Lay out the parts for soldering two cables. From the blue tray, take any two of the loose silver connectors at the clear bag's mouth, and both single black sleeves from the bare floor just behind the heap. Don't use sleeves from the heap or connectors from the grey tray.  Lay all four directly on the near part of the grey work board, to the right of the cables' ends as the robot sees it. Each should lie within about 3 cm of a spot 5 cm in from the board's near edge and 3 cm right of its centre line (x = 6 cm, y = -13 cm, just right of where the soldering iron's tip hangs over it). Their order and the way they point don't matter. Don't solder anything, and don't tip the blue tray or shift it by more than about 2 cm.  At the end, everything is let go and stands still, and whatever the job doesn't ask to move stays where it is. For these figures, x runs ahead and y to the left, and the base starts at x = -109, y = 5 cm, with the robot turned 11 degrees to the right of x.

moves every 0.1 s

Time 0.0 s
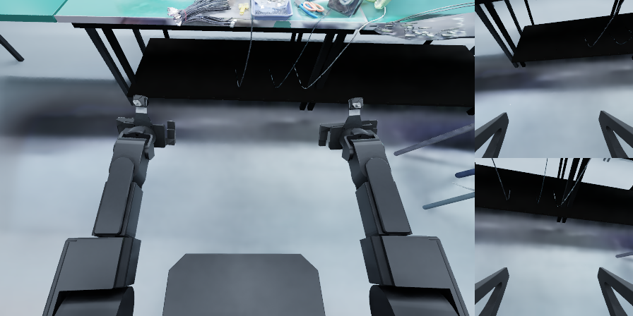C561 R578628352510552585599484498099e582605234 L438625351492550586599513502099e433605233

R503492497497500501494 L500495500 B500500499
R506483495494500502494 L499490500
R511463493493501503482 L499477501
R519451490490501503486 L499469501
R522439493491501503479 L499458503
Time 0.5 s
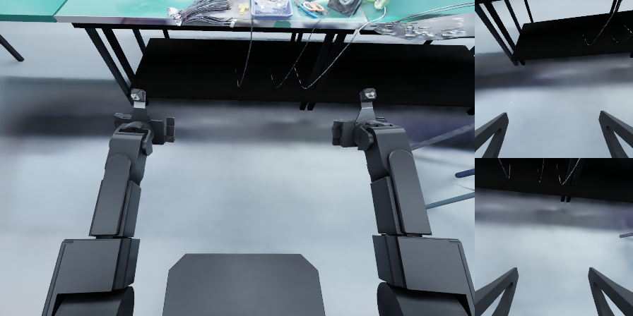C561 R581620345507571570600490500075e586603235 L439619350492553585599513501099e433605233

R521434496492501503487 L497451504503500500500
R519437494491501503479 L495446505504500501500
R519441493491501503487 L495445504504500501500
R519443493491501503479 L496453503504500501500
R520445492490501503487e623400525 L496459504504500501500
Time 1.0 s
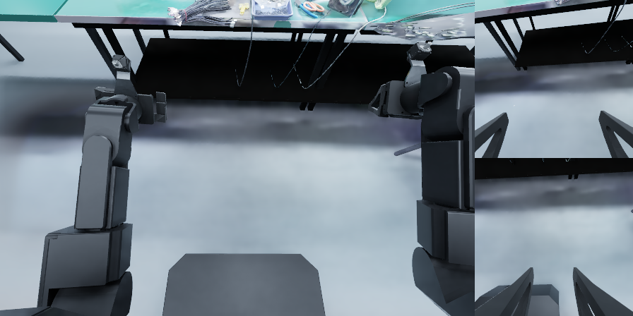C561 R588595340497585552600506497040e602592246 L439598351492552585599513501099e431604238

R525457490490497493487e608398518 L496471502
R519467491492498493494 L495475502503500501500
R495487496496497500500 L496485501
R490500498499496500500e505491504 L496492502
R495501499e503496501 L496496501
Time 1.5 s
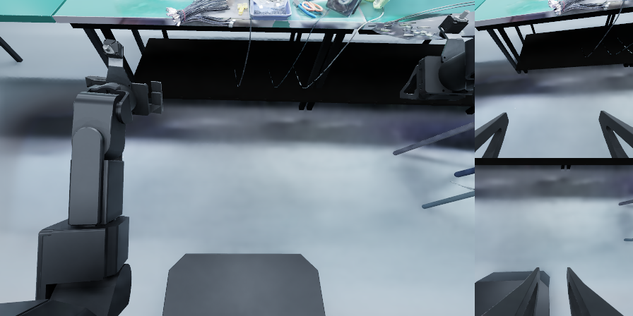C561 R594584338501590545600500498030e630565252 L439592351493550586599513501099e431603241

R497500498 L496497501
R499498499 L496496501
R499498499 L496497501
R498498500 L496497501
R499499500 L498498501
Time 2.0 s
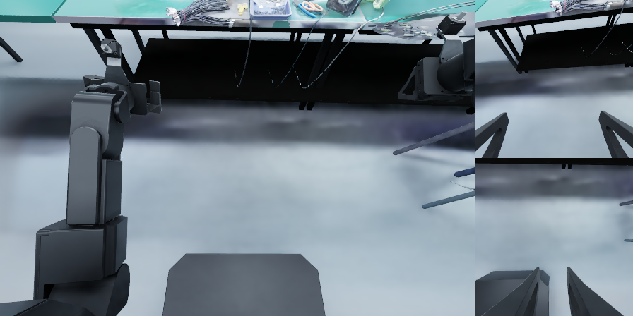C561 R594584337500590545600500499030e630564252 L438591351492550586599513501099e430603241

hold
hold
B504502500
B509504500
B514505500
B517507500
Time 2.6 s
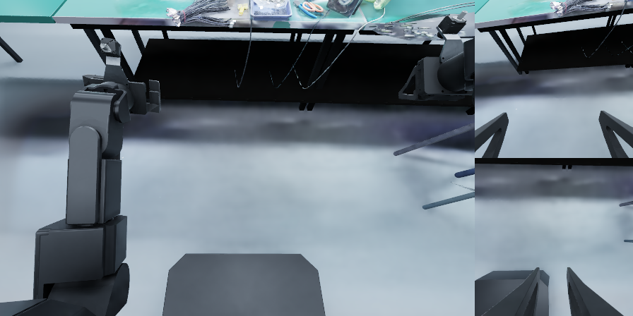C561 R589587336500590544600500499030e626567251 L434594350492550586599513502099e425606240

B519508500
B519508500
B520508500
B520508500
B520508500
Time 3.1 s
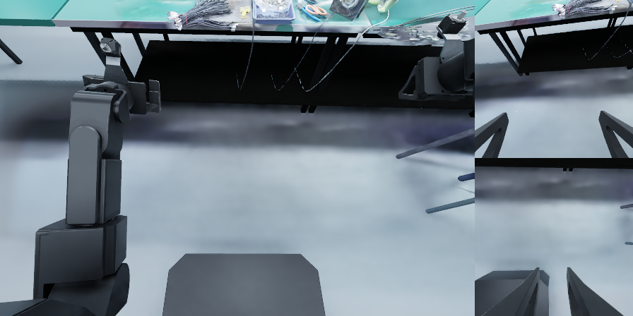C560 R593585339500590544600500499030e630565253 L438592353492550586599513501099e430604243

B519508500
B519508500
B519508500
B519508500
B519508500
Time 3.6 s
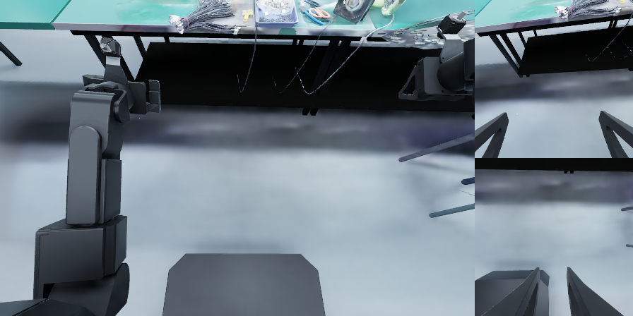C560 R594586338501590544600500499030e630566253 L439593353492550586599513501099e430605243

B519508500
B519508500
B520508500
B520508500
B520508500
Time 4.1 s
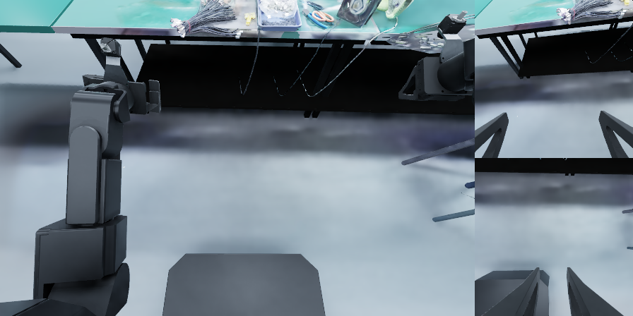C561 R592585342500590544600500499030e628566256 L436592356492550586599513502099e428604245

B520508500
B519508500
B519508500
B519509500
B519509500
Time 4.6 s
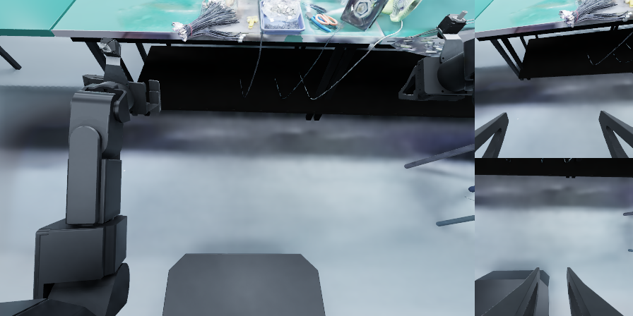C561 R596584337501590544600500498030e632564251 L441591353493550586599513500099e431603243

B519509500
B520508500
B520508500
B520508500
B519508500
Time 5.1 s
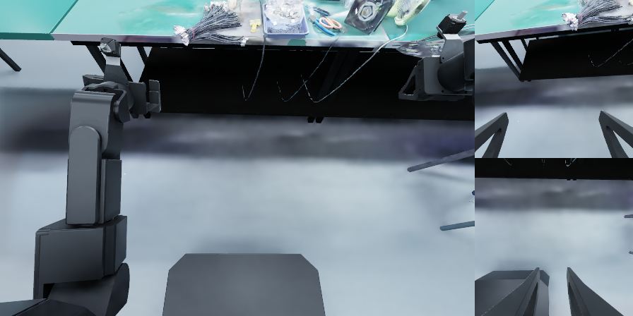C561 R595585340500590544600500499030e632565254 L439592353492550586599513502099e432604243

B519508500
B519508500
B519508500
B519508500
B519508500
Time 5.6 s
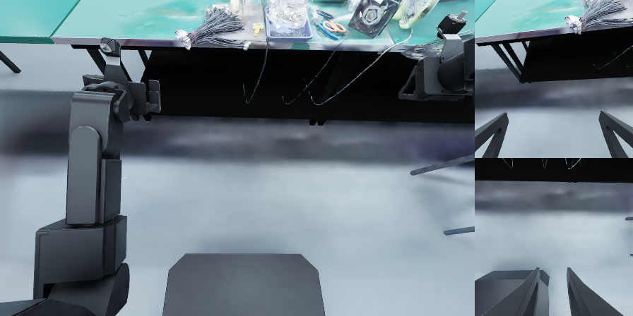C561 R592581339501590544600500499030e629561254 L437588354492550586599513501099e428600244

B519508500
B520508500
B520508500
B520508500
B520508500
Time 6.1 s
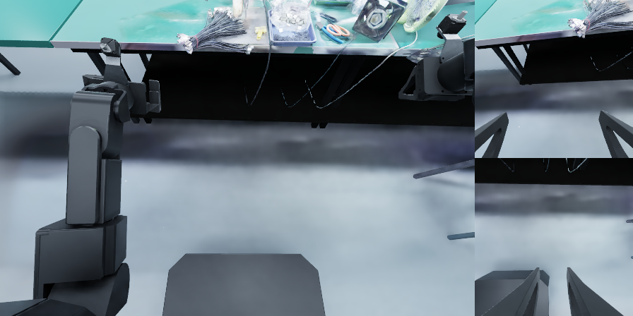C561 R593585338501590544600500499030e630565253 L438592353492550586599513501099e429604243

B519508500
B519508500
B519508500
B519508500
B519508500
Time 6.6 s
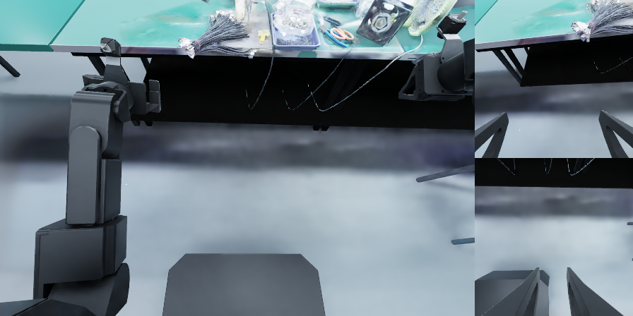C561 R595584335501590544600500498030e631564250 L439591351493550586599513501099e430603241

B519508500
B519508500
B520508500
B520509500
B520509500
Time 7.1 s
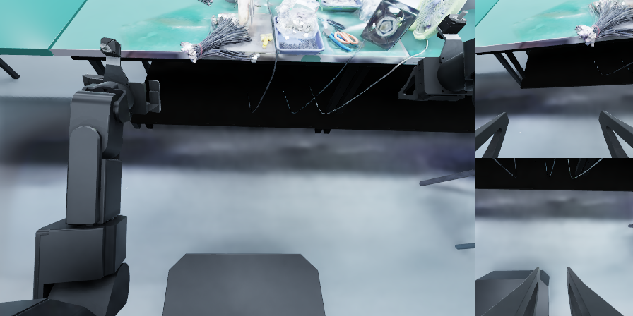C560 R594584338500590544600500499030e631564253 L438591352492550586599513502099e430603242

B520509500
B519508500
B519508500
B519508500
B519508500
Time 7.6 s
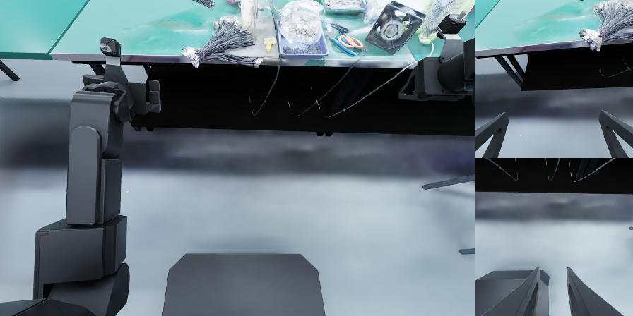C561 R593585337501590544600500498030e629566251 L437593352493550586599513501099e428605242

B519508500
B520508500
B520508500
B520508500
B519508500
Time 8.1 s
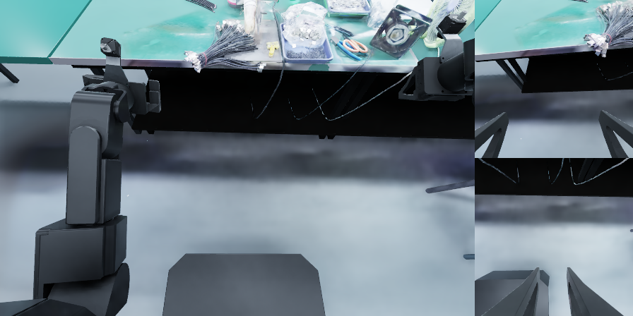C560 R594584337501590544600500498030e630564251 L438591352492550586599513501099e430603242

B519508500
B519508500
B519508500
B519508500
B519508500
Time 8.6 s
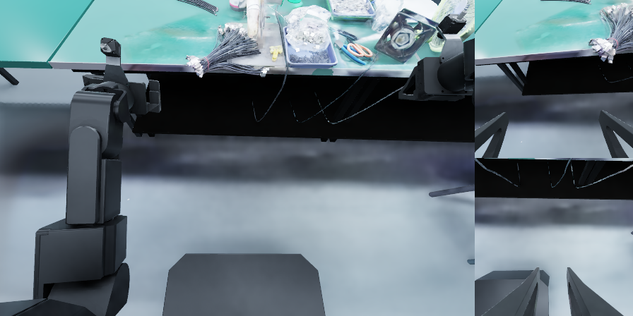C560 R594584338501590544600500498030e631565252 L439592353493550586599513501099e430604243

B520508500
B520508500
B520508500
B520509500
B519509500
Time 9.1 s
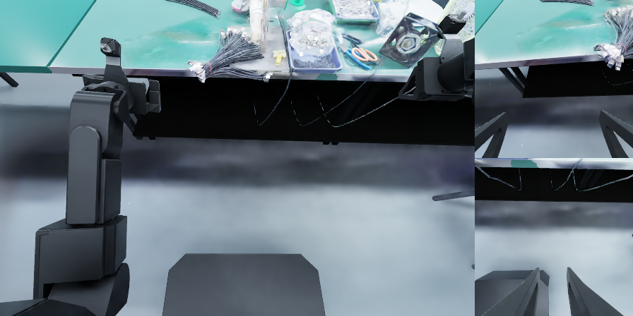C560 R592585338501590544600500498030e628565252 L436592353492550586599513501099e428604243

B519509500
B519508500
B519508500
B519508500
B519508500
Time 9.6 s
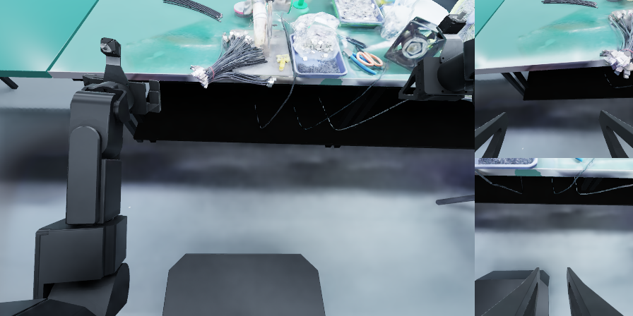C560 R590582342500590544600500499030e627563256 L434590356492550586599513501099e426602246

B519508500
B520508500
B520508500
B520508500
B520508500
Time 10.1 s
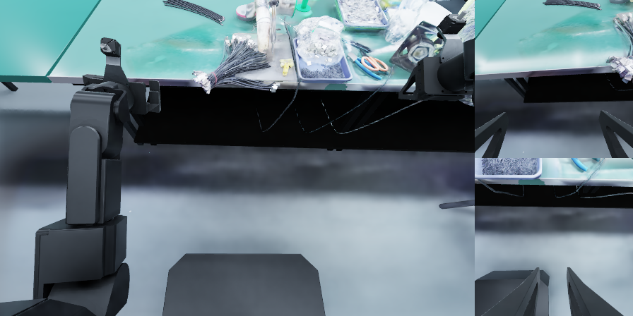C561 R593586335501590544600500498030e629566249 L438593350493550586599513501099e429605240

B519508500
B519508500
B519508500
B519508500
B519508500
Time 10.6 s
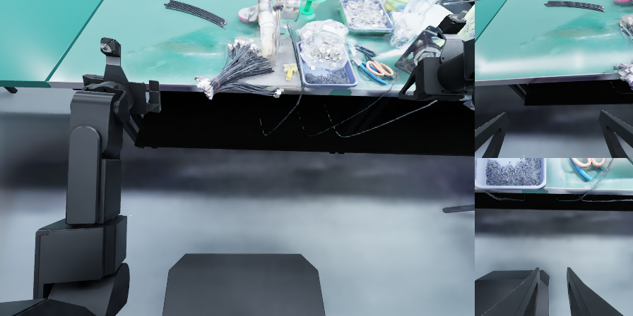C561 R593585336501590544600500499030e630565250 L438592350492550586599513501099e429604240

B519508500
B519508500
B520508500
B520508500
B520508500
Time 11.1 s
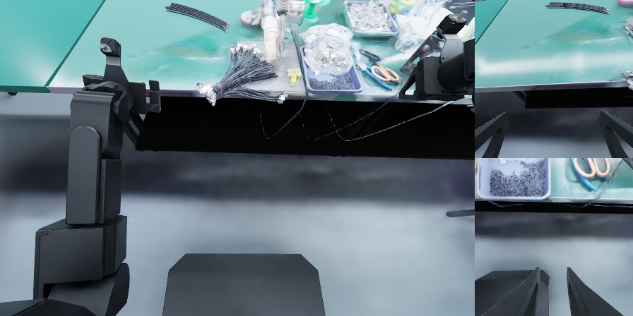C561 R594584342500590544600500501030e632565257 L438591353491550586599513503099e432603243

B520508500
B519509500
B519509500
B519509500
B519508500
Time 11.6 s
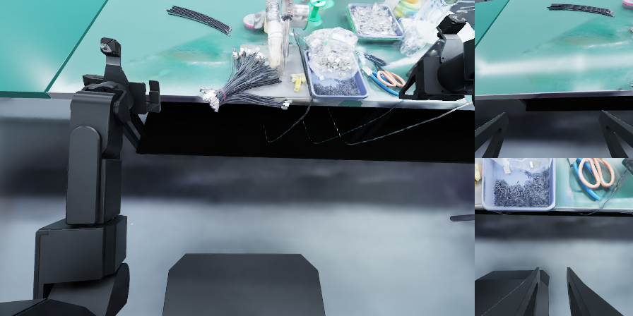C561 R591585340500590544600500499030e628566254 L436593354492550586599513501099e428605243

B519508500
B519508500
B519508500
B520508500
B520508500
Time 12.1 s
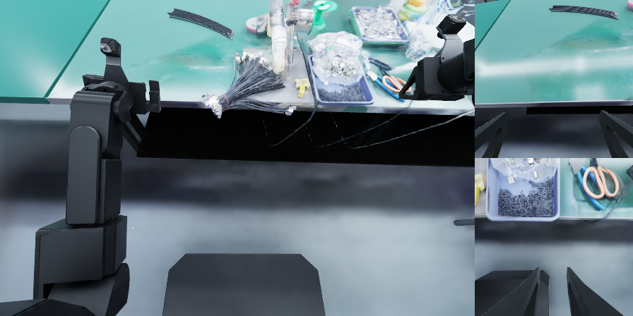C560 R593585338501590544600500498030e629565252 L437592353492550586599513501099e429604243

B520508500
B520508500
B519508500
B519508500
B519508500
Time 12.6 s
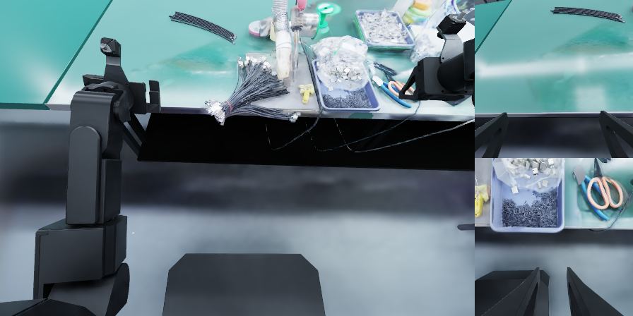C562 R592585336500590544600500500030e629565251 L436592349491550586599513502099e429604239

B519508500
B519508500
B519508500
B520508500
B520508500
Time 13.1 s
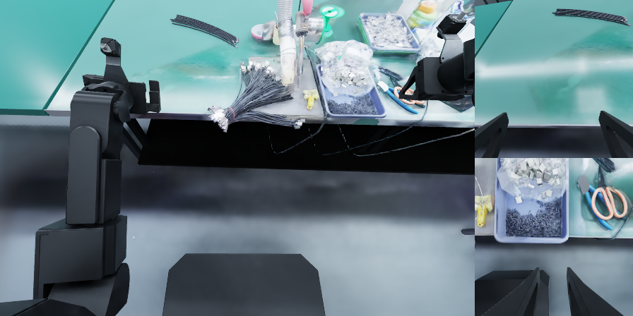C560 R593584339500590544600500499030e630564254 L438591352492550586599513502099e430603242

B520508500
B520508500
B519508500
B519509500
B519509500
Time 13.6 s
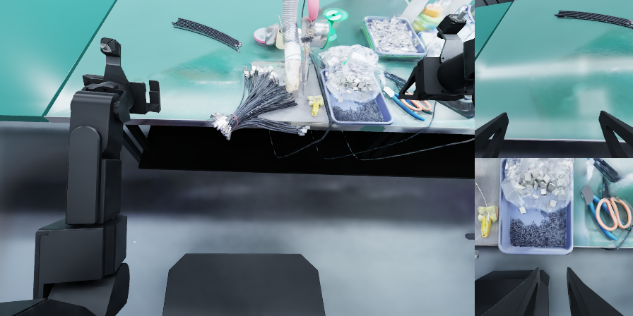C561 R592585335500590544600500499030e628565249 L436592349492550586599513502099e428604238

B519508500
B519508500
B519508500
B519508500
B520508500
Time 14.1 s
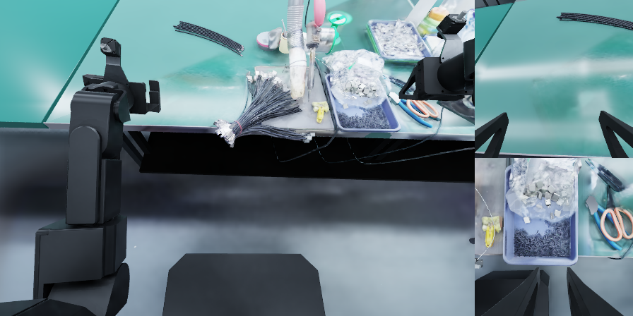C560 R593582339500590544600500499030e630562253 L437589352492550586599513502099e430601242

B520508500
B520508500
B520508500
B519508500
B519508500
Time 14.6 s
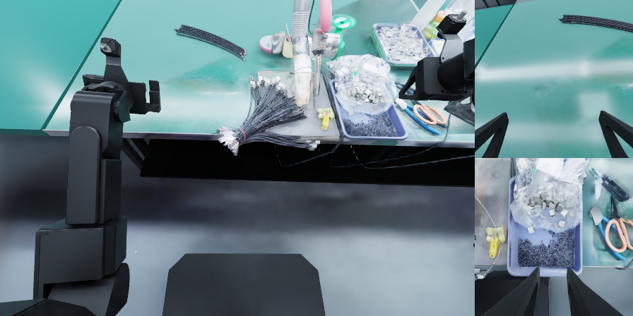C560 R598583339501590544600500498030e634563254 L443590354493550586599513501099e434602244

B519508500
B519508500
B519509500
B519509500
B515507500
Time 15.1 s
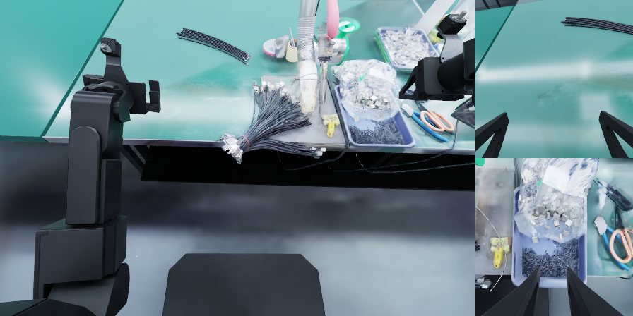C561 R594584335500590544600500499030e631564249 L439591349492550586599513501099e431603239

B510505500
B506503500
hold
hold
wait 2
R499510500494501500500
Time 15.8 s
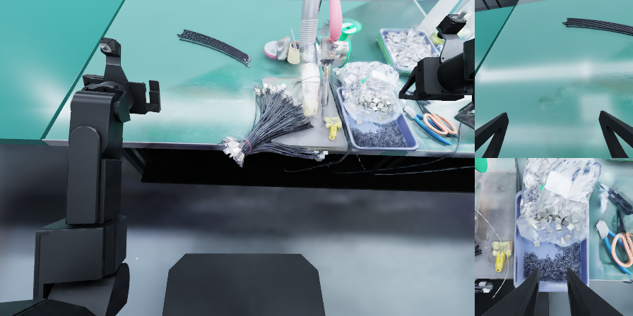C561 R596585338500590544600500499030e632565253 L440592352492550586599513502099e432604242

R497520500488501500500
R497527502484500500500e506472523
R503528502482501498500e506468525
R508528502482502497500
R504529502483502499500
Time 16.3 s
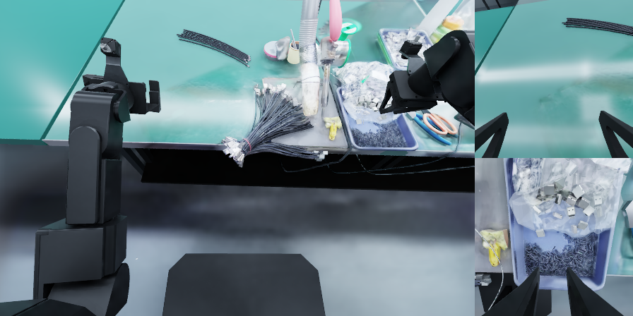C561 R592599337499599516600501500030e633555264 L440592352492550586599513502099e432604242

R504520502490502499500
R503516503492501498495e497487515
R498516502492501500495e496488516
R502515503493501498500
R502512503495501500500
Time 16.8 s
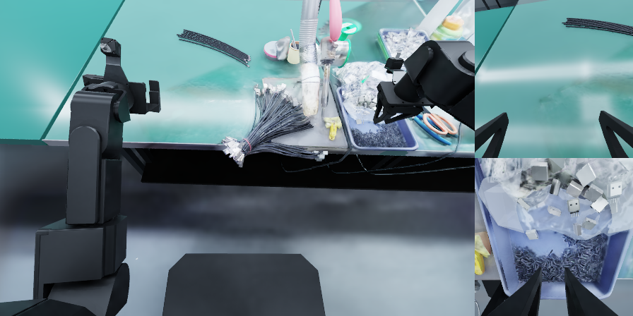C561 R593606337500600503600500499025e632550270 L440592352492550586599513502099e432604242

R499511503
R499509502e499489509
R500510501e501485509
R506506501499500497500
R509504501
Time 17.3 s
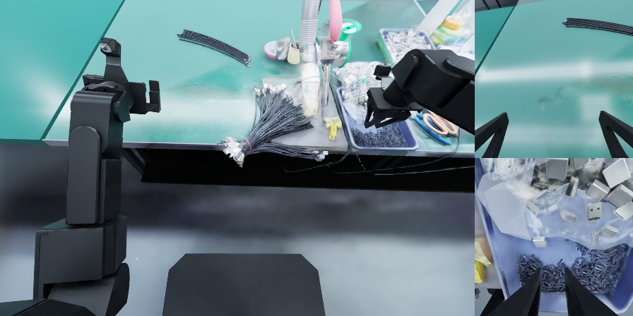C561 R590611337499600500600501500025e631548274 L440592352492550586599513502099e432604242

R507506501
R505506501e501488505
R504505500e501487505
R509499502500501497500
R508497503
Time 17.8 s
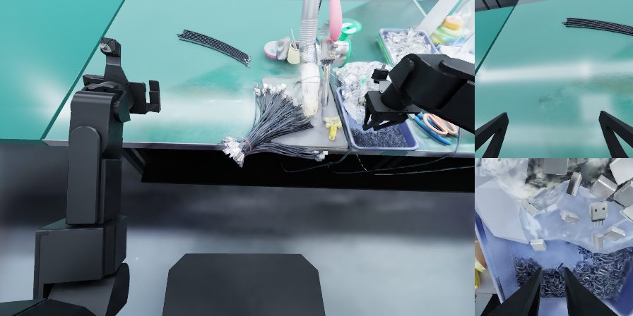C561 R590613337499600499600501500025e630545275 L440592352492550586599513502099e432604242

R507498502
R507498502
R506498502
R505498502
R502499502
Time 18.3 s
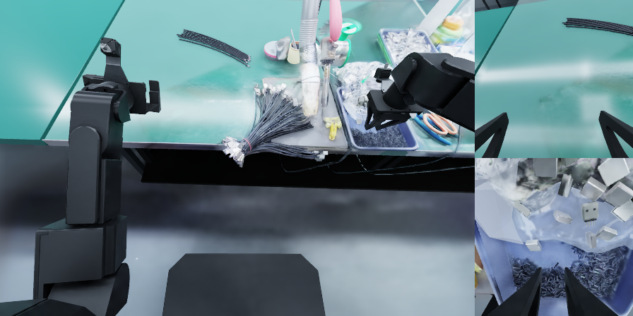C561 R591613337499600499600501499025e631545275 L440592352492550586599513502099e432604242

hold
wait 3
R501498502
R501496504
R501499506
R501503506e498490508
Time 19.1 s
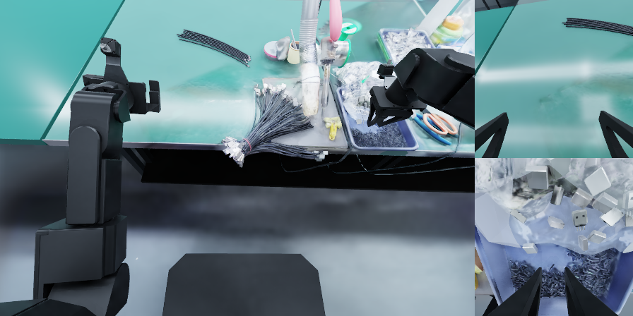C561 R592612339500600500600500498025e631544275 L440592352492550586599513502099e432604242

R500507503e498490508
R500507500
R499508498
R497510497
R496512496
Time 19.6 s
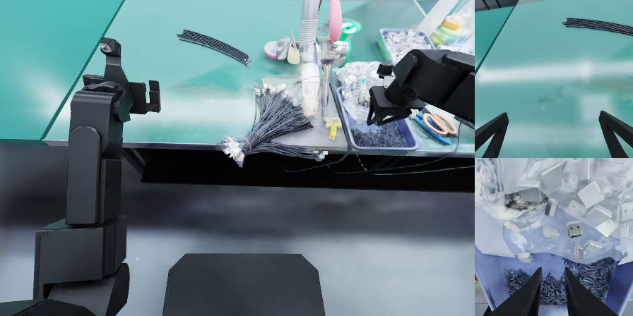C561 R594613341501600502600499498025e630541277 L440592352492550586599513502099e432604242

R496511496e498496504
R495509494e498496504
R498503497
R496503498
R495503498
R495503498
R497502498
R498502498
R498502499
R498502499
hold
R499495500
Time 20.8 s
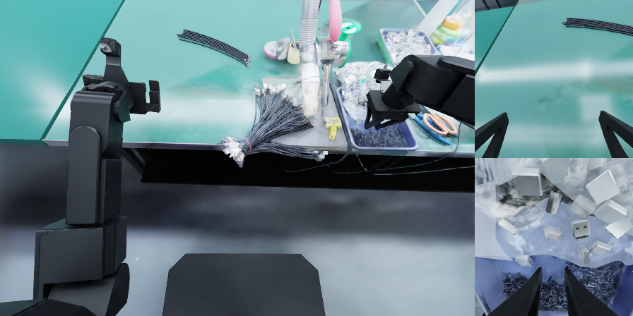C561 R593616340500600500600500498025e630540278 L440592352492550586599513502099e432604242

R500489500
R499488499
R496488499
R497493496
R499496494e504489499
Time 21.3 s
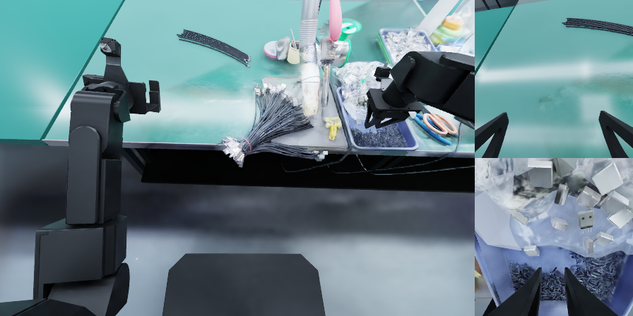C561 R591613339500600499600500498025e630539278 L440592352492550586599513502099e432604242

R499500496e502490501
R502501499
R501502501
R501505500
R501507500
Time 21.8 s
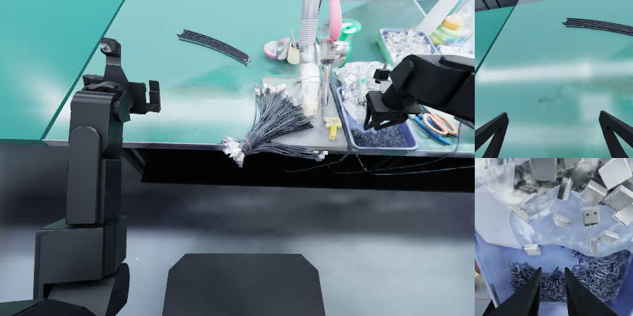C561 R591614338500600501600500498025e630537279 L440592352492550586599513502099e432604242

R501507500
R502506498
R502506497
R501504498
R501504498
R501504498
R501504498
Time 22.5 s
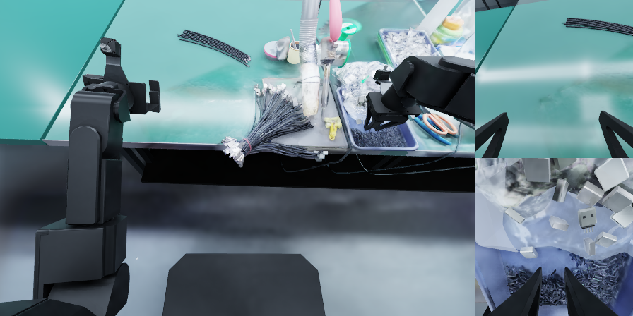C561 R592615338500600501600500498025e630538279 L440592352492550586599513502099e432604242

R501503498
hold
hold
hold
hold
R500501500500500500475
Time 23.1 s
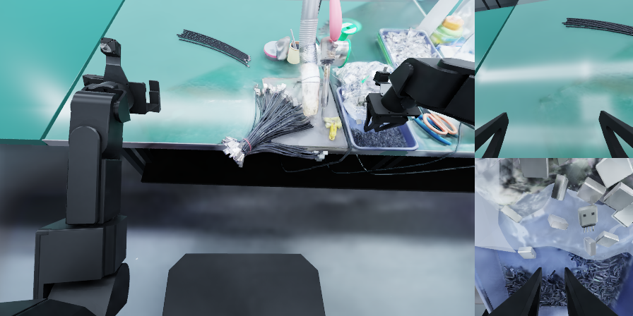C561 R592616338500600500600500498018e630538278 L440592352492550586599513502099e432604242

R500500500500500500475
R500500500500500500489
hold
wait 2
R500494501
R500487503
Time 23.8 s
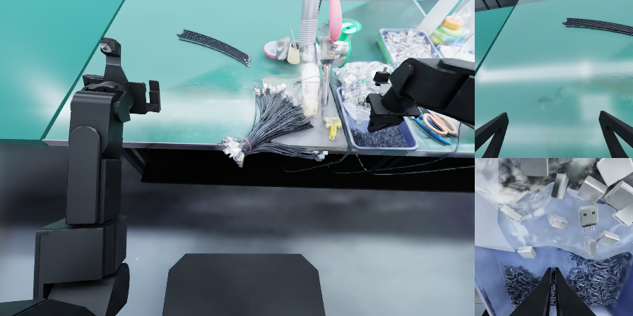C561 R592616337500600499600500498004e630538278 L440592352492550586599513502099e432604242

R499481505
R498477508
R498482507503499500496
R499489504503499500496
R500493502
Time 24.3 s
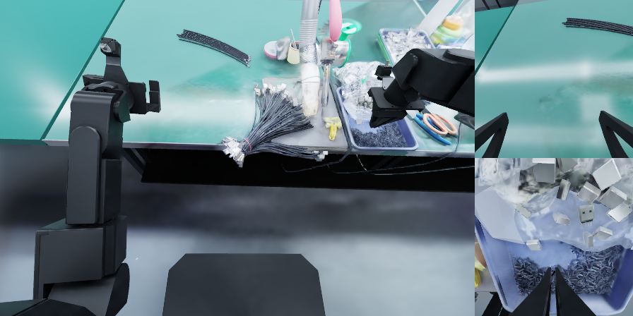C561 R591612338500600499600500498004e630536279 L440592352492550586599513502099e432604242

R501494502
R501494503
R501494503
R500495503
R500496502
R500497502
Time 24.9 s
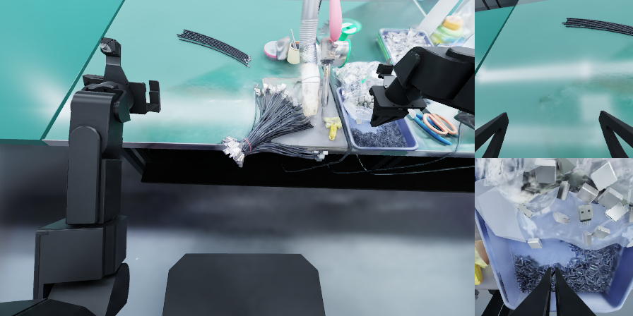C561 R591610338500600499600500499004e631535279 L440592352492550586599513502099e432604242

R500498501
R500499501
hold
hold
R500499498506500500496
R499497496513500500497
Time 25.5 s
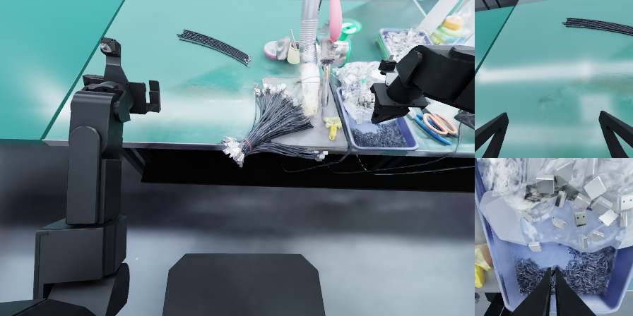C561 R592608340501600509600500498004e632535277 L440592352492550586599513502099e432604242

R498497490514499500497
R496502485512499500497
R493502487512498501497
R493500488513498501497
R495500488513499501497
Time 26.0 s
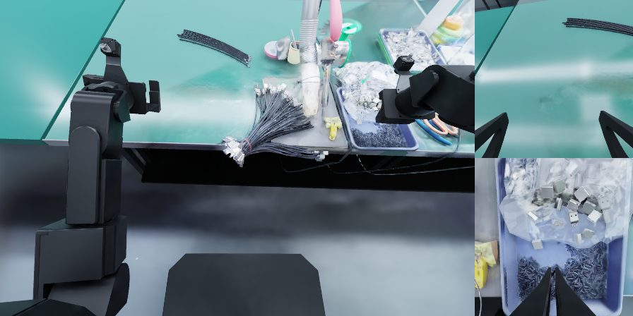C561 R591606338501593536600499498004e638536268 L440592352492550586599513502099e432604242

R494501487512499501497
R494501488513499500497
R493501489513499500497
R493503487512499501497
R493503489512499501497
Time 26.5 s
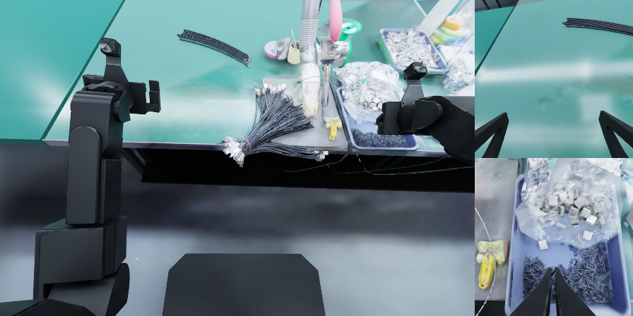C561 R590604336501581558600500499004e640539261 L440592352492550586599513502099e432604242

R491503486512500500497
R486503485512500500497
R478505484511498501497
R476506486512498502497
R473507488512498502497e491533494
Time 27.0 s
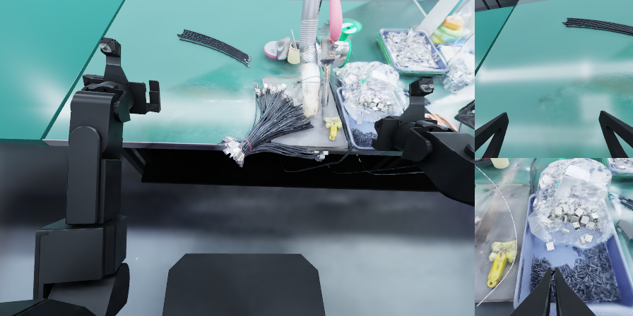C561 R586602332504560580600497497004e640547257 L440592352492550586599513502099e432604242

R471509488512498502497e488536495
R468511489508499503497
R468509491504499502497
R460509494501498502497
R455511494498498502497
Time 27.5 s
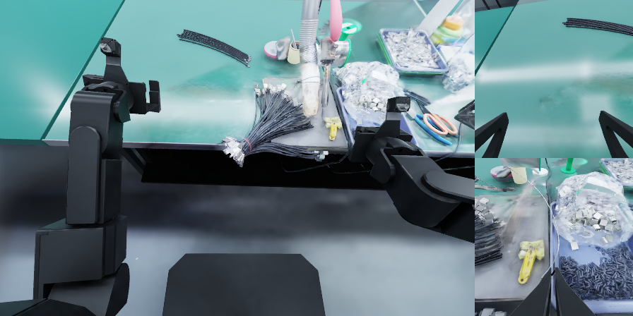C561 R573604329505549587600498496004e633560260 L440592352492550586599513502099e432604242

R453509497498497503497
R461507509500498502497
R473513513
R482516515e481518508
R491513510e488514501
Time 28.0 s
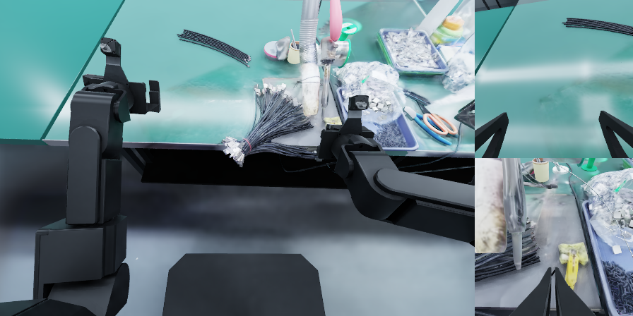C561 R559605333501548587600499499004e622568269 L440592352492550586599513502099e432604242

R496515508
R498518506499501500497
R499517507
R498516505499501500497
R498514502
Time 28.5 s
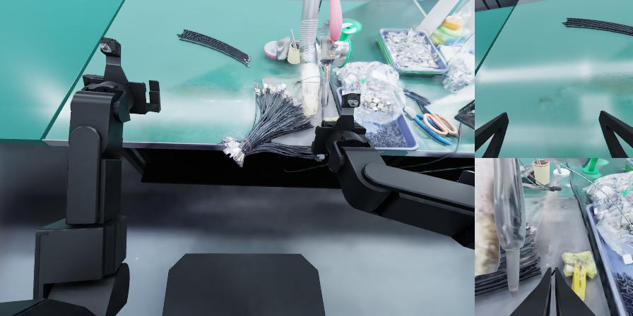C561 R558608338502546589600499499004e620571269 L440592352492550586599513502099e432604242

R499515500499501501497
R498514501500500501497
R499517501500501501497
R499516502501501500497
R499515499498501500514
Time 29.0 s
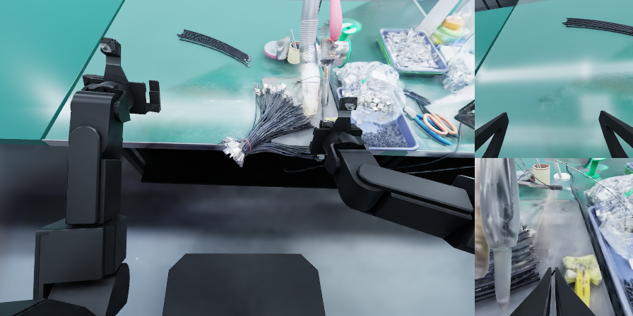C561 R558610340501541591600499499005e619573267 L440592352492550586599513502099e432604242

R499512497497501501508
R498508497498501501506e497507496
R498509497
R497509497
R497509497
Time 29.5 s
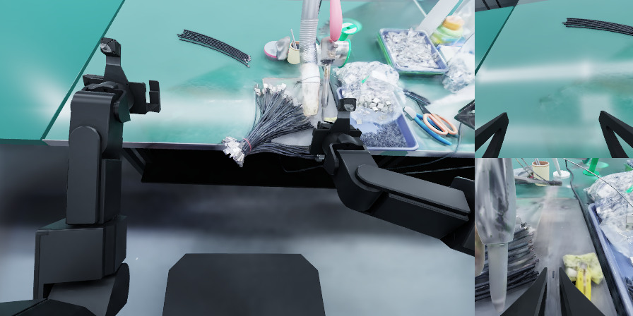C561 R558611340502542591600499498013e619574267 L440592352492550586599513502099e432604242

R498507498
R500505498
R500502499
R500502499
hold
hold
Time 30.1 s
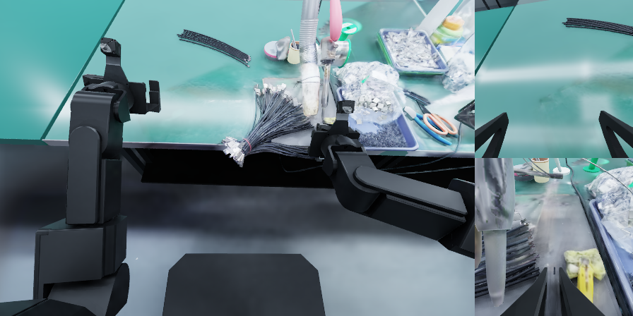C561 R558612339502543590600500498013e618574266 L440592352492550586599513502099e432604242

R499494493496500500500
R497486486492500500500
R493475478497497501505
R496468475502496500505
R510474471501498500508
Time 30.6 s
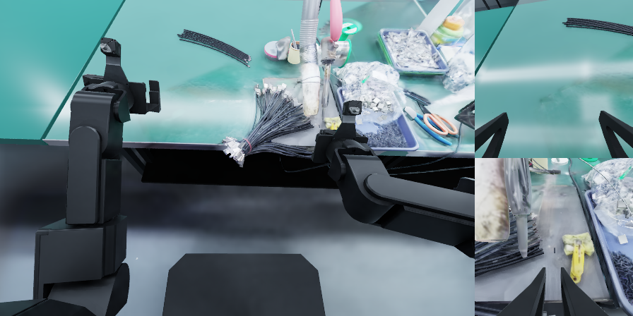C561 R557608330503551586600500497017e621571267 L440592352492550586599513502099e432604242

R514475474502497500506e522489481
R527482484e527488468
R535496489
R534496497
R534493502
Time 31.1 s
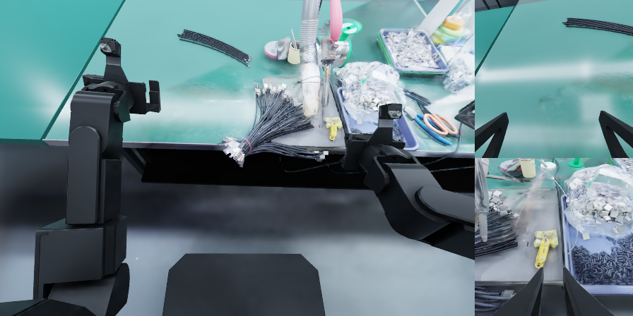C561 R570603325501550586600500499021e632564255 L440592352492550586599513502099e432604242

R532495502
R528497501
R529498506492502497500
R524500510484501499500
R528490521487501499500
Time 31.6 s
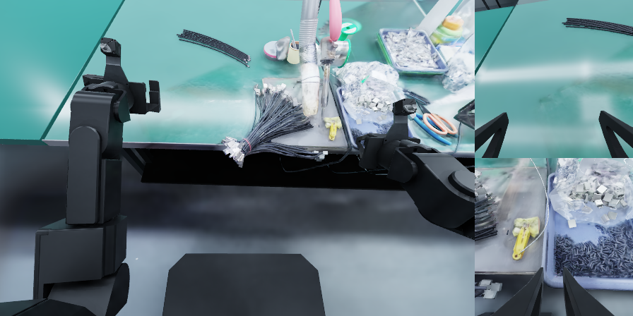C561 R579606325498566575600503500021e638556251 L440592352492550586599513502099e432604242

R535487526488502498500
R528492523487502497500
R520493522487502498500
R510496517485500499500
R507500512484500499500
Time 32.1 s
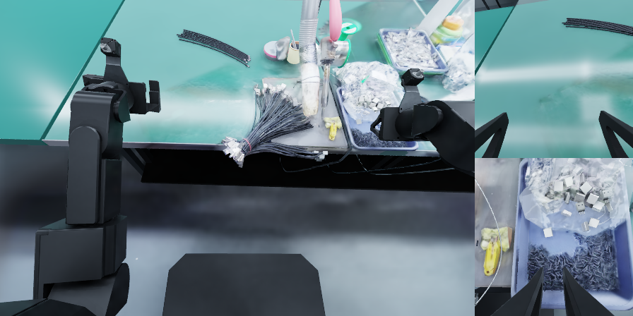C561 R588605332500584555600501499021e640546257 L440592352492550586599513502099e432604242

R502500512485500501500e493498518
R497500512485500501500e491501520
R497499513485501501500
R497496516485500501500
R497500513484500500500
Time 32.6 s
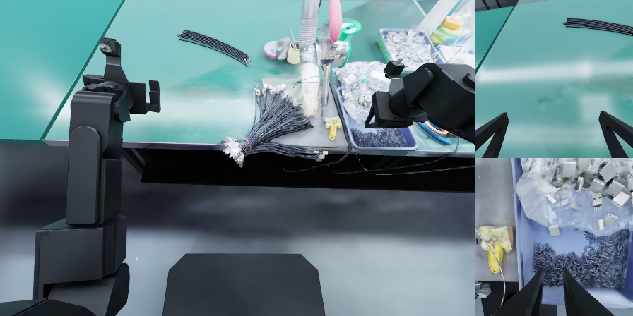C561 R586607334496598521600504499021e635545267 L440592352492550586599513502099e432604242

R497503512484501500500
R497504511486500501500
R500505510488500500500
R503507507493501499500e493488516
R503507506e496487511
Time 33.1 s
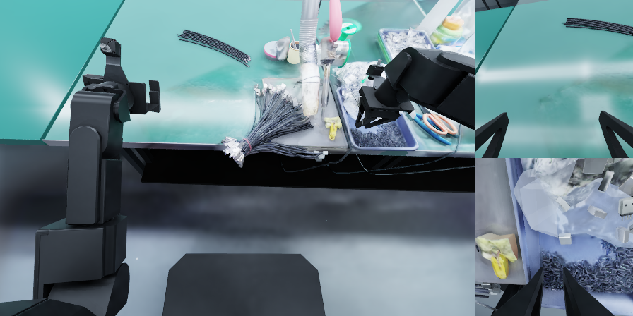C561 R583611337493600500600507498021e630544277 L440592352492550586599513502099e432604242

R506504504501500497500
R504505502
R503506501
R502507500
R501507499e498493505
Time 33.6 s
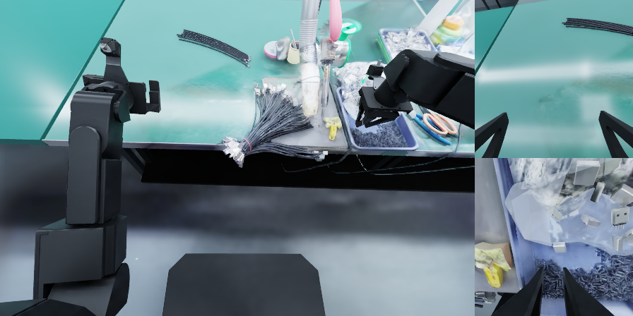C561 R584613338493600501600507498021e629543278 L440592352492550586599513502099e432604242

R500506498e498493505
R504500500500499497500
R504495505
R503496504
R503496504
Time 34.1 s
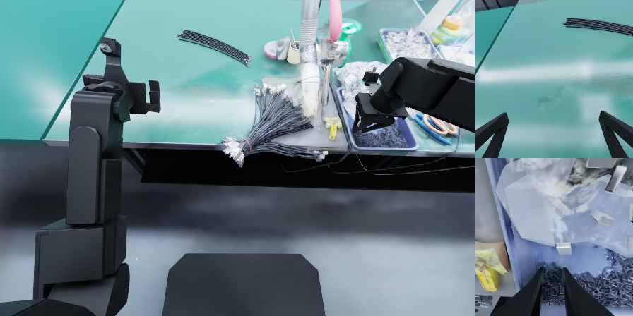C561 R583615337494600499600506498021e629542279 L440592352492550586599513502099e432604242

R503496504
R503497503
R502499501
R502500500
hold
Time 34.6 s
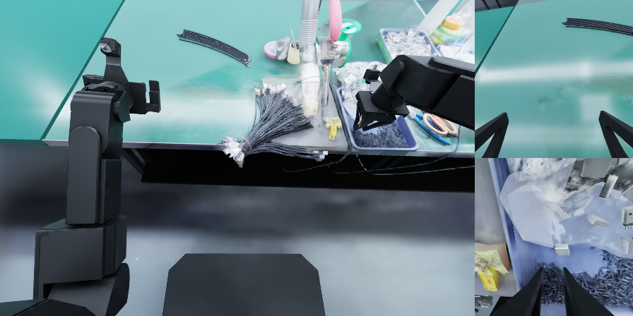C561 R583614338495600501600505499021e629541279 L440592352492550586599513502099e432604242

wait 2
R500502500
R499505500
R499507499
R500509498
R499508497
R498506497e498499503
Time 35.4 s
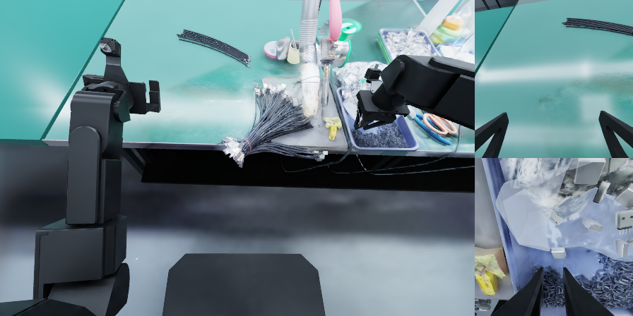C561 R584614339495600502600505498021e629541279 L440592352492550586599513502099e432604242

R497506497e498499503
R497504497
R498503497
R498503498
R498503498
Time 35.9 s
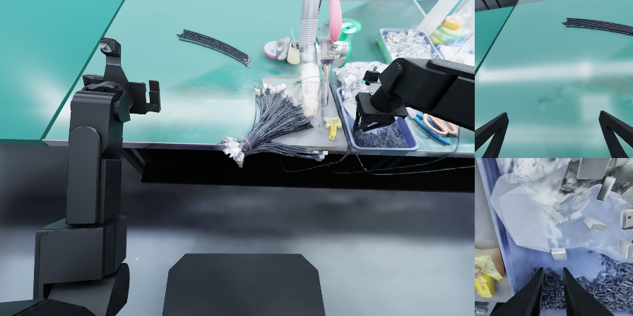C561 R584616338496600502600504498022e629541280 L440592352492550586599513502099e432604242

R498503498
R498503498
R498502499
R498501499
R497501498
R496501496
R496501496
R497501496
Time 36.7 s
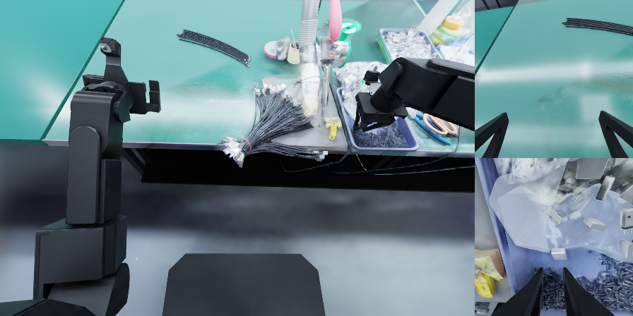C561 R584616338495600501600505497022e628541280 L440592352492550586599513502099e432604242

R497501496
R497501496
R498501497
R499501498
hold
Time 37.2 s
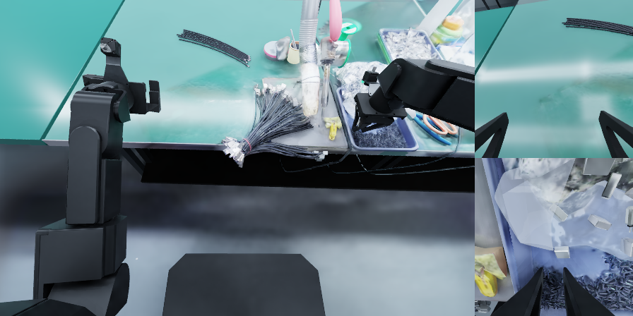C561 R583616337495600502600505498022e628541280 L440592352492550586599513502099e432604242

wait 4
R501502499
R501502499499500500478
R501502499499500500478
R501501500500500500491
R501501501500500500494
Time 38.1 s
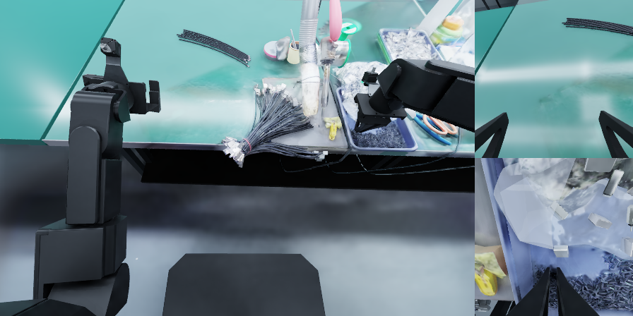C561 R583616337495600501600505498007e628541280 L440592352492550586599513502099e432604242

R501501500500500500494
R501501500500501500494
R502494501
R502488502
R503481504
R502476508
R503479509503500500493
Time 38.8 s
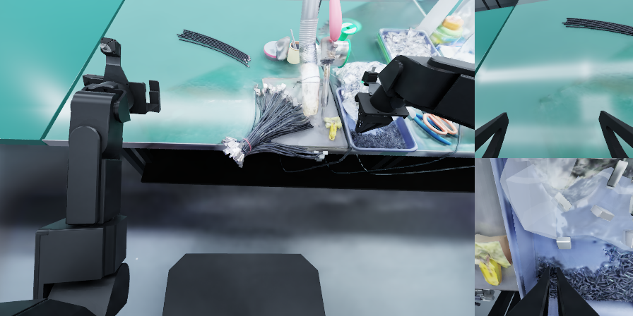C561 R582614335495600497600505499007e629540280 L440592352492550586599513502099e432604242

R503484510504500500494e502487502
R503489508e501489502
R505489507
R505490507
R504490507
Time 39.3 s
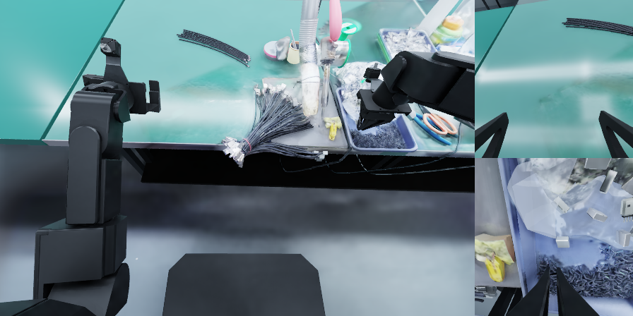C561 R583612337494600499600506499007e629538280 L440592352492550586599513502099e432604242

R503492506
R501496504
hold
hold
hold
hold
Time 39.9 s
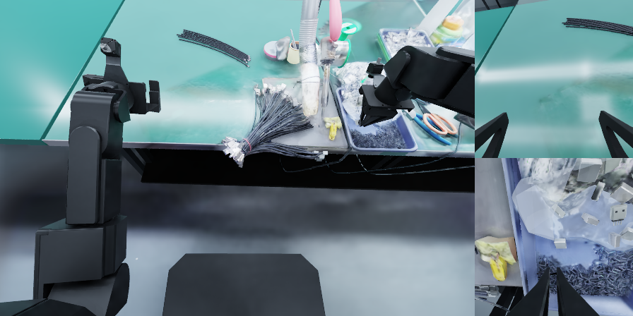C561 R583610338495600500600505499007e629537280 L440592352492550586599513502099e432604242

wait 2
R502498498506501499494
R505497496512501498494
R505497491514499499494
R503500488513499500494
R501500488513499499493
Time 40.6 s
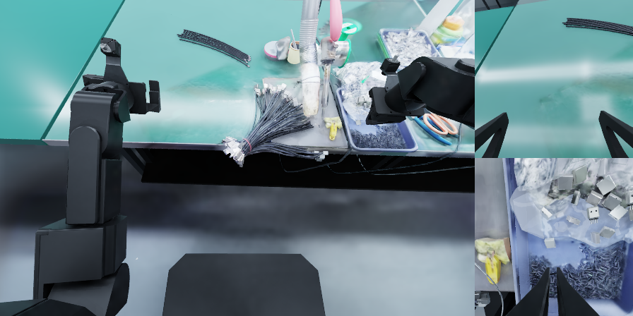C561 R587607338498597524600503498007e635536273 L440592352492550586599513502099e432604242

R500497491514499499494
R499498491514499500494
R501499490514499499494
R500500489514500499494
R498499490513500499493
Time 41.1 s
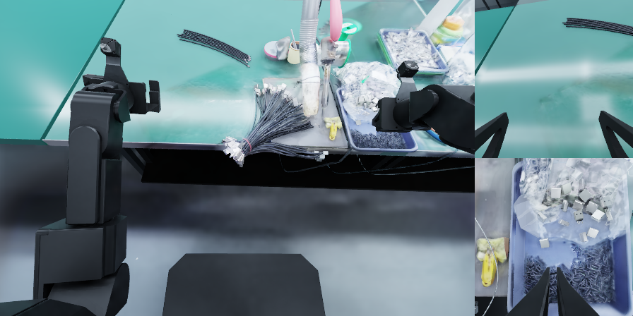C561 R589605335501586550600500498007e639539264 L440592352492550586599513502099e432604242

R496500490513499499494
R496499492514499500494
R494501488513499500493
R491501487513500500494
R483502487513499501494
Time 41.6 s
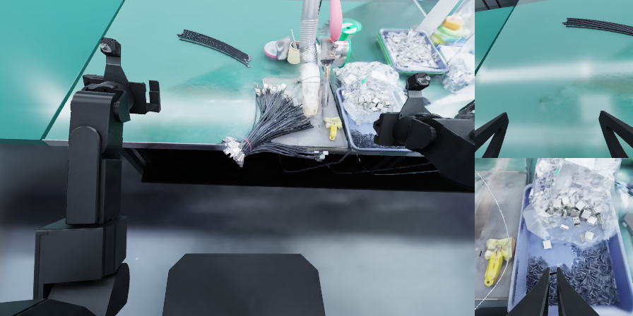C561 R587603332503569572600499498007e640544258 L440592352492550586599513502099e432604242

R478503488513499501494
R475505489513499501494e491533494
R469505490513498502494e488537495
R467508490508499503494
R467505493506499502494
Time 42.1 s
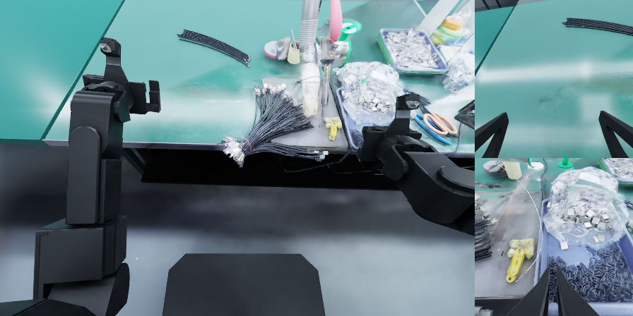C561 R578602329504550587600498496007e636556257 L440592352492550586599513502099e432604242

R460505496503498502494
R455509496499498502494
R453506499499497502494
R460504509501498502494
R470509512
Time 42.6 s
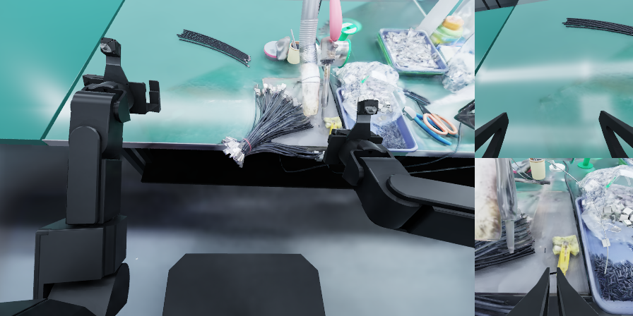C561 R560605329501550587600500499007e624566267 L440592352492550586599513502099e432604242

R479513513e479519509
R488509510e486515503
R494512509
R498513509
R500514508
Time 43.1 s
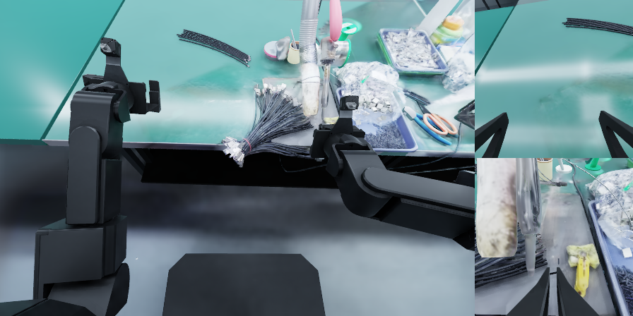C561 R556608335501548588600499499007e619570270 L440592352492550586599513502099e432604242

R498514505
R498512503
R498511503499501501494
R498511503500501501494e495513491
R499513503e495514491
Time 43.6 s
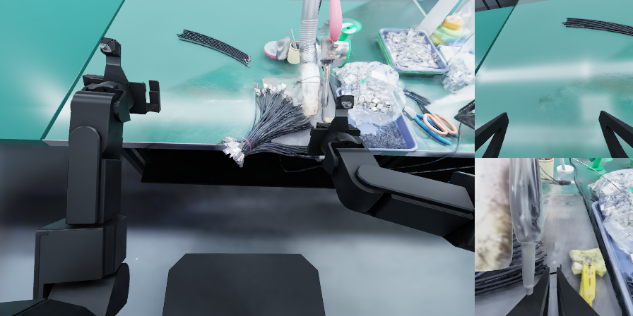C561 R555610338501547588600499499007e618572269 L440592352492550586599513502099e432604242

R499513502500502501494
R500509502500501500514
R500508500499501500508
R499507499499501500506
R499506499
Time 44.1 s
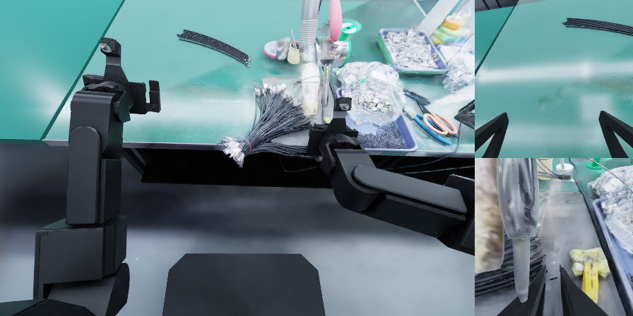C561 R556611338502546589600499499016e617574268 L440592352492550586599513502099e432604242

R498506498
R498506498
R498505499
R500502500
hold
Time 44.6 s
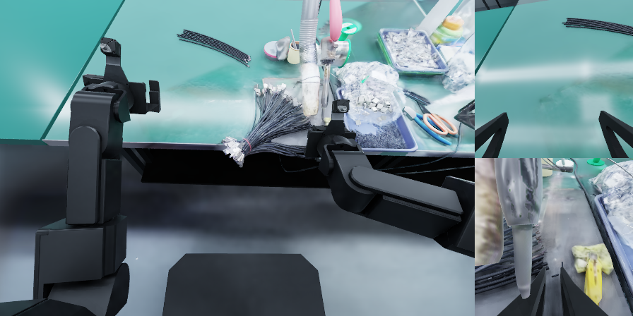C561 R555613338502547588600499498016e617575268 L440592352492550586599513502099e432604242

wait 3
R500493492498500501500
R500485485497500501500
R496474477499498501507
R498471472501497500507
R511473477502497500509
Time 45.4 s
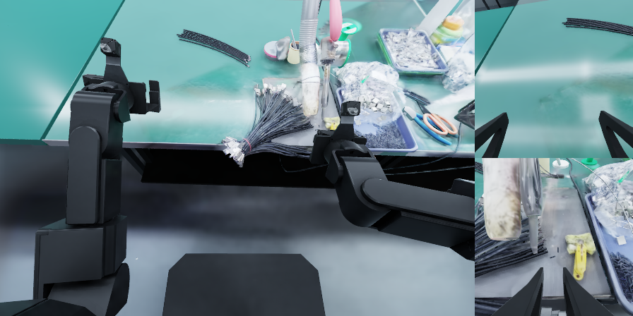C561 R556606329503550587600500497022e619572268 L440592352492550586599513502099e432604242

R522480480500497501506e528487474
R522489488e521493476
R527498492
R529498497
R533497496
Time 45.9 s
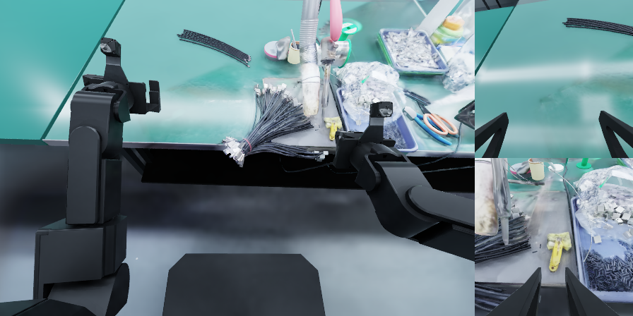C561 R564603325499550587600502500026e629568257 L440592352492550586599513502099e432604242

R538497499
R533499501498499500500
R532499501
R539499508496501497500
R535503513491498499500
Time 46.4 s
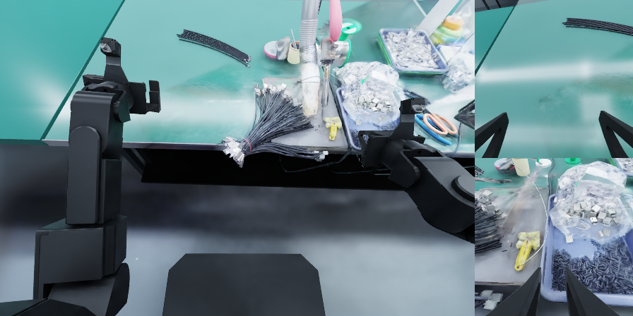C561 R579603326496555583600502503026e639557248 L440592352492550586599513502099e432604242

R544499517492499497500e516471488
R537495515497502497500e510481491
R530496520498500498500
R522505521494495499500
R534499532496497498500
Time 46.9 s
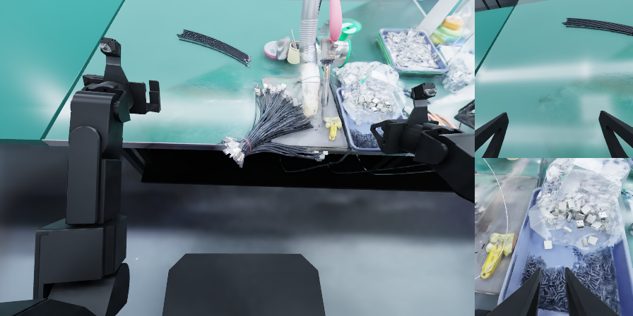C561 R590605334490564576599502512026e643549246 L440592352492550586599513502099e432604242

R533496536499497497495
R526496533501497498495
R517498528501497499500
R513499523501498499500
R506499517501498500500
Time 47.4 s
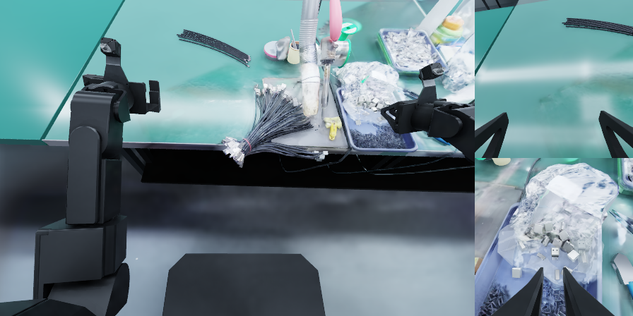C561 R599605346486564575598500518021e643546249 L440592352492550586599513502099e432604242

R503502512
R502504509
R499505508
R498505507
R499503507
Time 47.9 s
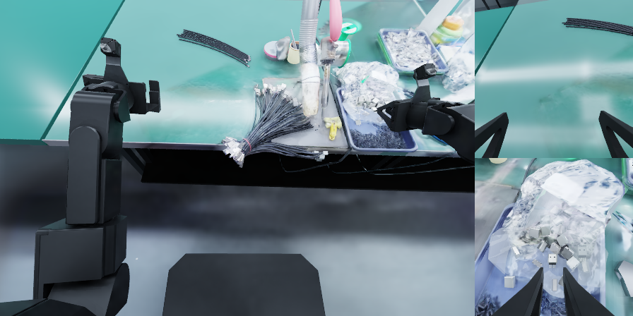C561 R599608349485564575598500519021e641548251 L440592352492550586599513502099e432604242

R500502507
R499502507
R498503506
R498501504
R499498503
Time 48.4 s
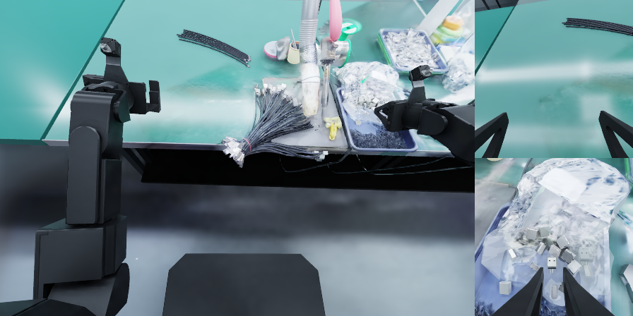C561 R599610351485565575598500519021e640550252 L440592352492550586599513502099e432604242

R500497503
R500497503
R500497503
R500498502
hold
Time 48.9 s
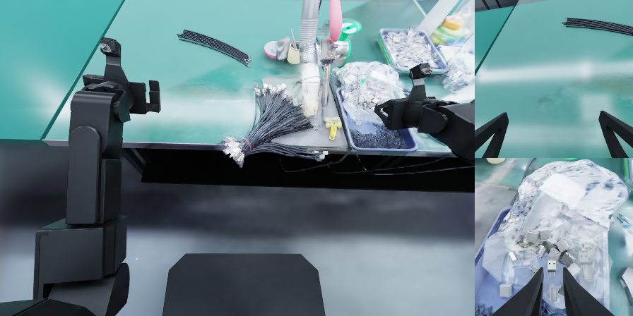C561 R599609351485564575598500519021e640549253 L440592352492550586599513502099e432604242

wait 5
R500500501
hold
hold
R498501501
R498503502
R497504504
R497506504
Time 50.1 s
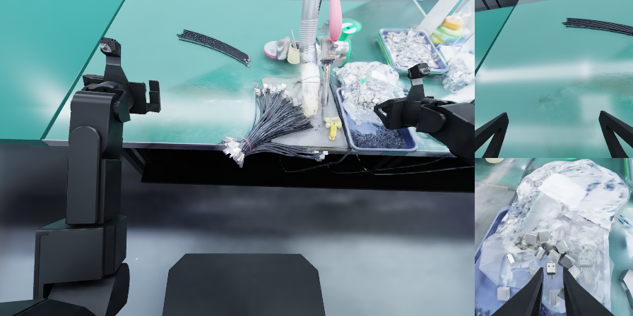C561 R599610353486564575598500519021e640550254 L440592352492550586599513502099e432604242

R497507505
R499507505
R499504503
R500501501
R499500501500500500486
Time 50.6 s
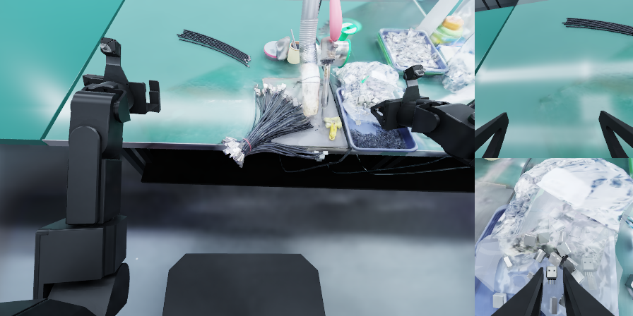C561 R598612354485564575598500519017e639551255 L440592352492550586599513502099e432604242

R499500501500500500486
R499500501500500500495
hold
hold
hold
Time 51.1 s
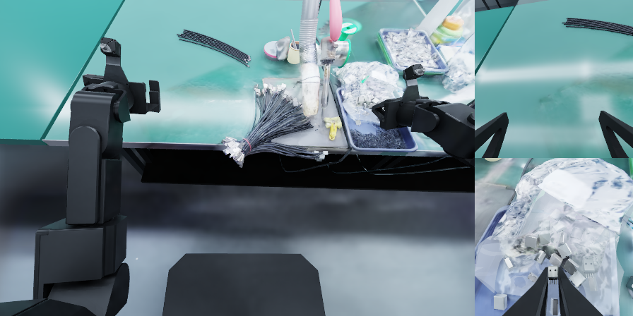C561 R598612354485564575598500519011e639551255 L440592352492550586599513502099e432604242

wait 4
R501495495
R502489491
R499483479500502500500
R500480469500504500500
R492487460499504501500
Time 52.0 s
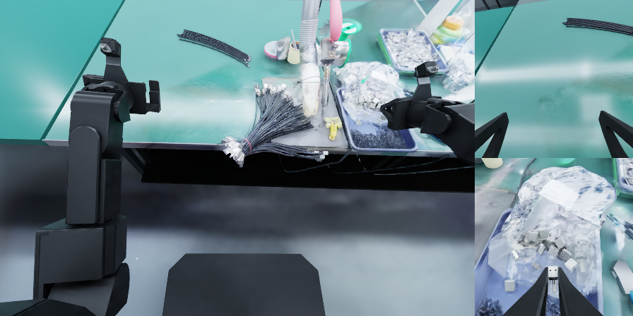C561 R599606348491564577599498513011e641548251 L440592352492550586599513502099e432604242

R486494458499505502500
R481496457499505503500
R473496465503504502500
R465495474507503502500
R459499477507501503500
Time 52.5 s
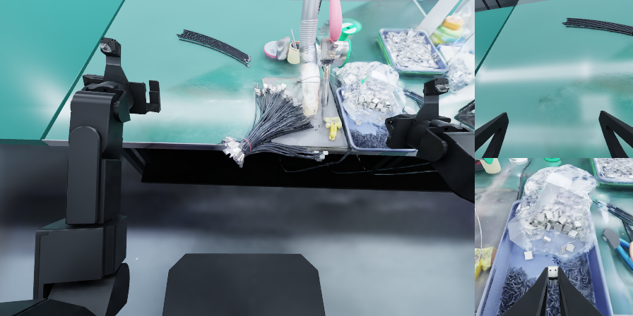C561 R595602335503558581600496500011e643549246 L440592352492550586599513502099e432604242

R450506479505499504500e483539501
R453507482505500503500e479540504
R454506485505501504500
R455505489502499502500
R455505493499498502500
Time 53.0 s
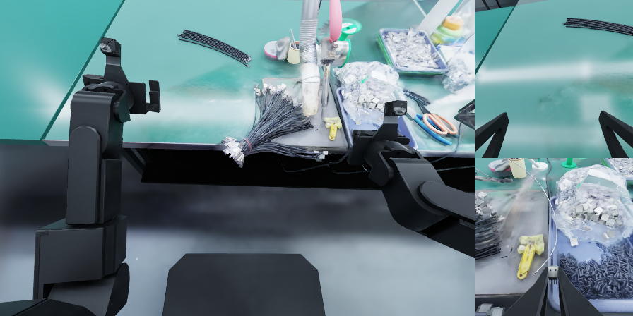C561 R573605328504550587600498496011e631568251 L440592352492550586599513502099e432604242

R456499500500498502500
R472497501501498502500
R475503500e484514508
R479507500
R474511501
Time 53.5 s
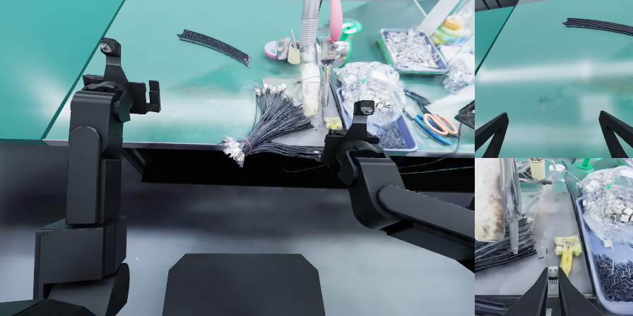C561 R558606329502549587600499498011e622576259 L440592352492550586599513502099e432604242

R478508502
R492508505
R498511505
R500513504e495510492
R499513503e496510491
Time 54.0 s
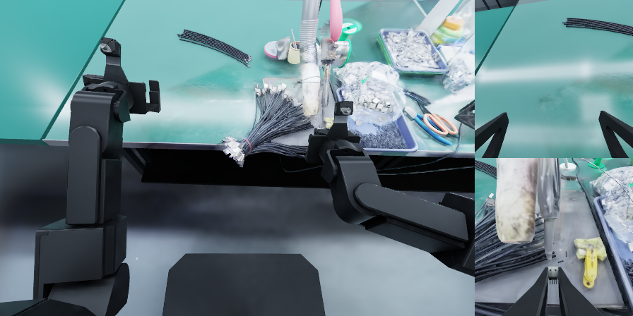C561 R553608332501548588600499500011e616579262 L440592352492550586599513502099e432604242

R503511500
R503511500
R503510502
R503511502
R503510501
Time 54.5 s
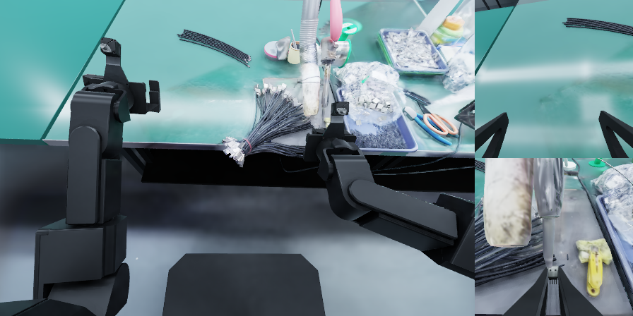C561 R553611334501548588600499499011e615581261 L440592352492550586599513502099e432604242

R503509499497501501508
R503507497498501501508
R502505497498501501506
R502506496
R502505497
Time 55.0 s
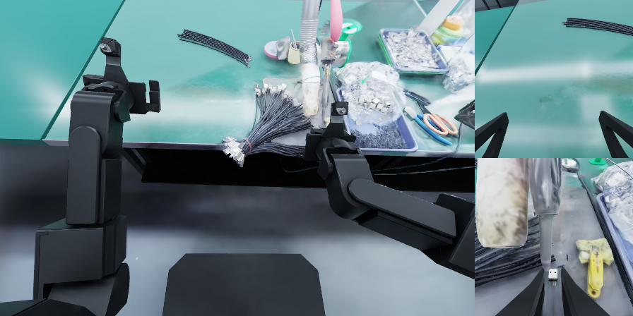C561 R553611335502548588600499499017e615581261 L440592352492550586599513502099e432604242

R502505497
R502504497
R501503498
hold
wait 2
R500493493
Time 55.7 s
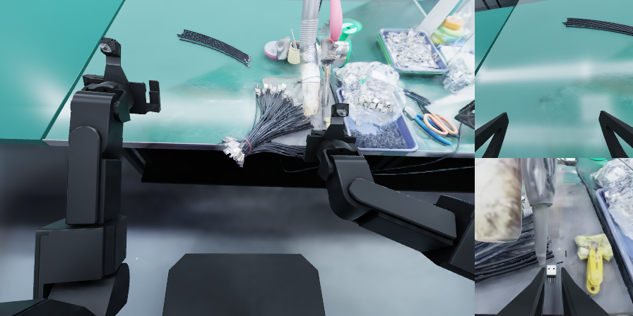C561 R554613334502550586600500497017e615581260 L440592352492550586599513502099e432604242

R500485487
R497472481502498500500
R499467479502497500500
R514471487503497500500
R527478494503498500500e528485475
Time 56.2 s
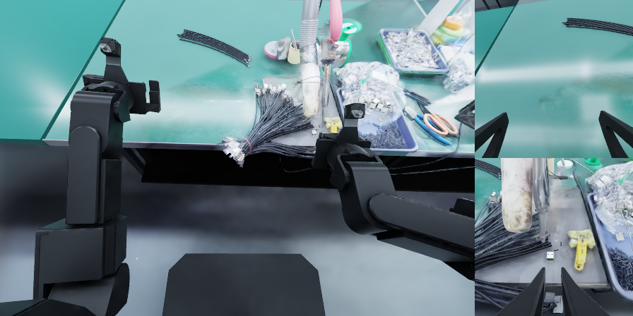C561 R556604326500550586600500499017e620577259 L440592352492550586599513502099e432604242

R528488496e521491475
R530495495
R530494498
R531494499
R534495501
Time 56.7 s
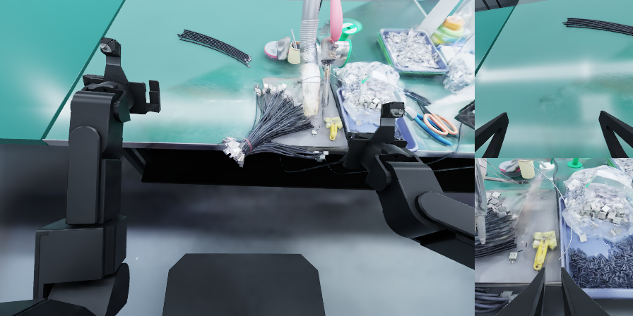C561 R571602325502551586600500498017e631570247 L440592352492550586599513502099e432604242

R532497502499499500500
R529497501
R535495507493501497500
R533499512486498499500
R528492514494499497500
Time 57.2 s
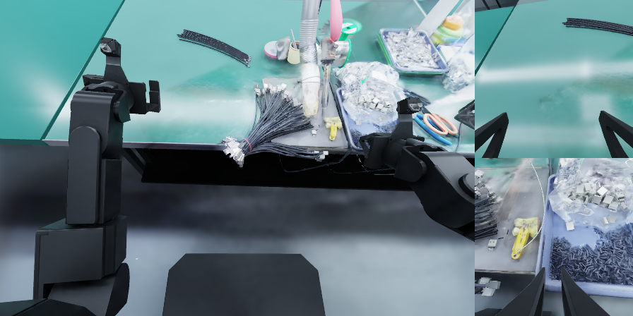C561 R582605325496564577600502503017e639560243 L440592352492550586599513502099e432604242

R537486520495502495500
R531497516487498498500
R527492518494500498500
R535490520495502496500
R526498518488497498500
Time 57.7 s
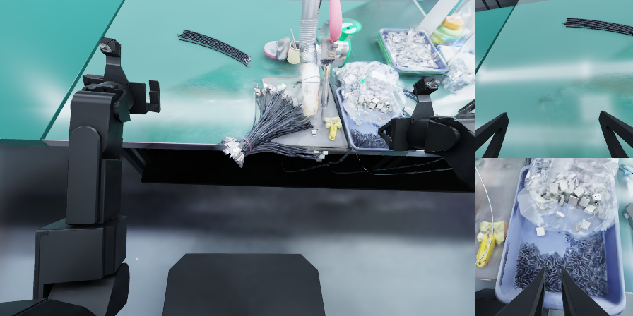C561 R591605329495577564600502506017e643550244 L440592352492550586599513502099e432604242

R528495525488496496500
R528496526488495495500e499491516
R519503522488494496500e496498518
R515504522491496497500
R506503519494497499500
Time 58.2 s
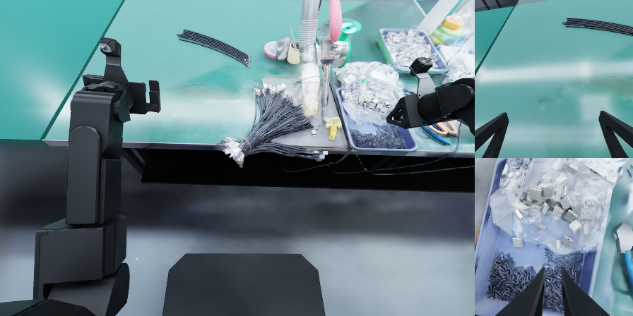C561 R600606339492589544598500518017e642547252 L440592352492550586599513502099e432604242

R504505512
R503507507
R500507506
R499507506
R499503505
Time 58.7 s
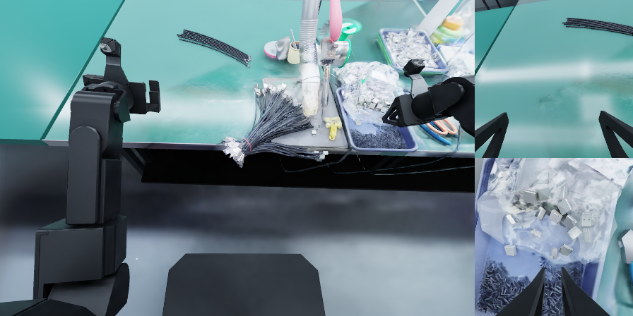C561 R600609342491591541598501519017e640549255 L440592352492550586599513502099e432604242

R501503505
R500504506
R500504506
R499501504
R501499504
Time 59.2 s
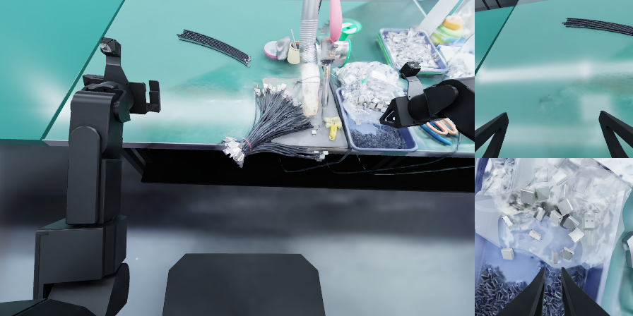C561 R600611342491591541598501518017e639550255 L440592352492550586599513502099e432604242

R501498503
R501498503
R501498503
R501498503
R500498503
R500498502
hold
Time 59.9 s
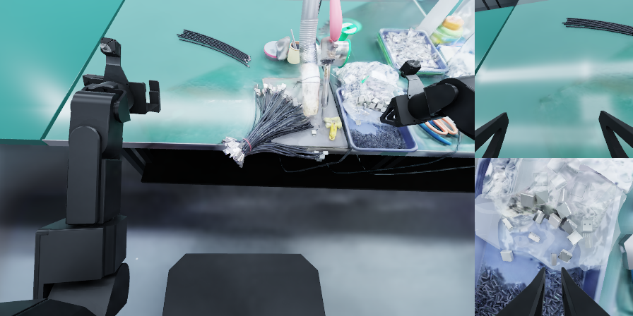C561 R600611343492591541598500519017e639550256 L440592352492550586599513502099e432604242

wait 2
R500503502
R499506503
R499507502
R499507502500501500500
R500507503
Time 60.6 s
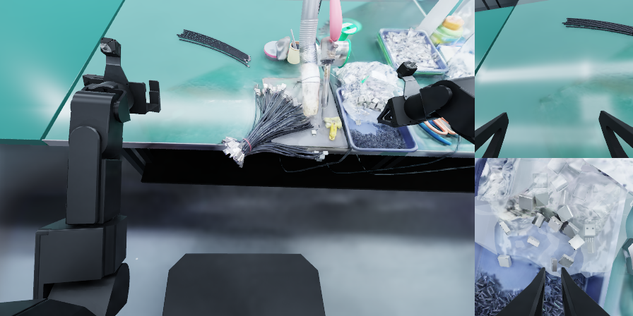C561 R600613344492590542598500519017e638551257 L440592352492550586599513502099e432604242

R499508502
R499506500
R501503500
R501502499
R501502499
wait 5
R500502499
R500502500
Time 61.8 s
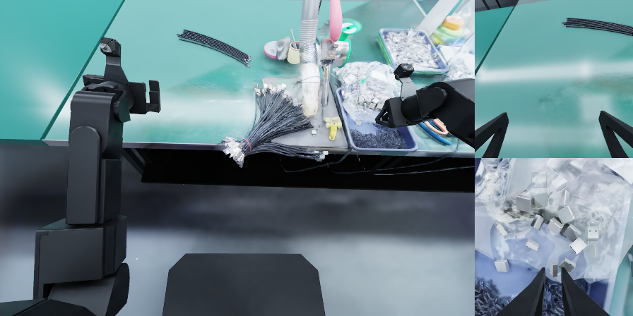C561 R600614345493590542598500518017e638552258 L440592352492550586599513502099e432604242

R500502500500501500483
R501502500500501500483
R499501500500500500495
hold
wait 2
R501495497
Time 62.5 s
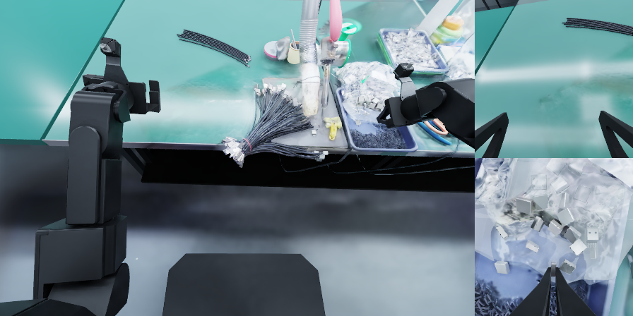C561 R600614345493590543598499518005e638552258 L440592352492550586599513502099e432604242

R502489494
R502484492
R502480492
R503485495
R501490499
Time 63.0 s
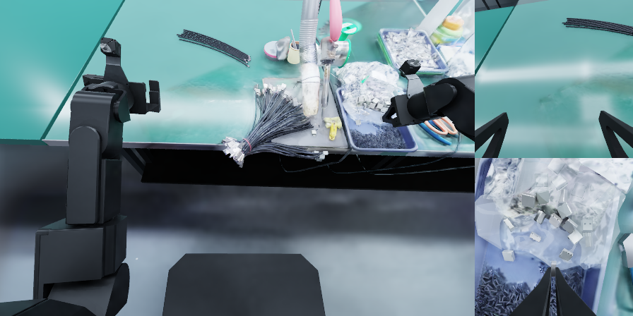C561 R600610343493591542598499518005e639550256 L440592352492550586599513502099e432604242

R499495499
R499495499
R499495499
R499495499
R501496499
R502498499
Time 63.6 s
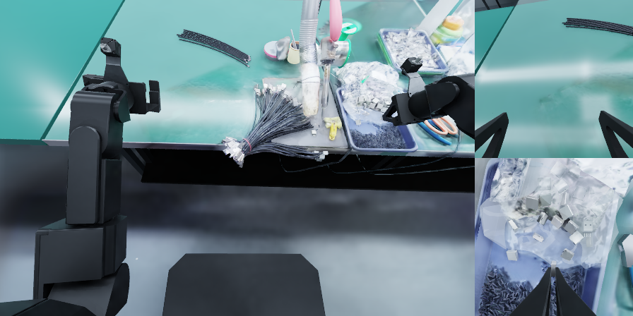C561 R599609343493590542598500518005e639549256 L440592352492550586599513502099e432604242

hold
hold
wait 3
R499496492505503501496
R496492483511507501496
R490492474513507501496
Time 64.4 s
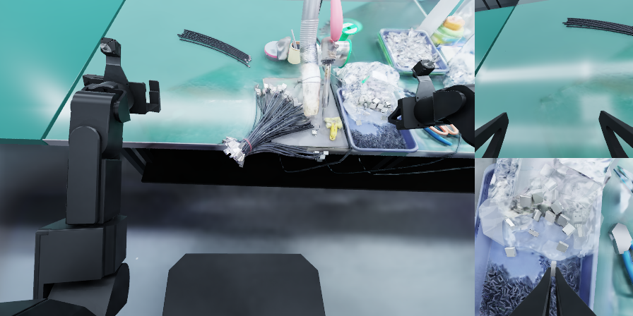C561 R601607339496585552600499508005e641549251 L440592352492550586599513502099e432604242

R483490475515505502496
R474492480516502501496
R469494483516501500496
R460498486517500502496
R453502488517499503496
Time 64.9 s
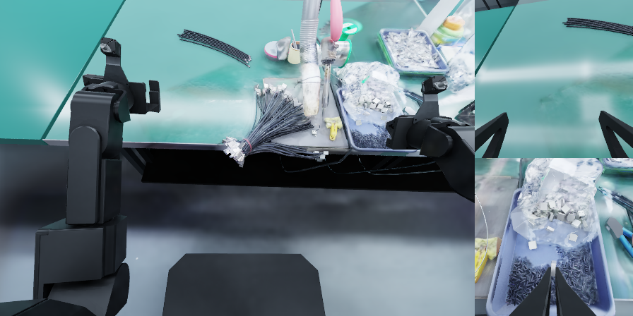C561 R592602332503564577600497499005e640556243 L440592352492550586599513502099e432604242

R450506489516499503496
R452507489515500502496
R453508492507499502496
R452509495501498502496e472535513
R460503500e475528514
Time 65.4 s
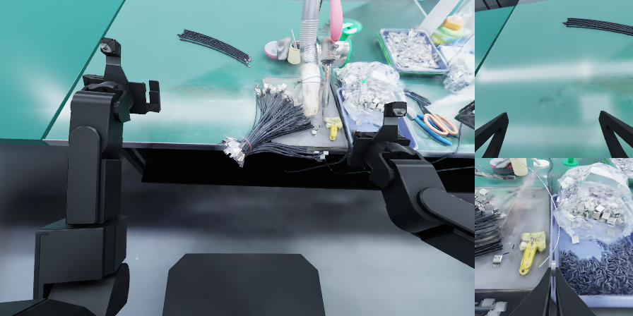C561 R573605327504551586600498497005e630573245 L440592352492550586599513502099e432604242

R462504505501498503496
R467506507
R472507508
R478507507
R487509507
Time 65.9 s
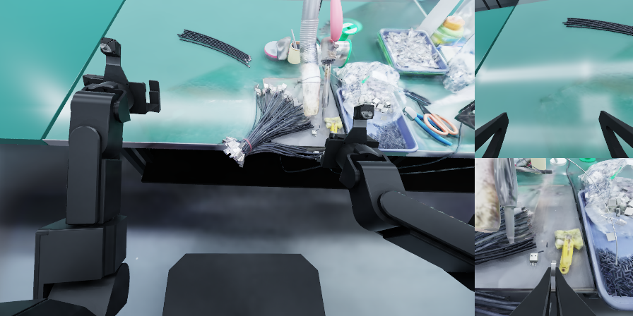C561 R561607328501551586600501498005e621581250 L440592352492550586599513502099e432604242

R493510509
R495511509
R494511507
R495507505
R496507506
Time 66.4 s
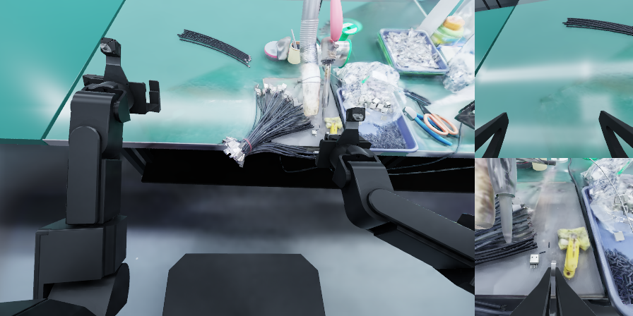C561 R559611330502550586600500498005e619583251 L440592352492550586599513502099e432604242

R497506508
R497507509
R498505509
R497503507501501500514
R498501506501501500508
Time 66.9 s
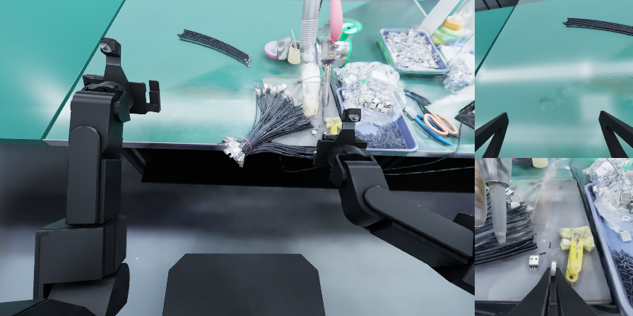C561 R559613331501550586600500499006e618583251 L440592352492550586599513502099e432604242

R497501505501500500505
R498500504
R498500504
R498501504
R498500504
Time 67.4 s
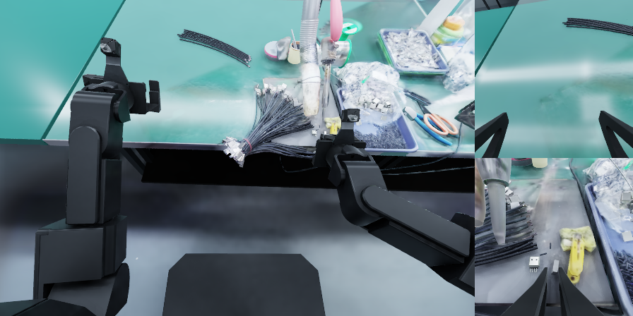C561 R559614332502550587600500498012e618584251 L440592352492550586599513502099e432604242

R499499503
R499499502
hold
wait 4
R500493493
R501487487
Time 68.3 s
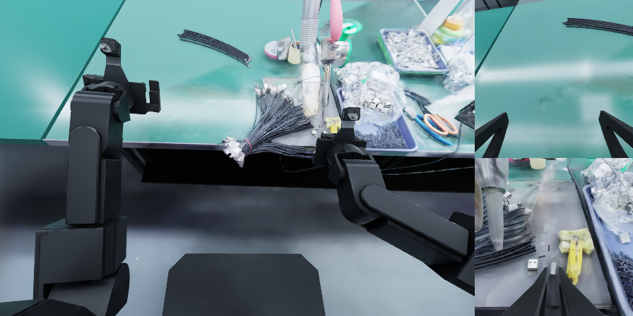C561 R559612332503550587600500497012e618584251 L440592352492550586599513502099e432604242

R498479476500498501516
R499475468500498500516
R499477467500498500522
R496482469499497501514
R496491479499497501507
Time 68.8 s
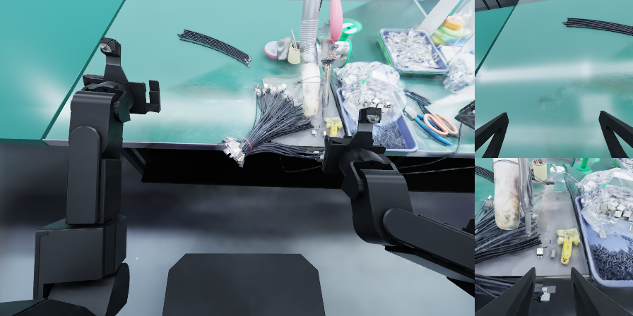C561 R559601321503548588600500497039e621581251 L440592352492550586599513502099e432604242

R498499488e503500492
R500504492
R502503493
R502501496
R501501496
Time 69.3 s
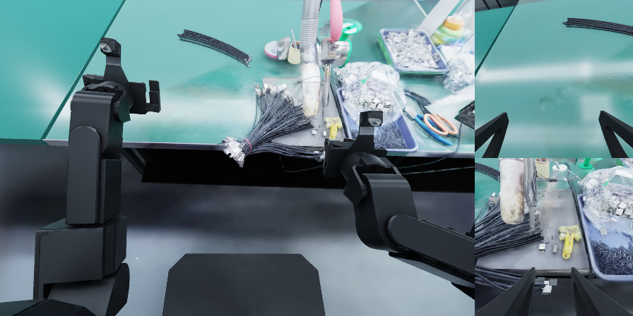C561 R558601319501549587600500498039e621581250 L440592352492550586599513502099e432604242

R501501496
R501500498
R502500499
hold
hold
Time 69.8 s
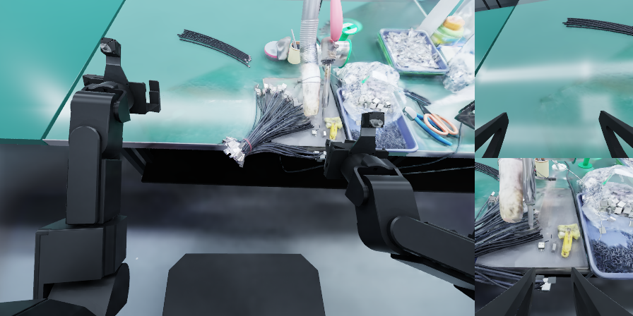C561 R559601319501549587600500498039e622581249 L440592352492550586599513502099e432604242

hold
hold
hold
hold
hold
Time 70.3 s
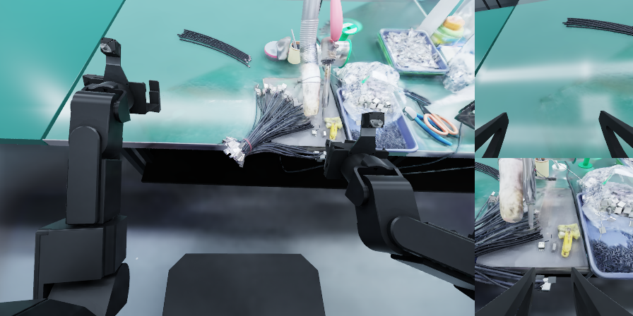C561 R559601319501549587600500498039e622581249 L440592352492550586599513502099e432604242

hold
hold
hold
hold
hold
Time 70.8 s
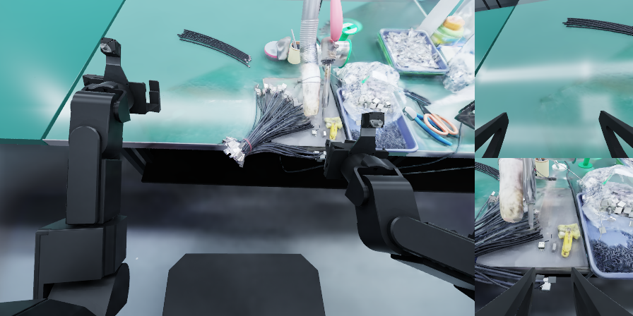C561 R559601319501549587600500498039e622581249 L440592352492550586599513502099e432604242

hold
hold
hold
hold
hold
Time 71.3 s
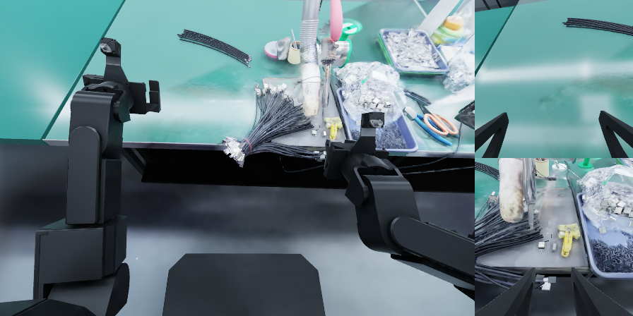C561 R559601319501549587600500498039e622581249 L440592352492550586599513502099e432604242

done
